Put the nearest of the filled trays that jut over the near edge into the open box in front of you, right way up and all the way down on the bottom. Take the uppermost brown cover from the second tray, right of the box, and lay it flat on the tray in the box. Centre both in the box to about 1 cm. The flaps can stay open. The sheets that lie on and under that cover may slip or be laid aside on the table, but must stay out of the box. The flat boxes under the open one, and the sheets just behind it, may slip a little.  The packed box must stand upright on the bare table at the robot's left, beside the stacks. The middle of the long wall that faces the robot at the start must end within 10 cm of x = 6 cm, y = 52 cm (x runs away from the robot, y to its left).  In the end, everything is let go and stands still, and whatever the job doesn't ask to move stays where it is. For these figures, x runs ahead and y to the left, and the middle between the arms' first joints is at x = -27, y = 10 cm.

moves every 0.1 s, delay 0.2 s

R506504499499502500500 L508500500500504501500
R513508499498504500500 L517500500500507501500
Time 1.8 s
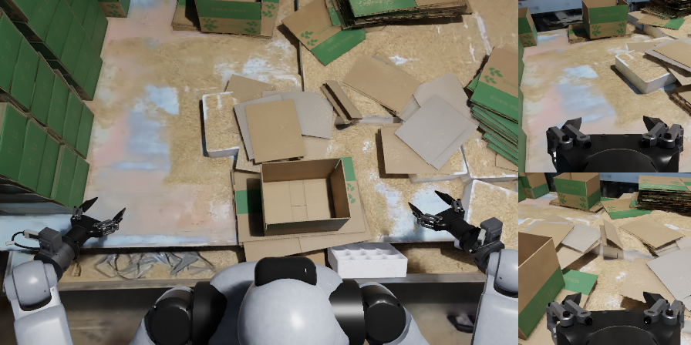C570 R621755329467556576592500540090e621729187 L397756323529557577594499466090e407725181

R528517497495510500489e501479494 L536499501499515502489e486473504
R539524495493514500489e502473493 L550499501499522503489e479467509
R549531493491516499480 L565500499498528505480
R556535493491519499486 L572500499498532506486
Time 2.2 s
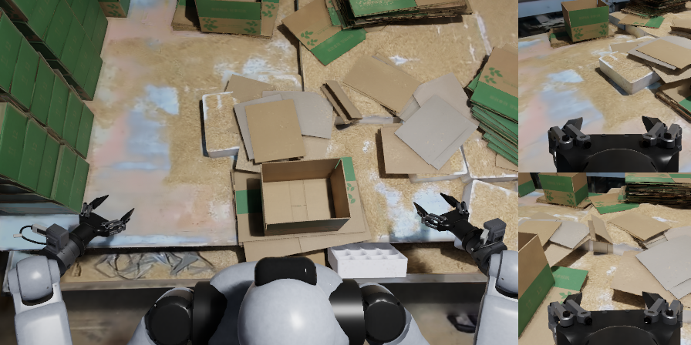C570 R628759328474559577595502531084e621726186 L407755324539557572588501452084e403721183

R559538492490521500480e509485505 L578498500499534505480
R559537493490521501486e513482508 L577498501499534505486
R559540491489520500480 L577498500499534505480
R559539491490520500486 L578498500499534506486
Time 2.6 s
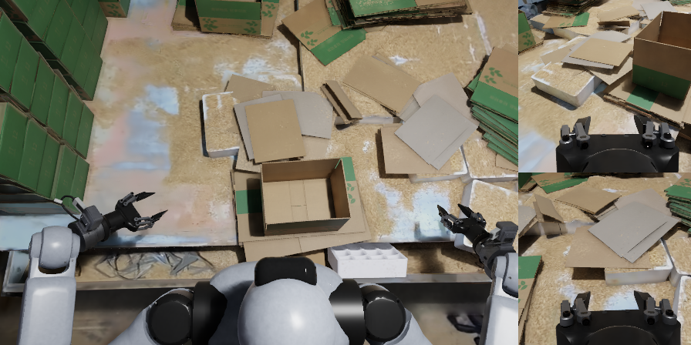C570 R651772326496568573600503503062e623720187 L437755323562562548558505418062e390714197

R551534492491517500484e520477518 L577498499499534506480
R545530491491515500490e519479519 L577498499499534505486
R532521494494511499491 L575497500499534505480
R521514496496507499500 L575497500499534505486
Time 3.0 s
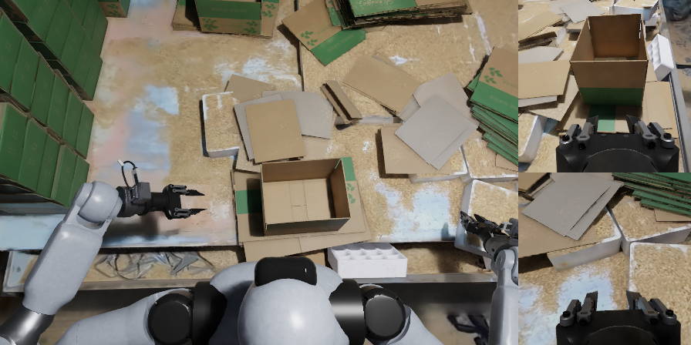C570 R675787323515578561597501474038e631713194 L472754322572569509507506400036e376707237

R509507498498503500500e507482508 L575497501499534505480
R503503499e506475507 L574497502499533505486
R502501498 L565497503499529505487
R502500499 L557497504499525504493
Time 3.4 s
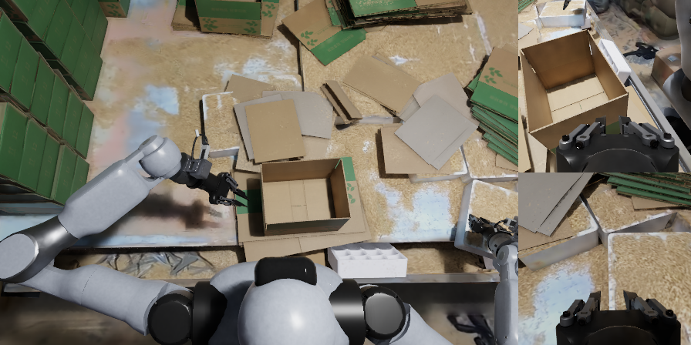C570 R679790322519580557595500468034e634709197 L503754321562574474459503409013e383699283

R502499501e503483505 L540497505500517502491
R501499501e504480506 L526498505500510501495
R502501499 L511499504500504501500
L504500502e506495504
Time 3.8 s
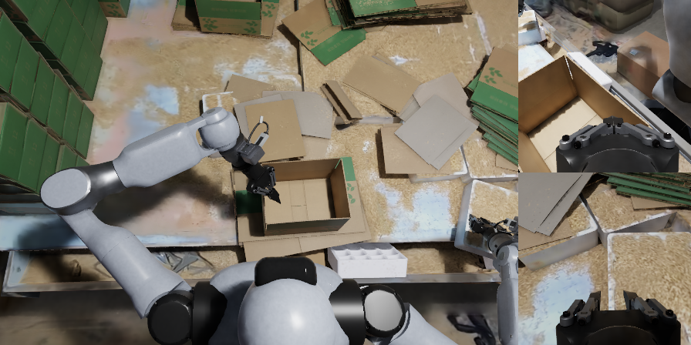C570 R680790322519580557595500468034e635704198 L519753321551575458437500423000e399694309

hold
hold
hold
hold
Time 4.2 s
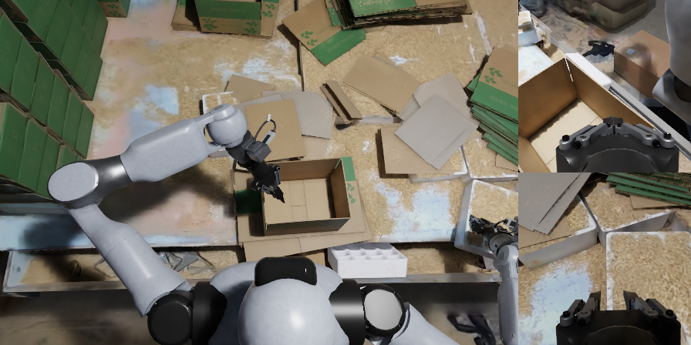C570 R680790322519580557595500468034e635702199 L521753322549576457435499424000e403693312

hold
hold
hold
hold
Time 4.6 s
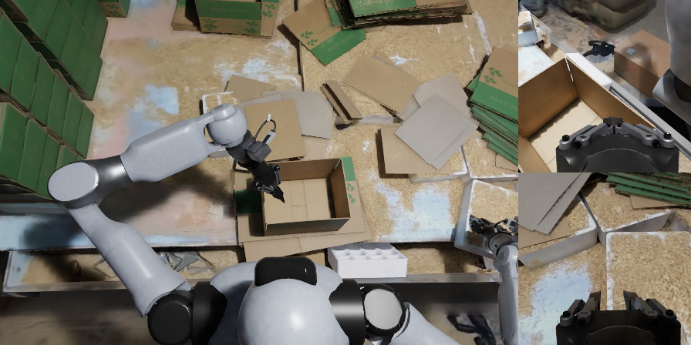C570 R680790322519580557595500468034e636701200 L521753322549576457435500424000e403693312

R501503502 L501503499
R501506505 L503507498
R502513509 L505514495
R504516513 L507521492
R505521515 L508526488e504503504
R506523516 L508528486e504504504
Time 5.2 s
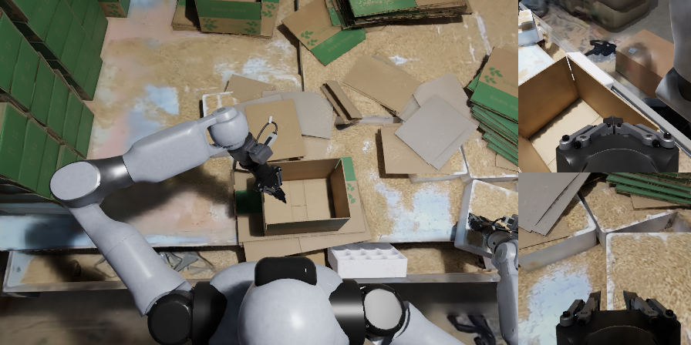C570 R681793325519580557595500468034e637702203 L523756321550576458435500424000e403693313

R505521513 L504525485
R505517510 L503520486
R504512506 L502514490
R502508504 L501510493
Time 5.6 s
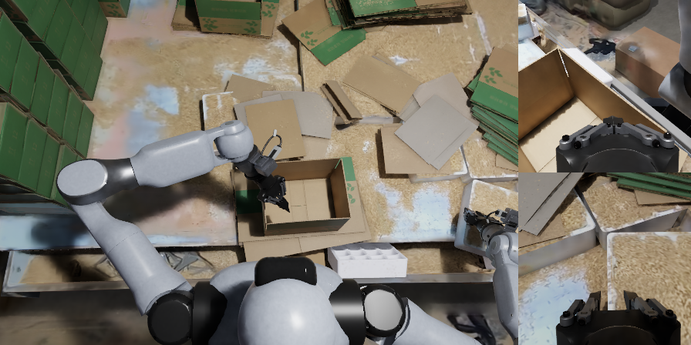C570 R683801331519580557595500468034e642704210 L526766317550576458435500424000e405695314

R501504502500501500466 L500505496
R500501501500501500466 L499502497
R499500500500500501477
R498500500500500501490
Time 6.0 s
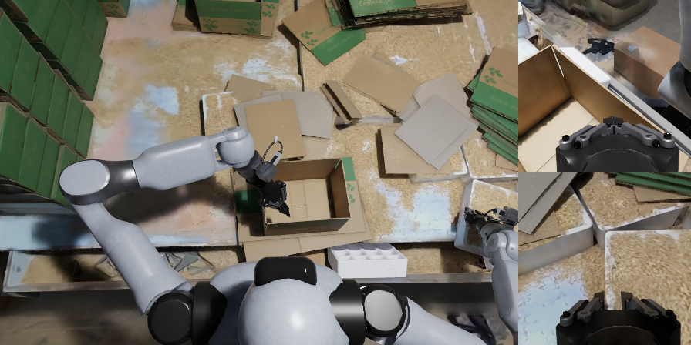C570 R684804332520580557594500467010e643704213 L526769315550576457435500424000e405697315

R498500500500500500490
R498500500500500500490
hold
hold
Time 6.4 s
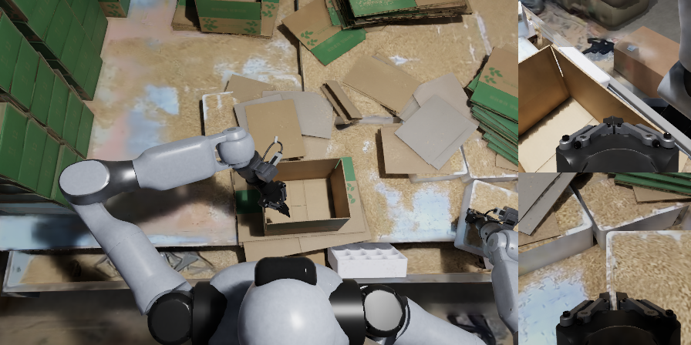C570 R684804333520580557594500467010e643704213 L526769315549576457435500424000e405697315

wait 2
R500496499 L500501497
R500492500 L501501493
R497480501501499500490 L502501486
R494471502501497500490 L502502481
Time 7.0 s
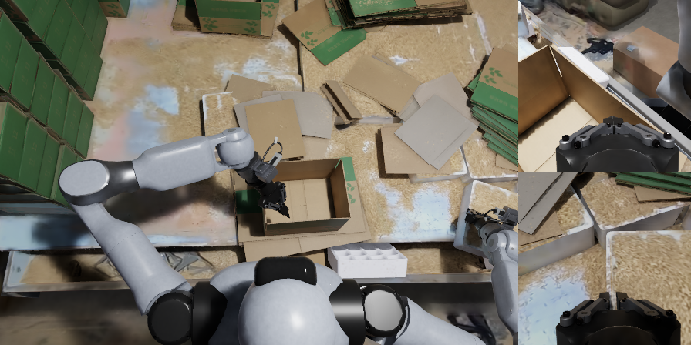C570 R683803332520580557594500467010e643704211 L526769314549576457435499424000e404697314

R482462503503493499490 L503504473
R472457505505489499490 L503505469
R456454505507485499490 L501507469
R449453505508482499490 L500508473
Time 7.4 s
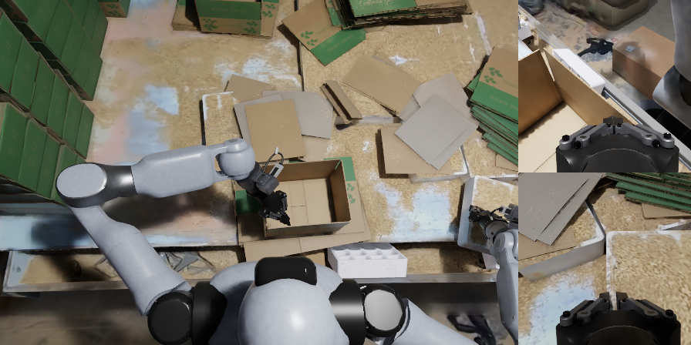C570 R678791333515578560597501474010e640703207 L527770306550576458435500424000e403698313

R442454505508480499490 L499505490
R442455507508480498490 L497501505
R438461505507480499490 L494496527
R435466504505479500490 L491493542
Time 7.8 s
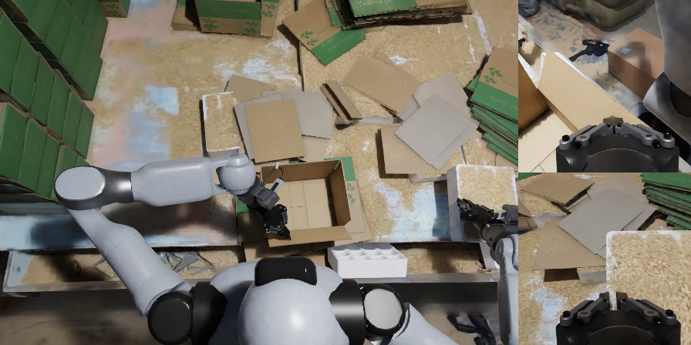C570 R657774334499572569600501500010e634701198 L526772299549576457435499424000e402699312

R432472502503479500490 L486493547
R431475502502479499490 L481494542
R429478500501479499490e505504505 L472497530
R429479500501478500490e509507510 L466501521
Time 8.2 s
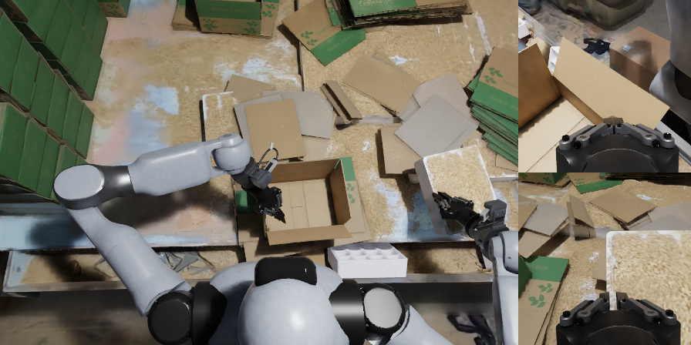C570 R627761335476569569595501532010e632699196 L521770314549576456434499425000e400698311

R429477496501477500490 L464505511
R431477491501477500490 L464506506
R432478484501476500490 L466509501
R433480479500475499490 L468512499
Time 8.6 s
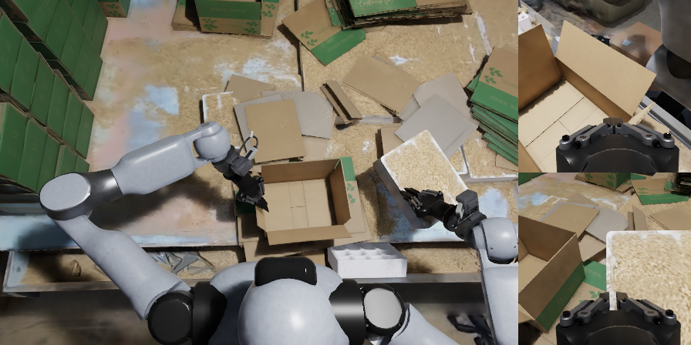C570 R602753333458568560582501557010e635700199 L508771319549576457435500424000e395698305

R435479476501474499490 L472516497e488498483
R435479475501474500490 L475518497e490498485
R436481476501473500490e521510540 L479517499
R436483477501473500490e523512552 L483514500
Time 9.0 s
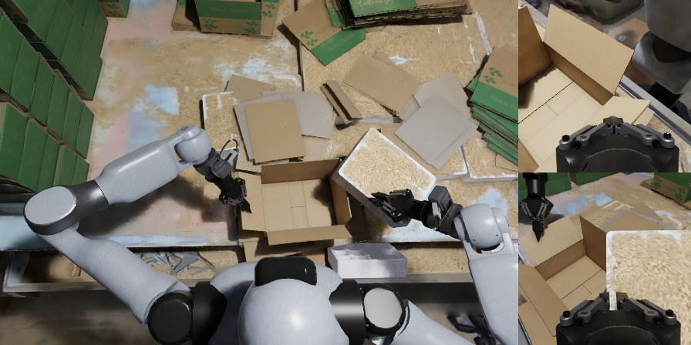C570 R572744323438568538553501585010e641701210 L495777319549576457435500424000e388699297

R440488481501473500490 L487503500500500499514
R443493482500472500491 L488492501501500498506
R452498487500474500491 L486477506505498493506
R461500491500478500490 L483467509508497489500e481493460
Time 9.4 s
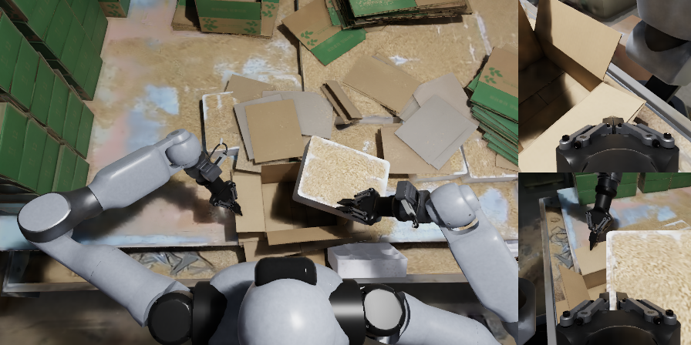C570 R547740315428568511516500599010e649704231 L489779319550575457435500424007e384699290

R473500495500485501490 L477465511512495483513e477499445
R481499497500490501490 L474467511514495480513
R492499500501495501490 L473473510512494481517
R497499500 L478475510512495482511
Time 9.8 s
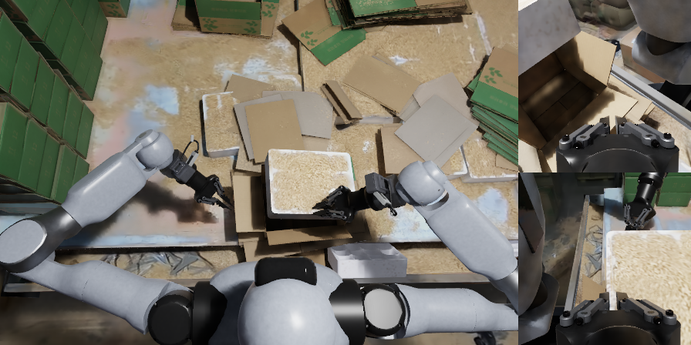C570 R535740312427569494493501600010e652706252 L480766322568567471442526423015e377699273

L484483509509496487510
L488489506505497492505
L495494503502499496500
L498498503
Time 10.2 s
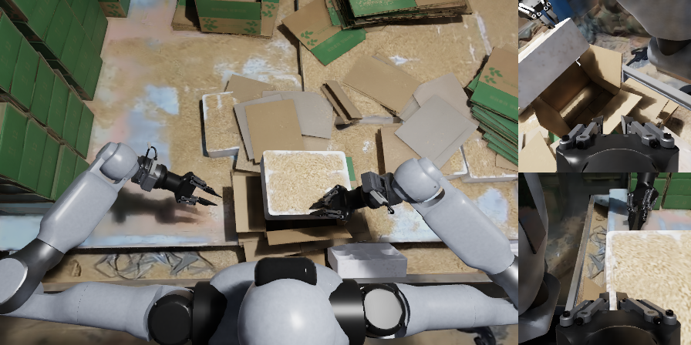C570 R534740312427568493491500600010e652706255 L473759325581556482452546425029e373703258

hold
hold
hold
hold
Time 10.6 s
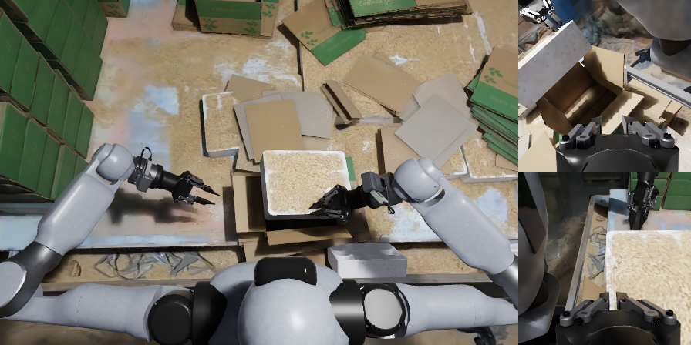C570 R534740312427568493491500600010e652706255 L473758326582555483453546425029e373703257

R500504500500500499490
R500508500500499498490
R500518498500499497491
R499526497500498496490
R499534497500498494490
R499539497500499493490
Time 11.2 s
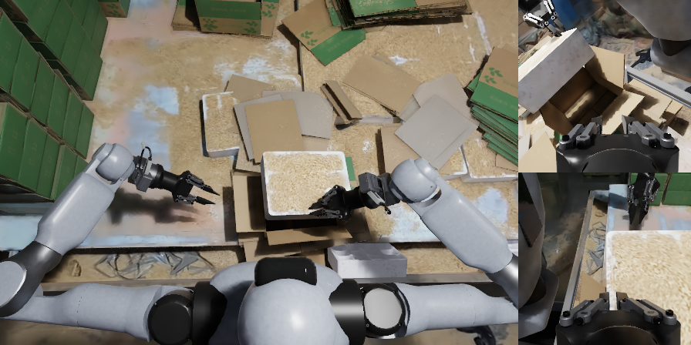C570 R535746312430571494490499600010e651706257 L473758326582555483453546425029e373703257

R500541497500499493490
R500541498500499493490
R500539499500499495490e499496511
R500538498499500496490e499495509
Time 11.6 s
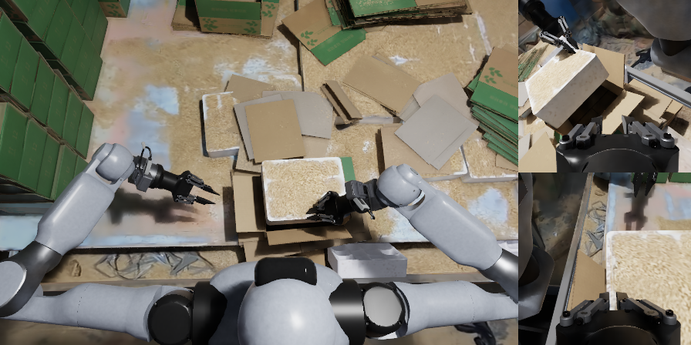C570 R535762313437577494489499599010e651707260 L473758326582555483453547425029e373703257

R501536499
R500534499
R500531499
R500527499
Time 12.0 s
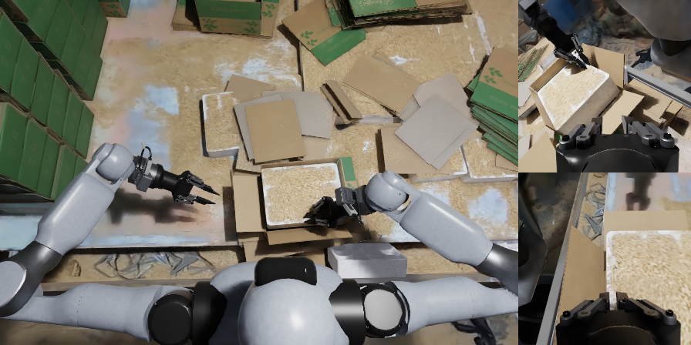C570 R535777313440579494490499599010e651707263 L473758326582555483453547425029e373703257

R500521498
R500517498e499495507
R499511499e499493507
R500506500
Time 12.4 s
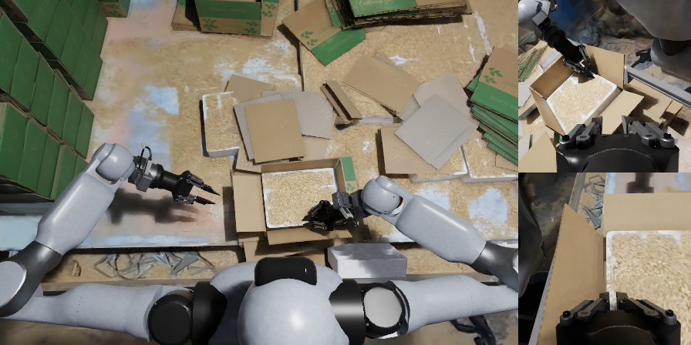C570 R535785313440579494490500599010e650707265 L473758326582555483453547425029e373703257

R499502501500499500514
R499500502501499500507
R499500502501499500505
hold
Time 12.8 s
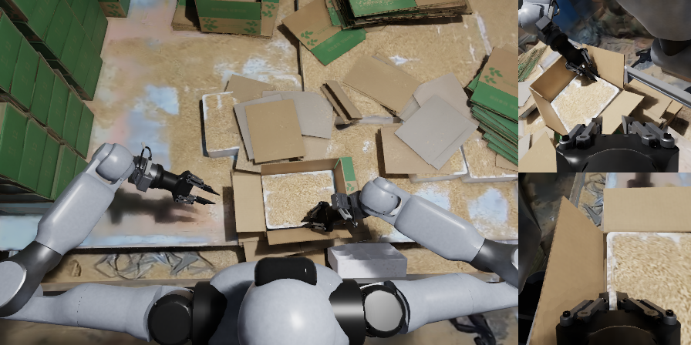C570 R535787314439579494489500599018e650706266 L473758326582555483453547425029e373703257

hold
hold
hold
R502496500
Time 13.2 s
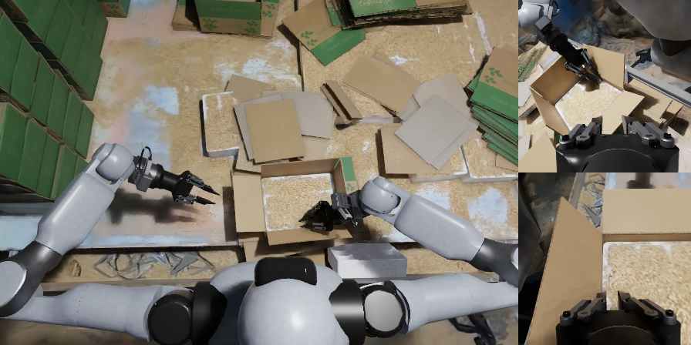C570 R535787314439579494489499599017e650706266 L473758326582555483453547425029e373703257

R503491501
R508480503
R512472503
R519460507499501500500
R523452508499501501500
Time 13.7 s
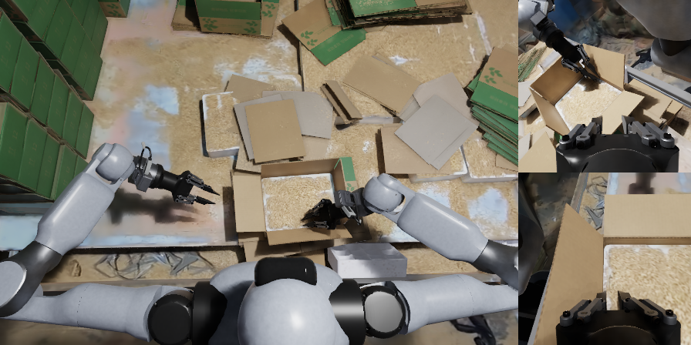C570 R537782314439579493488500599017e651705264 L473758326582555483453547425029e373703257

R528451516500500499500
R530454517500498497500
R531464526501494490508
R531474532502491483508
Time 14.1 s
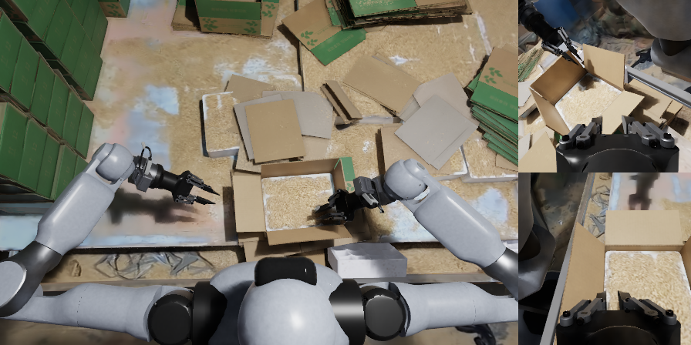C570 R547764316440579490485502599017e651704259 L473758326582555483453547425029e373703257

R534485531501488480511
R540494527499487478507
R562503516493487478506e458381519
R582504511489489477500e445377512
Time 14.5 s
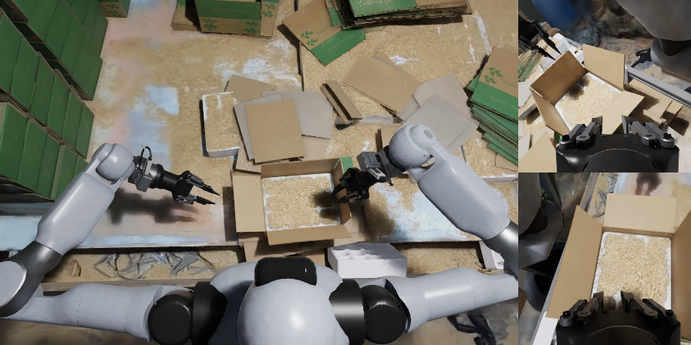C570 R557755326458589483472505596027e647693272 L473758326582555483453547425029e373703257

R599507504487493480500e439391506
R605508499486496482500e436412509
R589512500495501487500e463452499
R564516504504503492500
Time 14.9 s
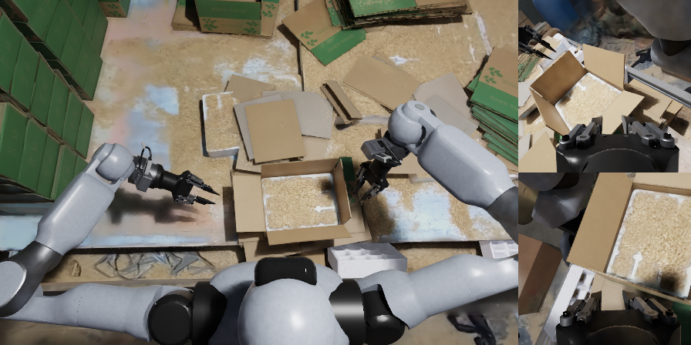C570 R586759327485592463458528586031e632659277 L473758326582555483453547425029e373703257

R536521509516505499500
R523525516526508502500
R515525516531509503500e527515433
R511526516533509504500e521518431
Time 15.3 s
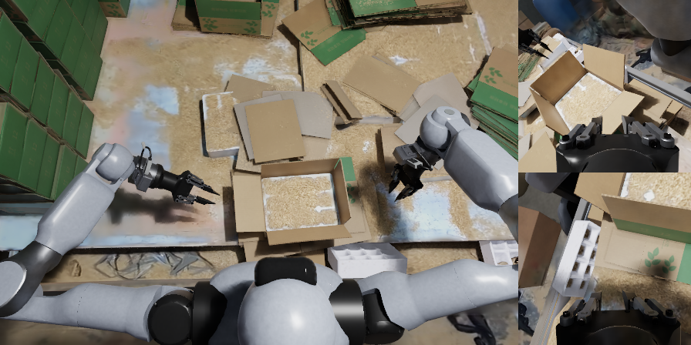C570 R605766331490597479465516592031e629652269 L473758326582555483453547425029e373703257

R511527514533510504500
R510528514532510505500
R510528513532509504500
R512530513532510504500
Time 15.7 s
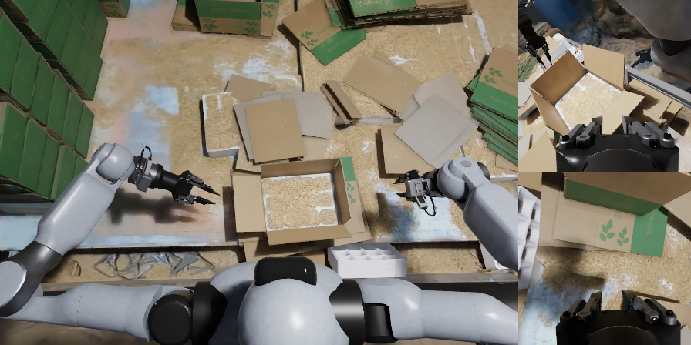C570 R611775341487594531477467592031e638659245 L473758326582555483453547425029e373703257

R510529509528509504500
R510527507524508504500
R507519505516506502500
R507516501509504501500
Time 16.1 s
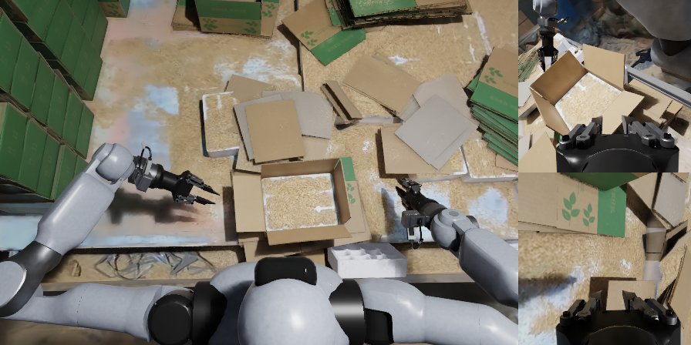C570 R616784349489569571489428568031e640666237 L473758326582555483453547425029e373703257

R505507502505502500500
R504506498
R502502499
R502502499
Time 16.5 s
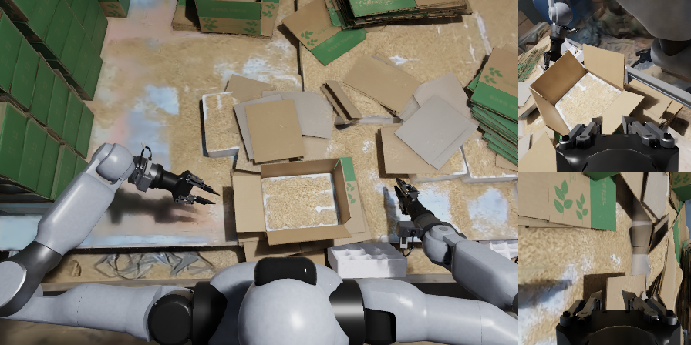C570 R617789351491559580494419558031e644672239 L473758326582555483453547425029e373703257

R502502499
R502502499
hold
hold
hold
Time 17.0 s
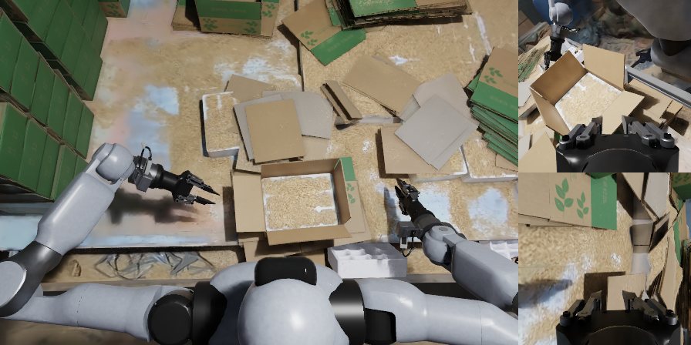C570 R618789350491559580493419559031e644673240 L473758326582555483453547425029e373703257

hold
R500502501502500500500
R500503503504500501500
R500507504509499502500
R500510507513499502500
R500517506516499502500
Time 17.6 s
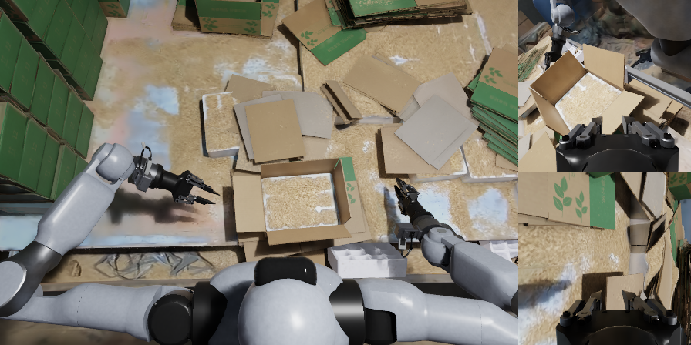C570 R618789352491554584494416554031e646676241 L473758326582555483453547425029e373703257

R501517509519499503500
R502519509518499503500
R503518512517500502500
R502514515514500501500
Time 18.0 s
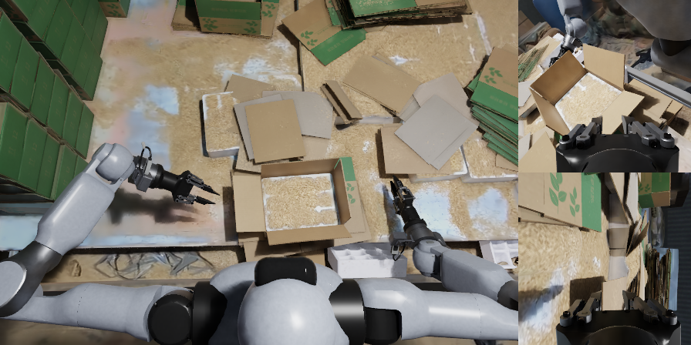C570 R616794356486527595497404527031e650694248 L473758326582555483453547425029e373703257

R501512516512500501500
R501506516509500501500
R500505515506500501500
R501500513504500500500
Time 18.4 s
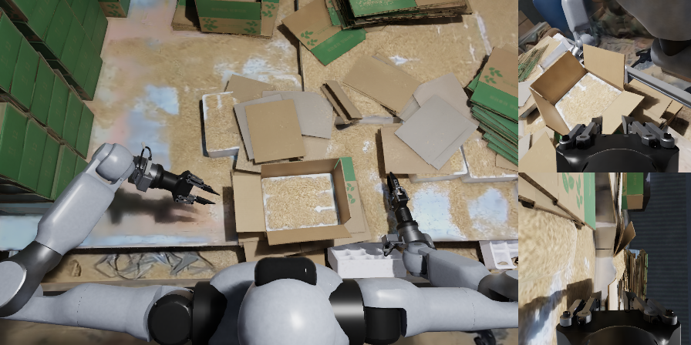C570 R616799362486510599499400509031e651710253 L473758326582555483453547425029e373703257

R499499510
R500498506501500501468
R500498503501500501468
R500498502501500501479
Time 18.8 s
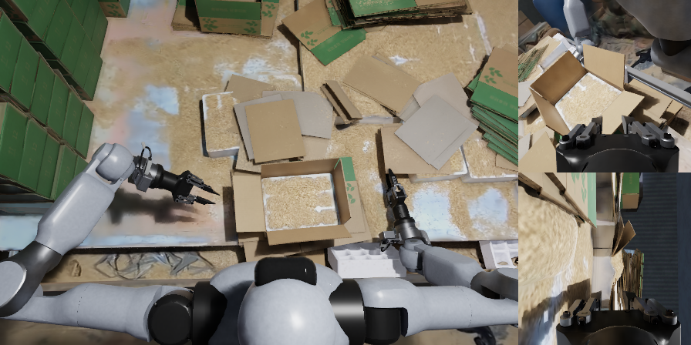C570 R616800365486506599498400506021e651716254 L473758326582555483453547425029e373703257

hold
hold
hold
hold
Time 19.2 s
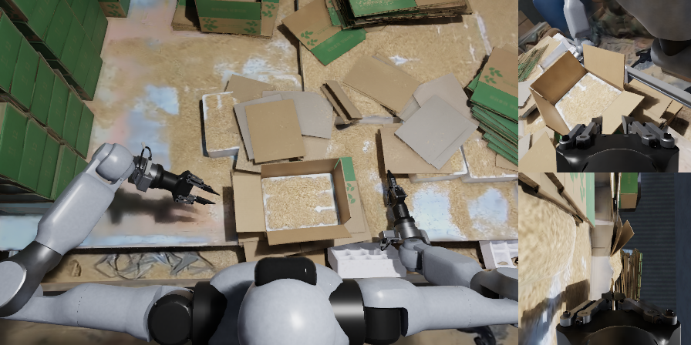C570 R616799366486505599498400505005e651716254 L473758326582555483453547425029e373703257

hold
hold
hold
R498499497
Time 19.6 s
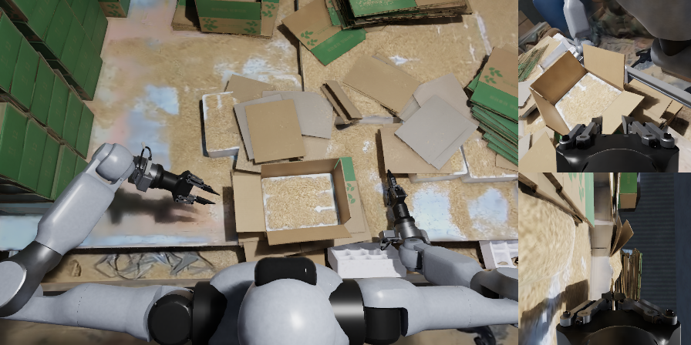C570 R616799366486505599499400505005e651716254 L473758326582555483453547425029e373703257

R497499494
R494498485
R492498478
R487499468498500499496
R484498461
R481498456498500499496
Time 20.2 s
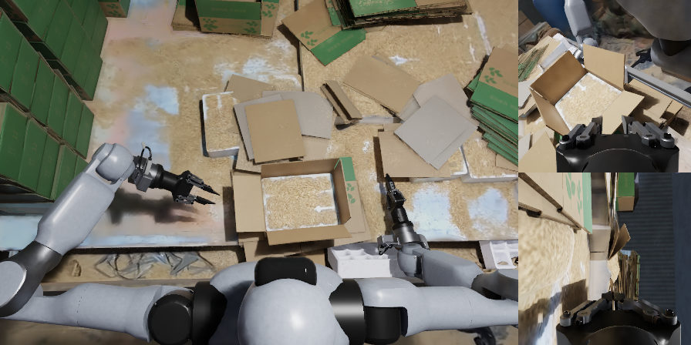C570 R613798359486505599499400505005e651713253 L473758326582555483453547425029e373703257

R480499454497500499496
R479499453
R479499453
R480495456498500499496
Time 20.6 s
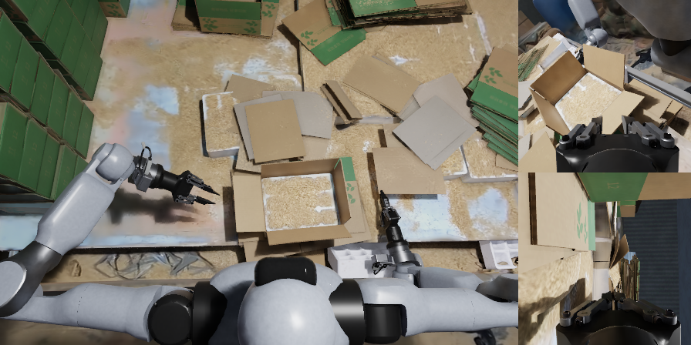C570 R605797342486508599499400507005e652709252 L473758326582555483453547425029e373703257

R481490459497500499496
R482476471
R483465481
R485451494500501499496
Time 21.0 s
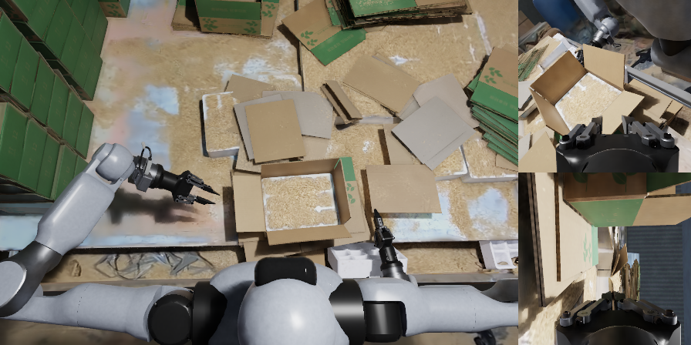C570 R597793326486511598499401511005e651703251 L473758326582555483453547425029e373703257

R486443502
R484442509501497500496
R482445513501493500496e484440506
R479452517502487501496e480440506
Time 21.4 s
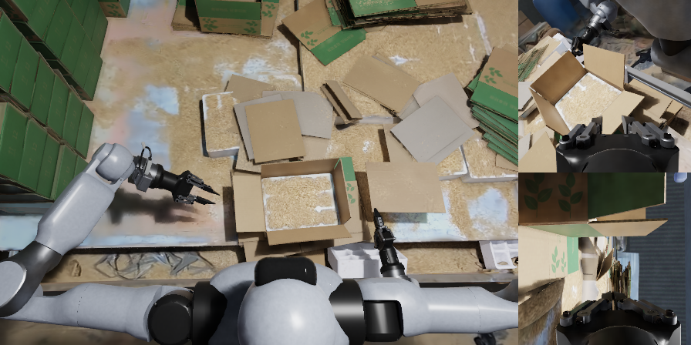C570 R592773326486512598498401512005e649686252 L473758326582555483453547425029e373703257

R475459518502482501496
R476465520502478500496 L504498501503499499500
R476466522503476500496 L507496503506498498500
R477468522504476499496 L515492505512496497500
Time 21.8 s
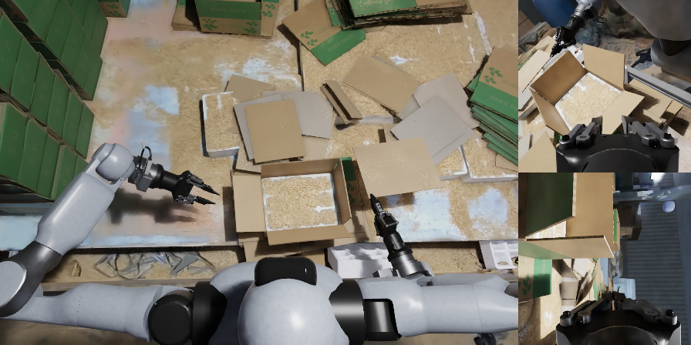C570 R584759332467511594498401511005e642667252 L473758326582555484453547425029e373703256

R476469521503477499496 L521489507516494496500
R469474514503480499496 L528484507521493494500
R462479508503482499496 L532483509525493493500
R451487498502485501496 L535482507526493492500
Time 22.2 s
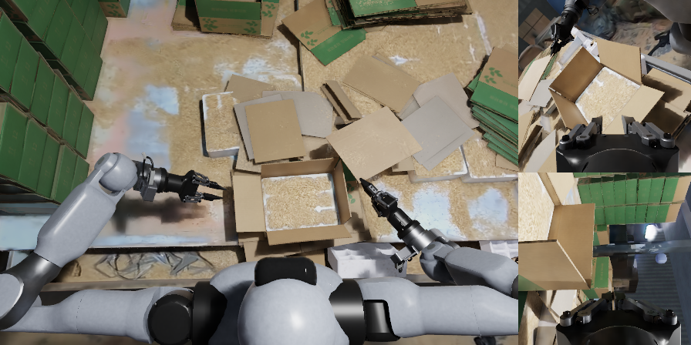C570 R574747340438508578496400508005e637657251 L479755331585552501462563432029e373705250

R445493491502488501496 L536483505525492492500
R438497484502490501496e510517511 L536485505524492493500
R437497483502491501496e512522513 L536485505524493493500
R443497484501491501496 L532487504520494493500
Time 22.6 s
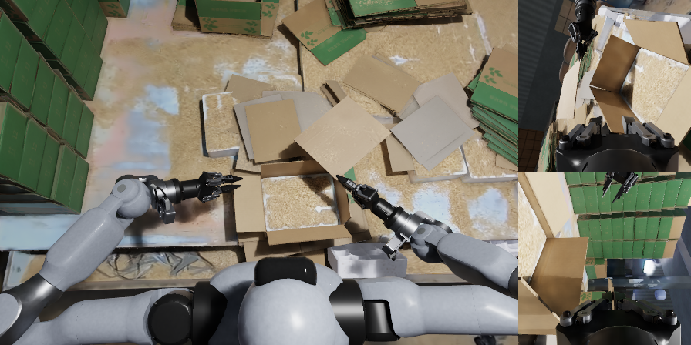C570 R551744339423507563495400504005e640662253 L494746338588534533479590463029e373706242

R451496486501492501496 L528490501517495494500
R466496491502495501496 L519494500512496496500
R477496494502497501496 L514497498506498497500
R490498498 L507499499
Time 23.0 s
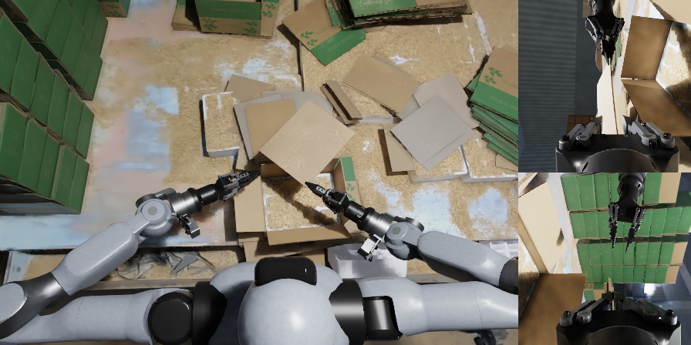C570 R532744333416506554495400504005e644671256 L504740340586515548489599487029e373705246

R496497499 L503501498
hold
hold
hold
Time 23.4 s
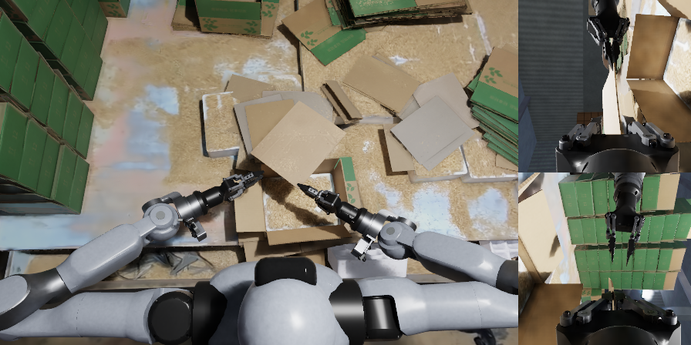C570 R529743333416506553495400503005e646675256 L506740340586513549491599489029e373705249

hold
hold
hold
hold
hold
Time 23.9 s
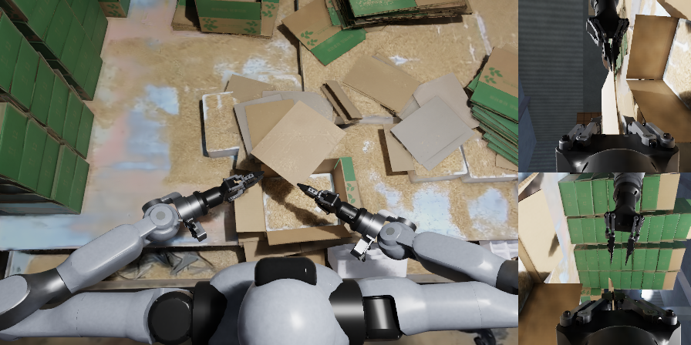C570 R529743333416506554495400503005e646675256 L506740340586513549491599489029e373705249

hold
L502501502501500499500
L504503503502499497500
L508507505503499495500
L511509507503499494500
L515511509503499494500
L517511511503499494500
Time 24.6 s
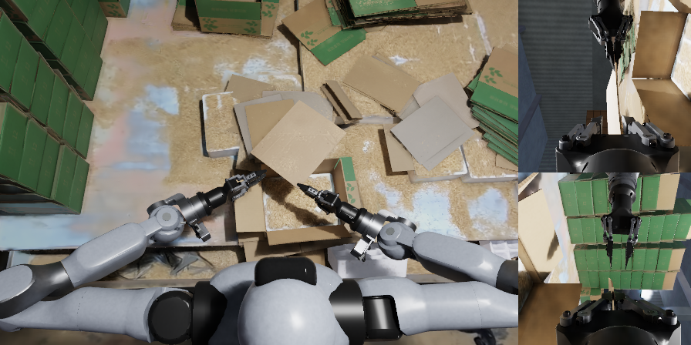C570 R529743333416505554495400503005e646675256 L509741342586505551498600494029e374705258

L516509509501499497500
L513507508
L509502505
L506500505e504495515
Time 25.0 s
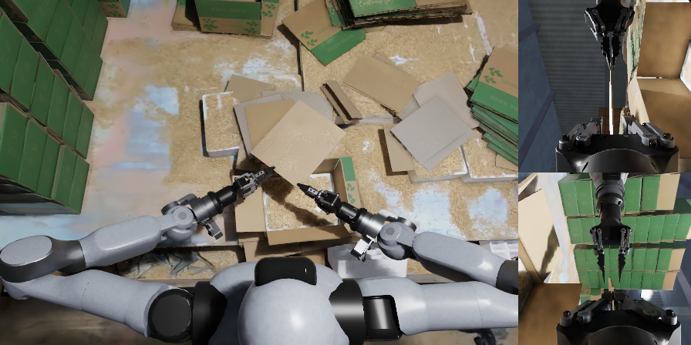C570 R529743333416505554495400503005e646675256 L514744345585499552503600496029e376706270

L502499504500500499471e503494510
L501500502501501500471
L500501501500500500481
hold
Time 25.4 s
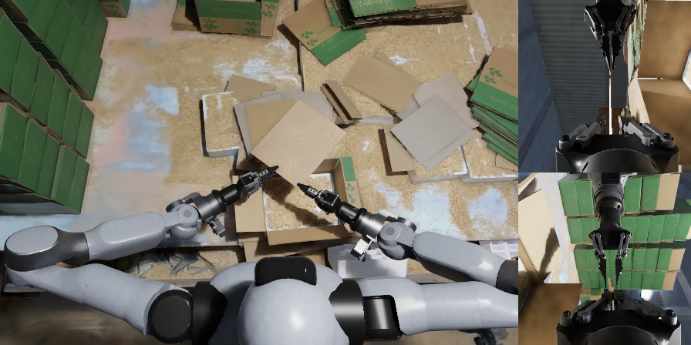C570 R529743333416505554495400503005e646675256 L517744347586498552504600496004e377706275

hold
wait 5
R500500500500500500526
R500500500500500500526
R500500500500500500521
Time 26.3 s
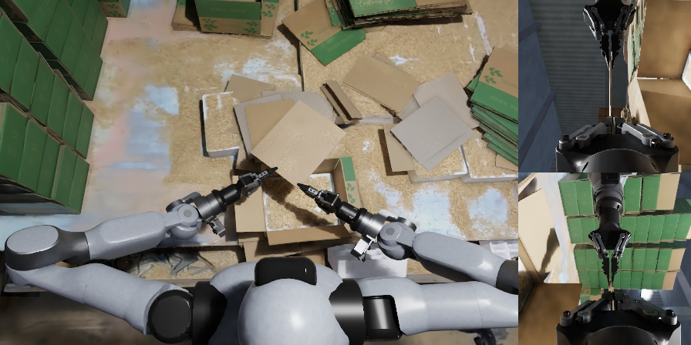C570 R529743333416505554495400502006e646675256 L517744347585498552504600496004e377706276

R500500500500500500506
hold
hold
hold
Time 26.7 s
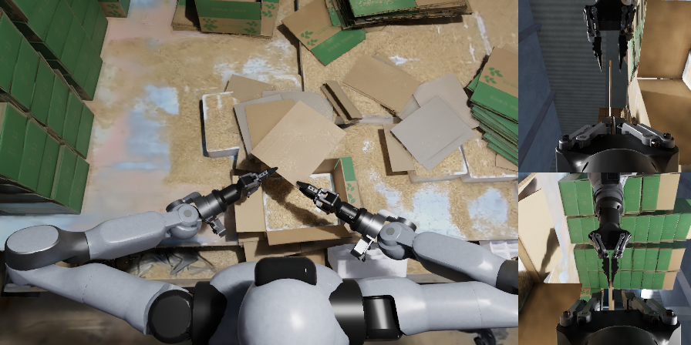C570 R529743333416505554495400502029e645674256 L517744347585498552504600496004e377705276

R505500497 L499500499500502501496
R510500494 L500500497500504501496
R520501490499499497500 L499501494501508501496
R528501488498499494500 L500503490500512502496
R538503492498498486500 L498504490500514503496
R543503495497496481500 L498504487500516504496
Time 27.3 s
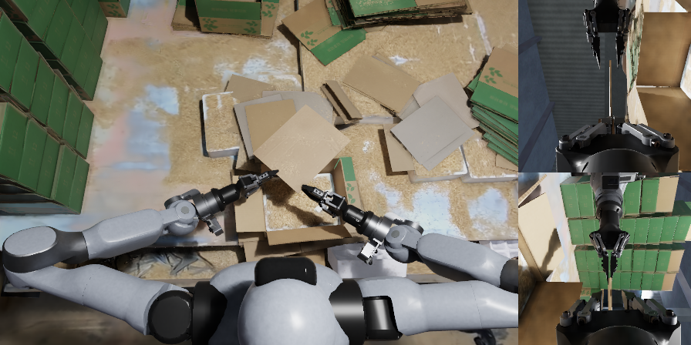C570 R536742329415508553492400503029e637661255 L517744343591500542502600496004e377704275

R545503501498494475500 L496505487500517504496
R543504505498494471500 L494504488500517504496
R537504507498494471500 L491504488501517503496
R531504507498494473500 L488504487501518503496
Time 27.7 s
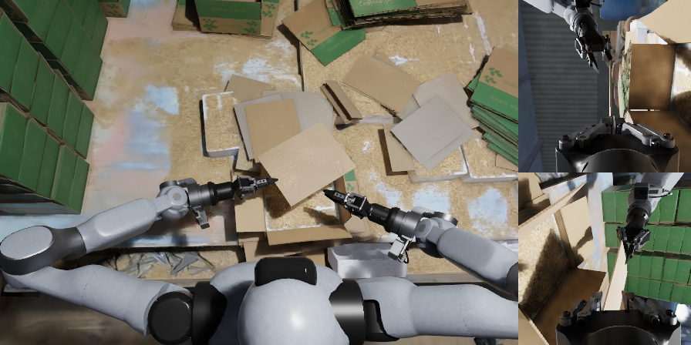C570 R553744327420539545459409505029e617638250 L517746336598505518496600495004e377702275

R525505506498494474500 L485507487500518504496
R522505506498494474500 L484506488500517504496
R520505505498494475500 L485505490500514503496
R519506505498495475500 L487504492500513502496e517464530
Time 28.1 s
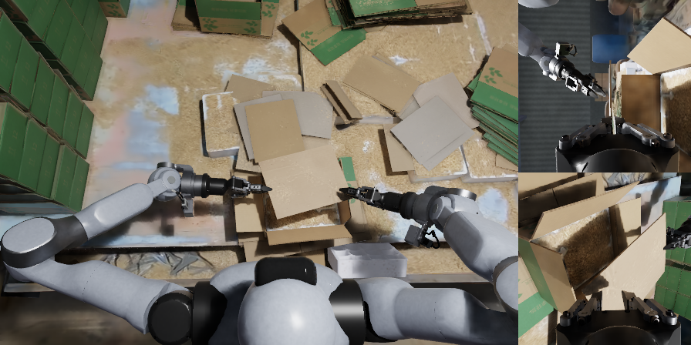C570 R564747329437568537428431504029e596625248 L512749329599509491490599497005e380699280

R517506504498495478500 L491505493500509502496
R514505503498495481500e486497493 L492508497500506504496
R511504502498497486500e503501490 L495503498499503501496e510481512
R504499503500498492500 L498502499
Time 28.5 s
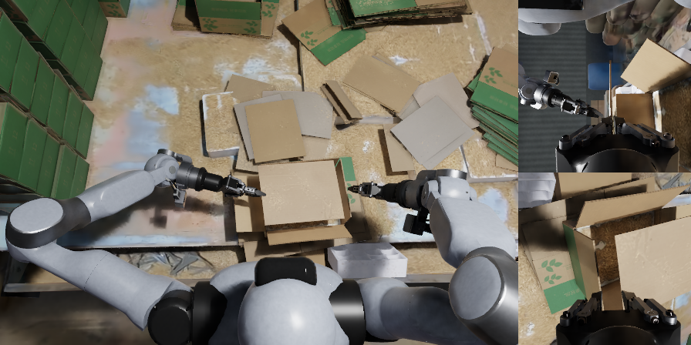C570 R572750330461587530409459500029e582621248 L508750326597511478489599499005e384691288

R501499501500499497500 L498502499
Re503501497 Le502494502
Re505501497 Le502494502
hold
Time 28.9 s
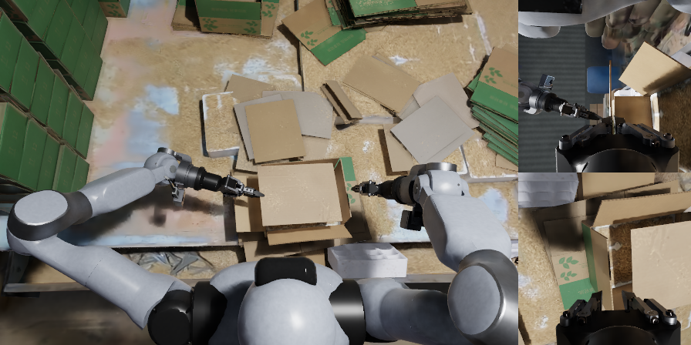C570 R573750331466589529406465498030e582621246 L508750326597511477488599499005e386687290

hold
hold
hold
hold
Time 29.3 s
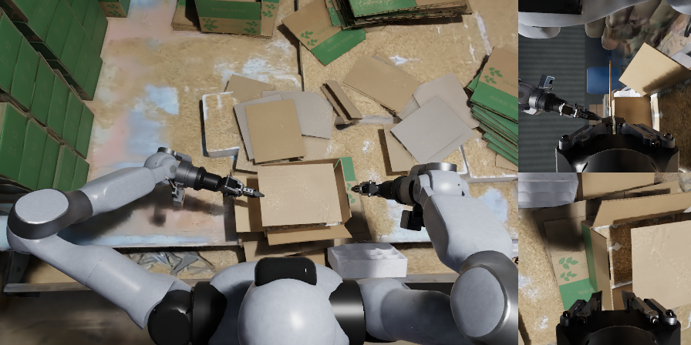C570 R573750331466589529406465498030e583621245 L508750326597511477488599499005e387686291

L501502500500500502496
L503504501500500504496
L507508501499500506496e514477512
Re514504494 L509512502499499508496e521470517
Re517505493 L510519503499500510496
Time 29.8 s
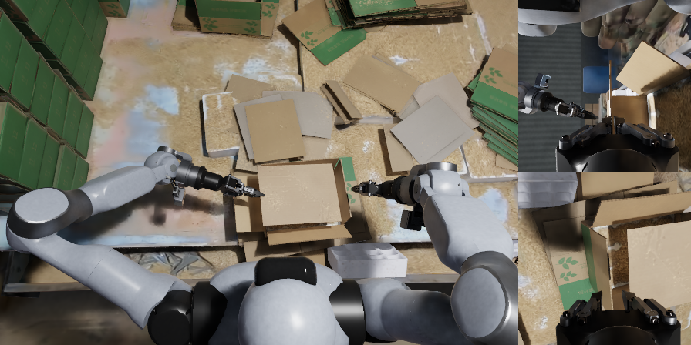C570 R573750331466589529406465498030e583621245 L508751327596515478484599499005e388684292

L511523503499500511496
L512525505499500509496
L512526505499500508496e529486526
L510527505499500507508e530488527
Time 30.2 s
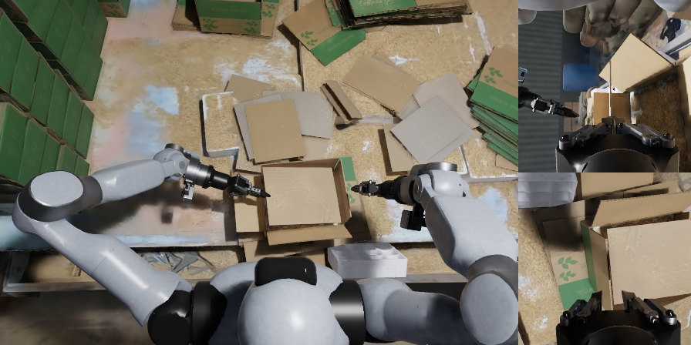C570 R573750331465589529407464498030e587622243 L513760329593529478470595497005e398675300

Re510503496 L508526504500501506500
Re510503496 L505524504499500506514
L503523503499500506500
R500501501500500498500 L500520502499500507505e521490512
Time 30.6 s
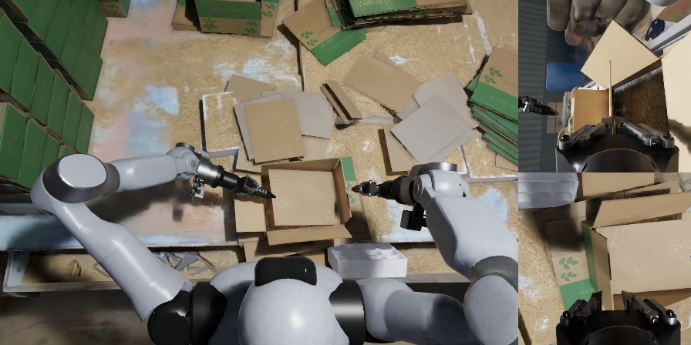C570 R573750331466589529406465498030e588622243 L517769331591536478463593497006e406672308

R499502501499499496500 L497520501499500509500e524485511
R497505502498498491500 L493518500499500511504
R496507502498497488500 L491518500499500511500
R494509502497495486500e488497512 L490513498499500509505
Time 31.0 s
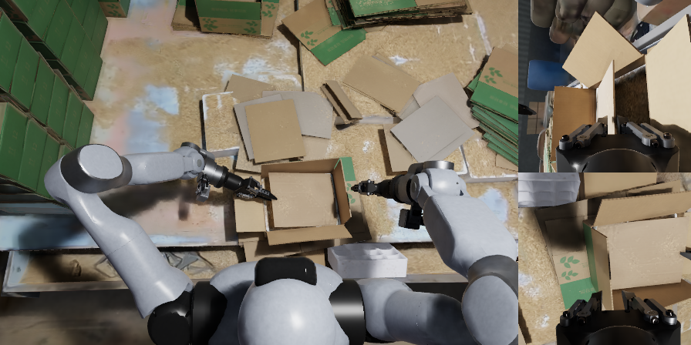C570 R572750332471591528405470498030e585622244 L516778332585547477451587495015e414669312

R493510503497495484500e493498514 L490508497499500508500e517483501
R490508503497495486500 L485499497499500507500e513479495
R492507503497496487500 L481491497500500505500
R496506502498497490500e501500512 L473486497500500503506
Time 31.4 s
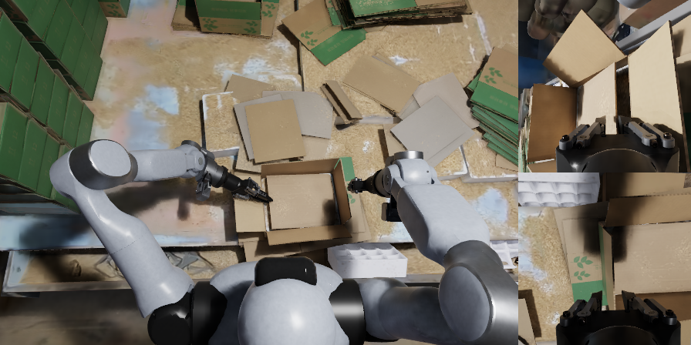C570 R570754333489597523401490493030e579620249 L512781331579556476441581494019e418663311

R498504501499498493500e519503508 L467484494500500502506
R496502500 L460486494500499501506e485485476
R498501500 L455490491e485487476
Re525505502 L454497491501497499500
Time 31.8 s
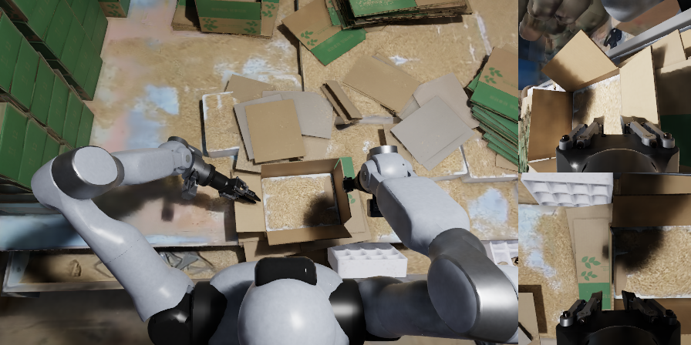C570 R569755334498598521400500490030e579620253 L499775329578558476439579495025e413657303

Re531506501 L457500492503494497500
R498500499 L469502494506489493500e474503473
L479502496508485490500e476505474
L488505494509481488500
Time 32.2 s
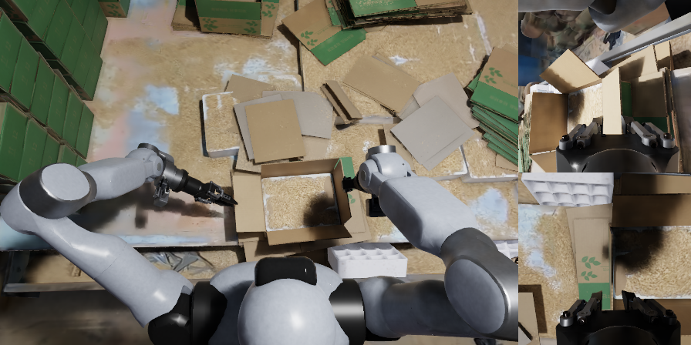C570 R569755334498598521400500490030e585621253 L484774327581556483442581495027e404657293

Re521506501 L496506496511478486500
Re522506501 L500505495510480486500
R497500500 L500504496509483488500
L501502498506488491500
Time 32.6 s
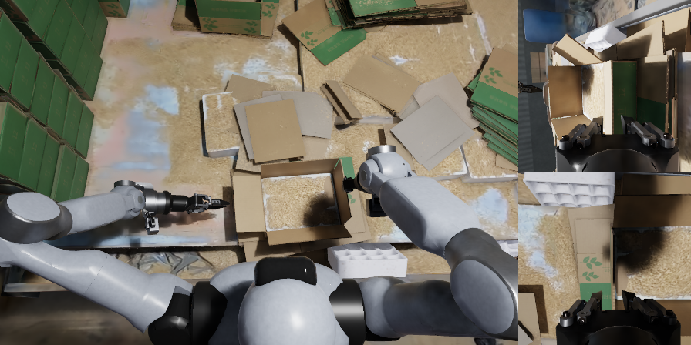C570 R569755334498598521400500490030e587622254 L479776327590539518461592495027e390665280

L501502497503492494500
L501501498502496497500
Re510503501 L501501497
Re508503501
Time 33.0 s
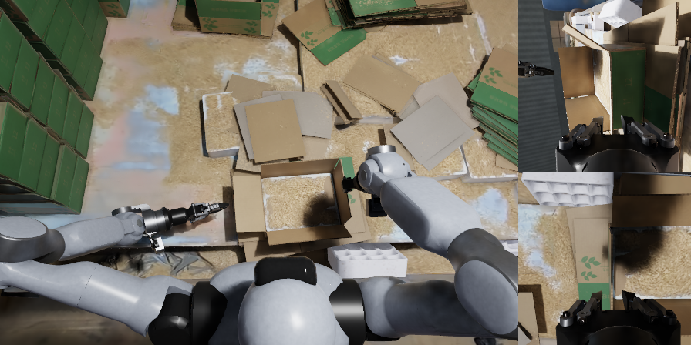C570 R569755334498598521400500490030e589623254 L479777327590529532470595497027e383674273

hold
hold
hold
hold
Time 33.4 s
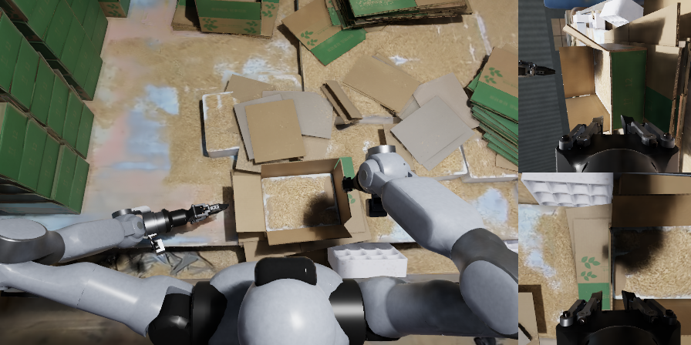C570 R569755334498598521400500490030e591623254 L479777326590529532470595497027e382675273

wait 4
R500504501 L503501502
R500507502 L507502503
R500514505500500501500 L514504506
R500520507e512506522 L519505507
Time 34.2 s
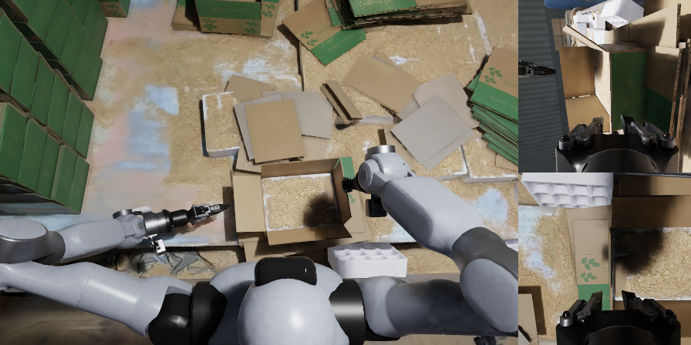C570 R569756334498598520400500490030e592623255 L480777326590529532470595497027e382676273

R500522506e511507524 L521504507
R499521506501500501500 L520505507
R499515505 L515504506
R500510503 L510502504
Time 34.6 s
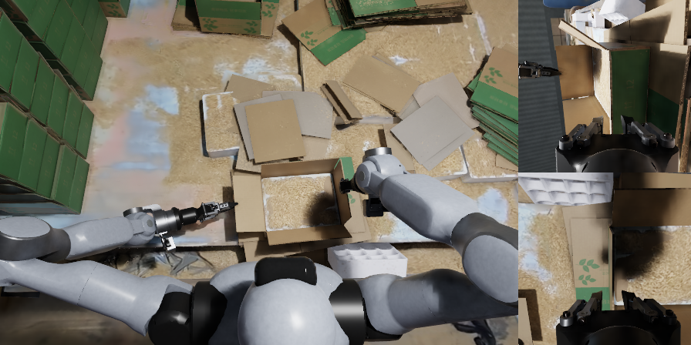C570 R569765336497598520400499490030e595625263 L488779329590529532470595497027e381681276

R500504503501500500470 L505501502500500501473
R500501503501500500470 L502500501500500501473
R500500503501500500481 L501500501500500500483
R500499503
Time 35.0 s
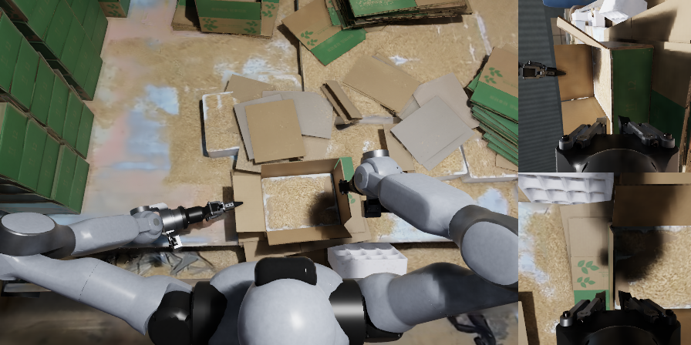C570 R569768336497598520400499490011e595626267 L490780330590529532470595497010e381683278

R500499503
R500499503
R500499503
R500499503
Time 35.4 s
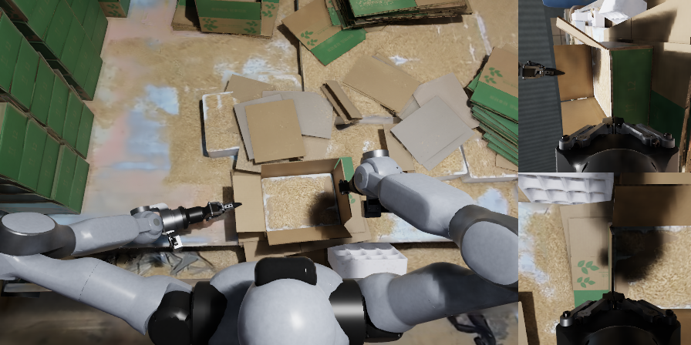C570 R569768336497598520400499490002e595626267 L490780330590529532470595497002e381683278

R500500502
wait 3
R499497501 L499496500
R498493501 L499493500
R496486501500500501498 L495487500
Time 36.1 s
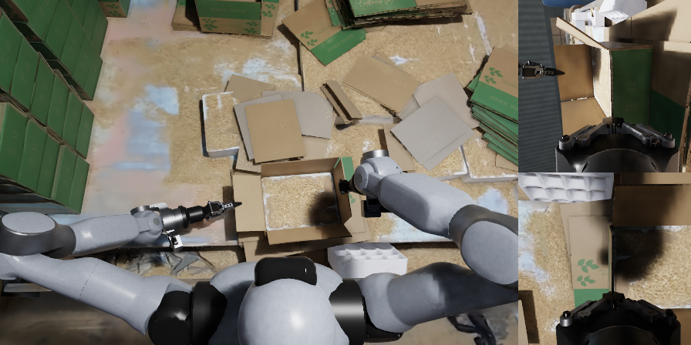C570 R569767337497598520400499490002e595626266 L490780330590529532470595497002e381682277

R493481500499500502498 L492482499
R486476503499500505498 L483476501
R480473504500499507498 L476473502500500501498
R470476505500499511498 L464476502
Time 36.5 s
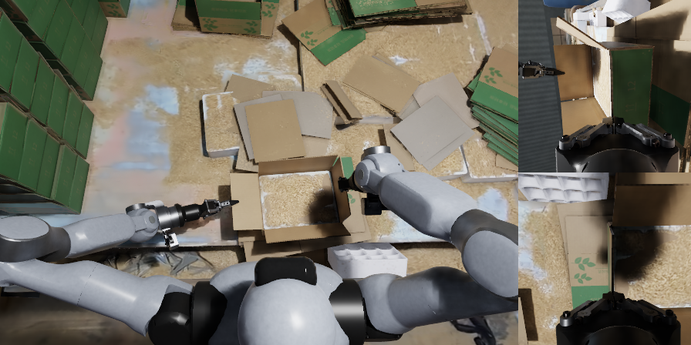C570 R566762337494598520401496490002e595626263 L487775330590529532470595497002e382677274

R463480505499499514498 L456479501500499502498
R454486503497498516498 L446487498500497503498
R450491502497497517498 L441491496500497502498e510477484
R445497499497497517498e520514523 L436495493500497502498e506485486
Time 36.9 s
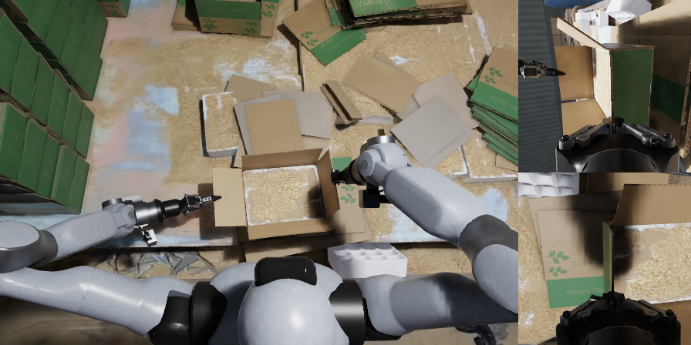C570 R552753340476595519403478489002e599627262 L470764331589531533468595497002e386663268

R443499499497497517498e520516528 L434496493500497503498
R441501500497497517498 L433497493500496503498
R441501501497497517498 L434497493499496503498
R441503504496496516498 L435499496499495505498
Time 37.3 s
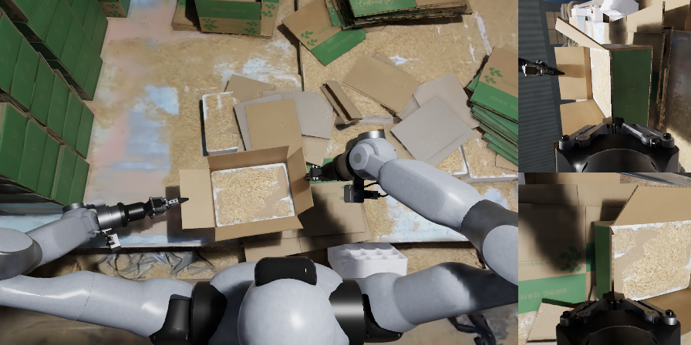C570 R530753340454588515411456487002e605632272 L445762328587533536466594495002e389657263

R440505508496495515498e502524551 L436500498499495507498e496500482
R439509513497495513498e494527557 L437501501498495509498e496500480
R438511517497495512498 L438501505498494511498
R438512520497494510498 L440501507498494512498
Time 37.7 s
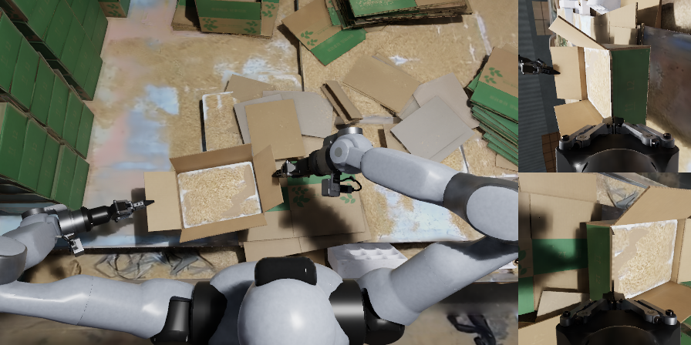C570 R510755343438578509421440484002e604639288 L423762326583540539460591491002e389656261

R437513521497494510498 L441502507498494513498
R437513522497494510498e473540552 L442503507497494513498e501498497
R437514522497494510498e475547549 L442503507496494513498e499500498
R440515520496495509498 L446505507497495512498
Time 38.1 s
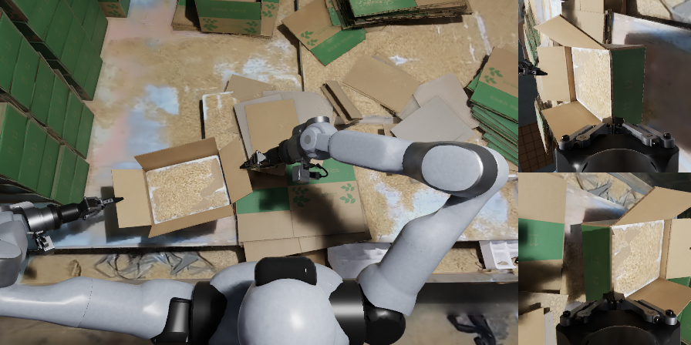C570 R482762353426568501433428480002e592652312 L397764329570557544444581483002e390654259

R444516518496495509498 L449509506496495512498
R455521513497496507498e480550531 L459516505496496510498
R464526510497497505498e487552525 L468520505497498509498
R475527504497499504498 L478525503497499508498
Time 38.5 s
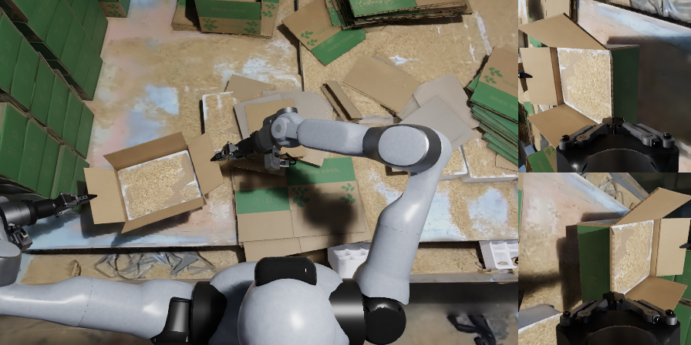C570 R460770362419559494443420479002e582670327 L377767332557569545433570476002e389655261

R483527502498500503498 L485526502498499507498e498508515
R491522501e501530508 L492521502499500504498e499507515
R495517499e506529506 L495517500
R497507500 L497511501
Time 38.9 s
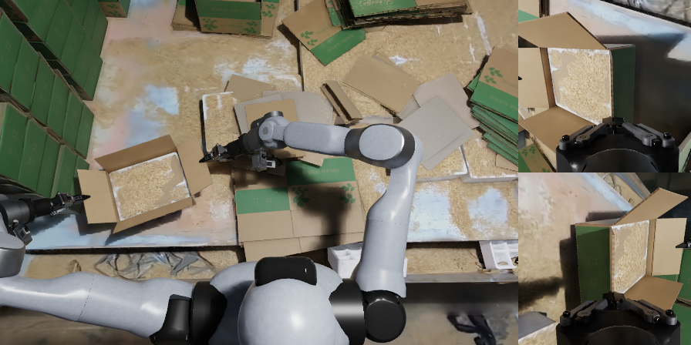C570 R453782363418556492446418480002e578684333 L371777333550575543428563473002e388659264

R498503500 L498507500
R499500500500500501527 L499503500500500500527
R500500500500500501527e504506501 L500501500500500500527e502499505
R500500500500499500521e504506500 L499501499500499500521e502498505
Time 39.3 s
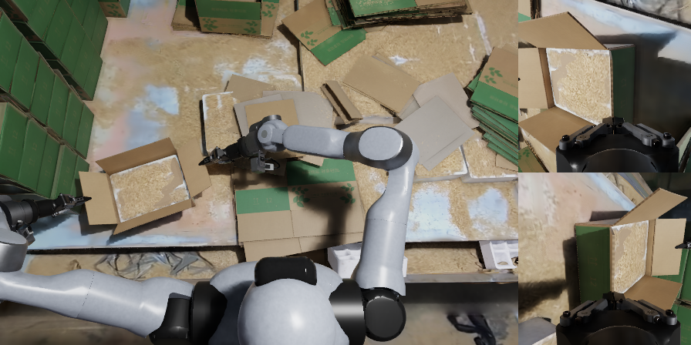C570 R452784363417555492447418480004e579690335 L370780333549576543427563473004e387661266

R501501500499500500505 L499502497499500501506
R501500498 L499503496
R502501497
R502501497
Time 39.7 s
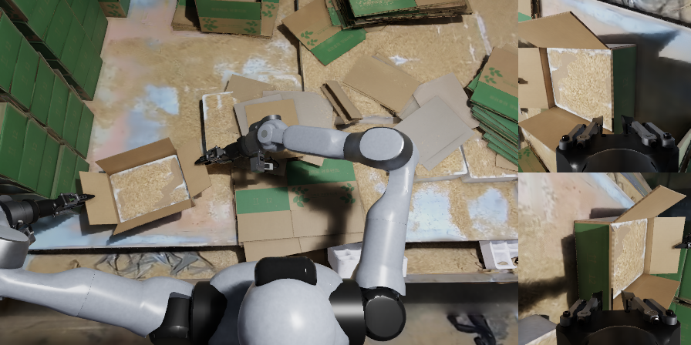C570 R452783364417555492448417480028e580691335 L371780333550576543427563473028e388660267

R501501498
hold
hold
hold
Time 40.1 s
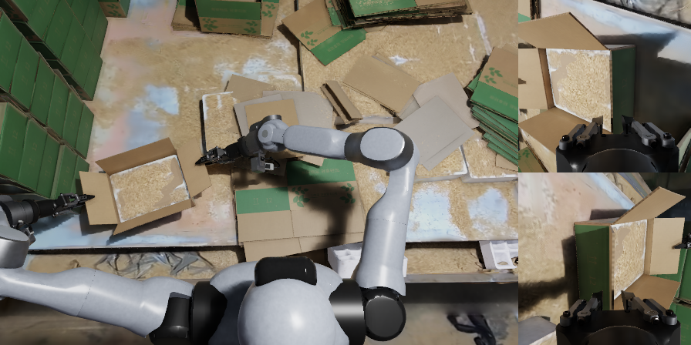C570 R452784363417555492448417480028e581691335 L370780333549576543427563473028e388660267

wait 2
R503498500 L498497499
R505496500 L497495497
R511491502 L493489494
R516488503e519498495 L491484492
R521483505e525496493 L487477490
R522479503 L486473489
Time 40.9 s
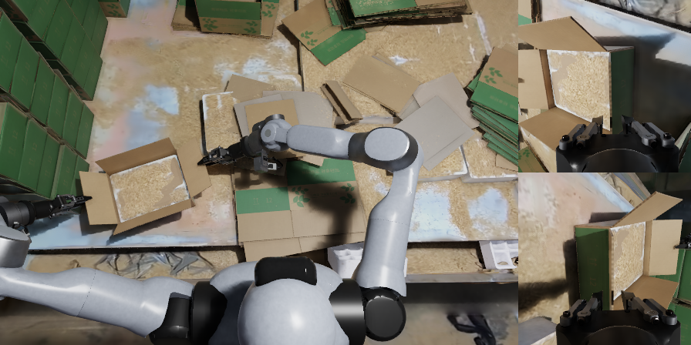C570 R457781363417555491447417481028e585690333 L368777331549576542427563473028e389659267

R520478502 L486474490
R518480503 L488476491
R512486502 L492483494
R508490502 L494488496
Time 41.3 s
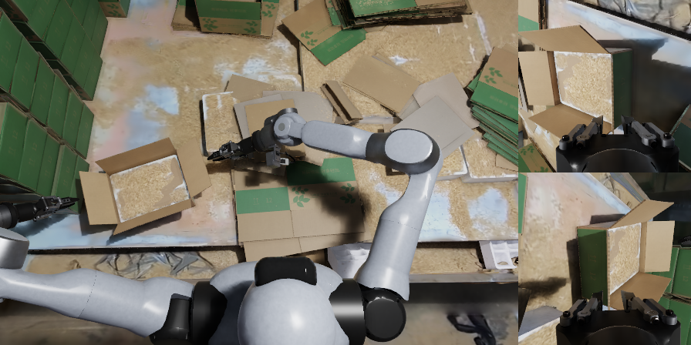C570 R464774364417555491448417481028e592687331 L364768327549576542427563473028e390656266

R504496500 L498494498
R502498501 L499497500e498500494
Le498501494
L501499502
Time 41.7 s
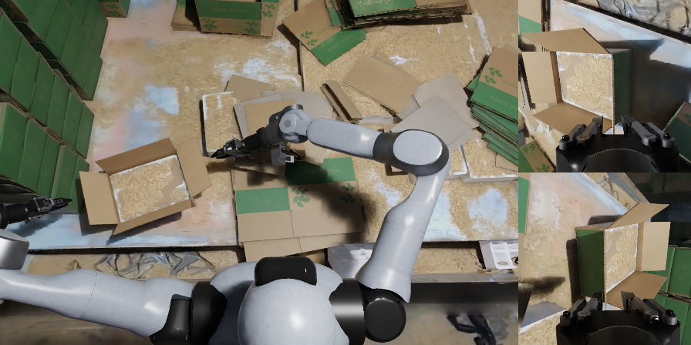C570 R467771364417554491448417481028e595685329 L361764325549576542427562472028e391654265

hold
hold
hold
hold
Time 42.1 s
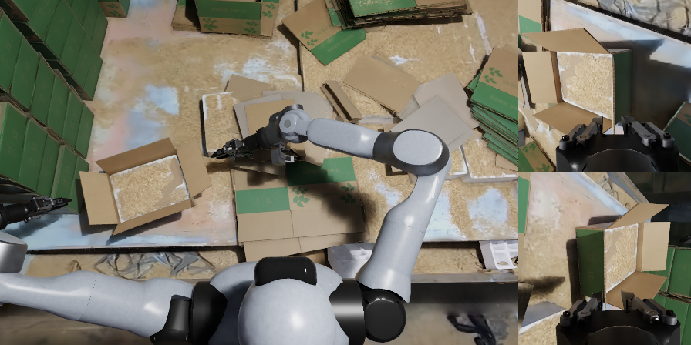C570 R467771365417555491448417481028e595685329 L362764326549576542427562473028e391654264

hold
hold
hold
hold
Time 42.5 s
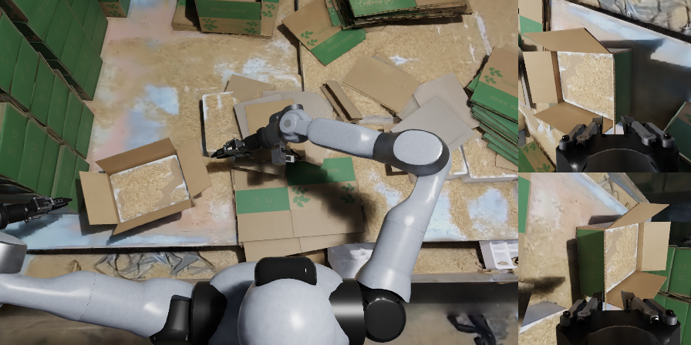C570 R467771365417555491448417480028e595685329 L362764326549576542427563473028e391654264

hold
hold
hold
hold
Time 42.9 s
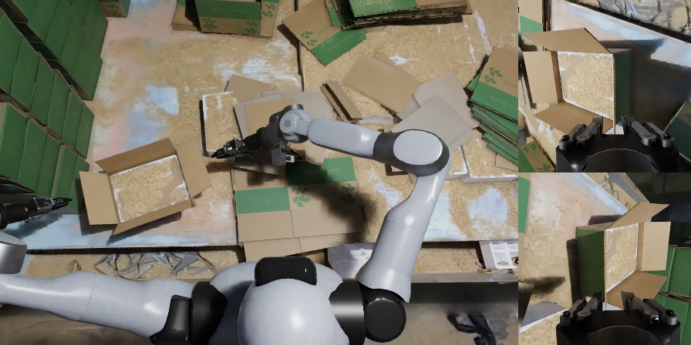C570 R467771365417555491448417480028e595685329 L362764326549576542427563473028e391654264

hold
hold
hold
hold
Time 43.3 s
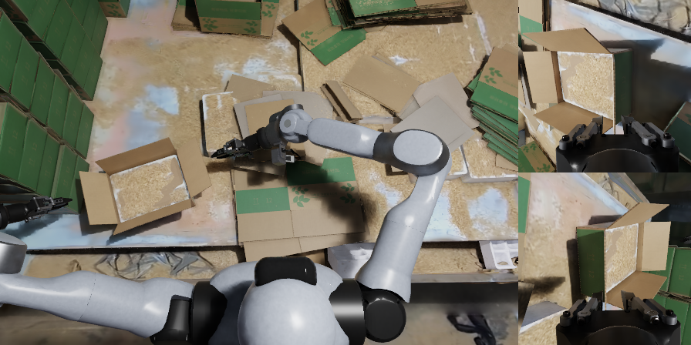C570 R467771365417555491448417480028e595685329 L362764326549576542427563473028e391654264

done
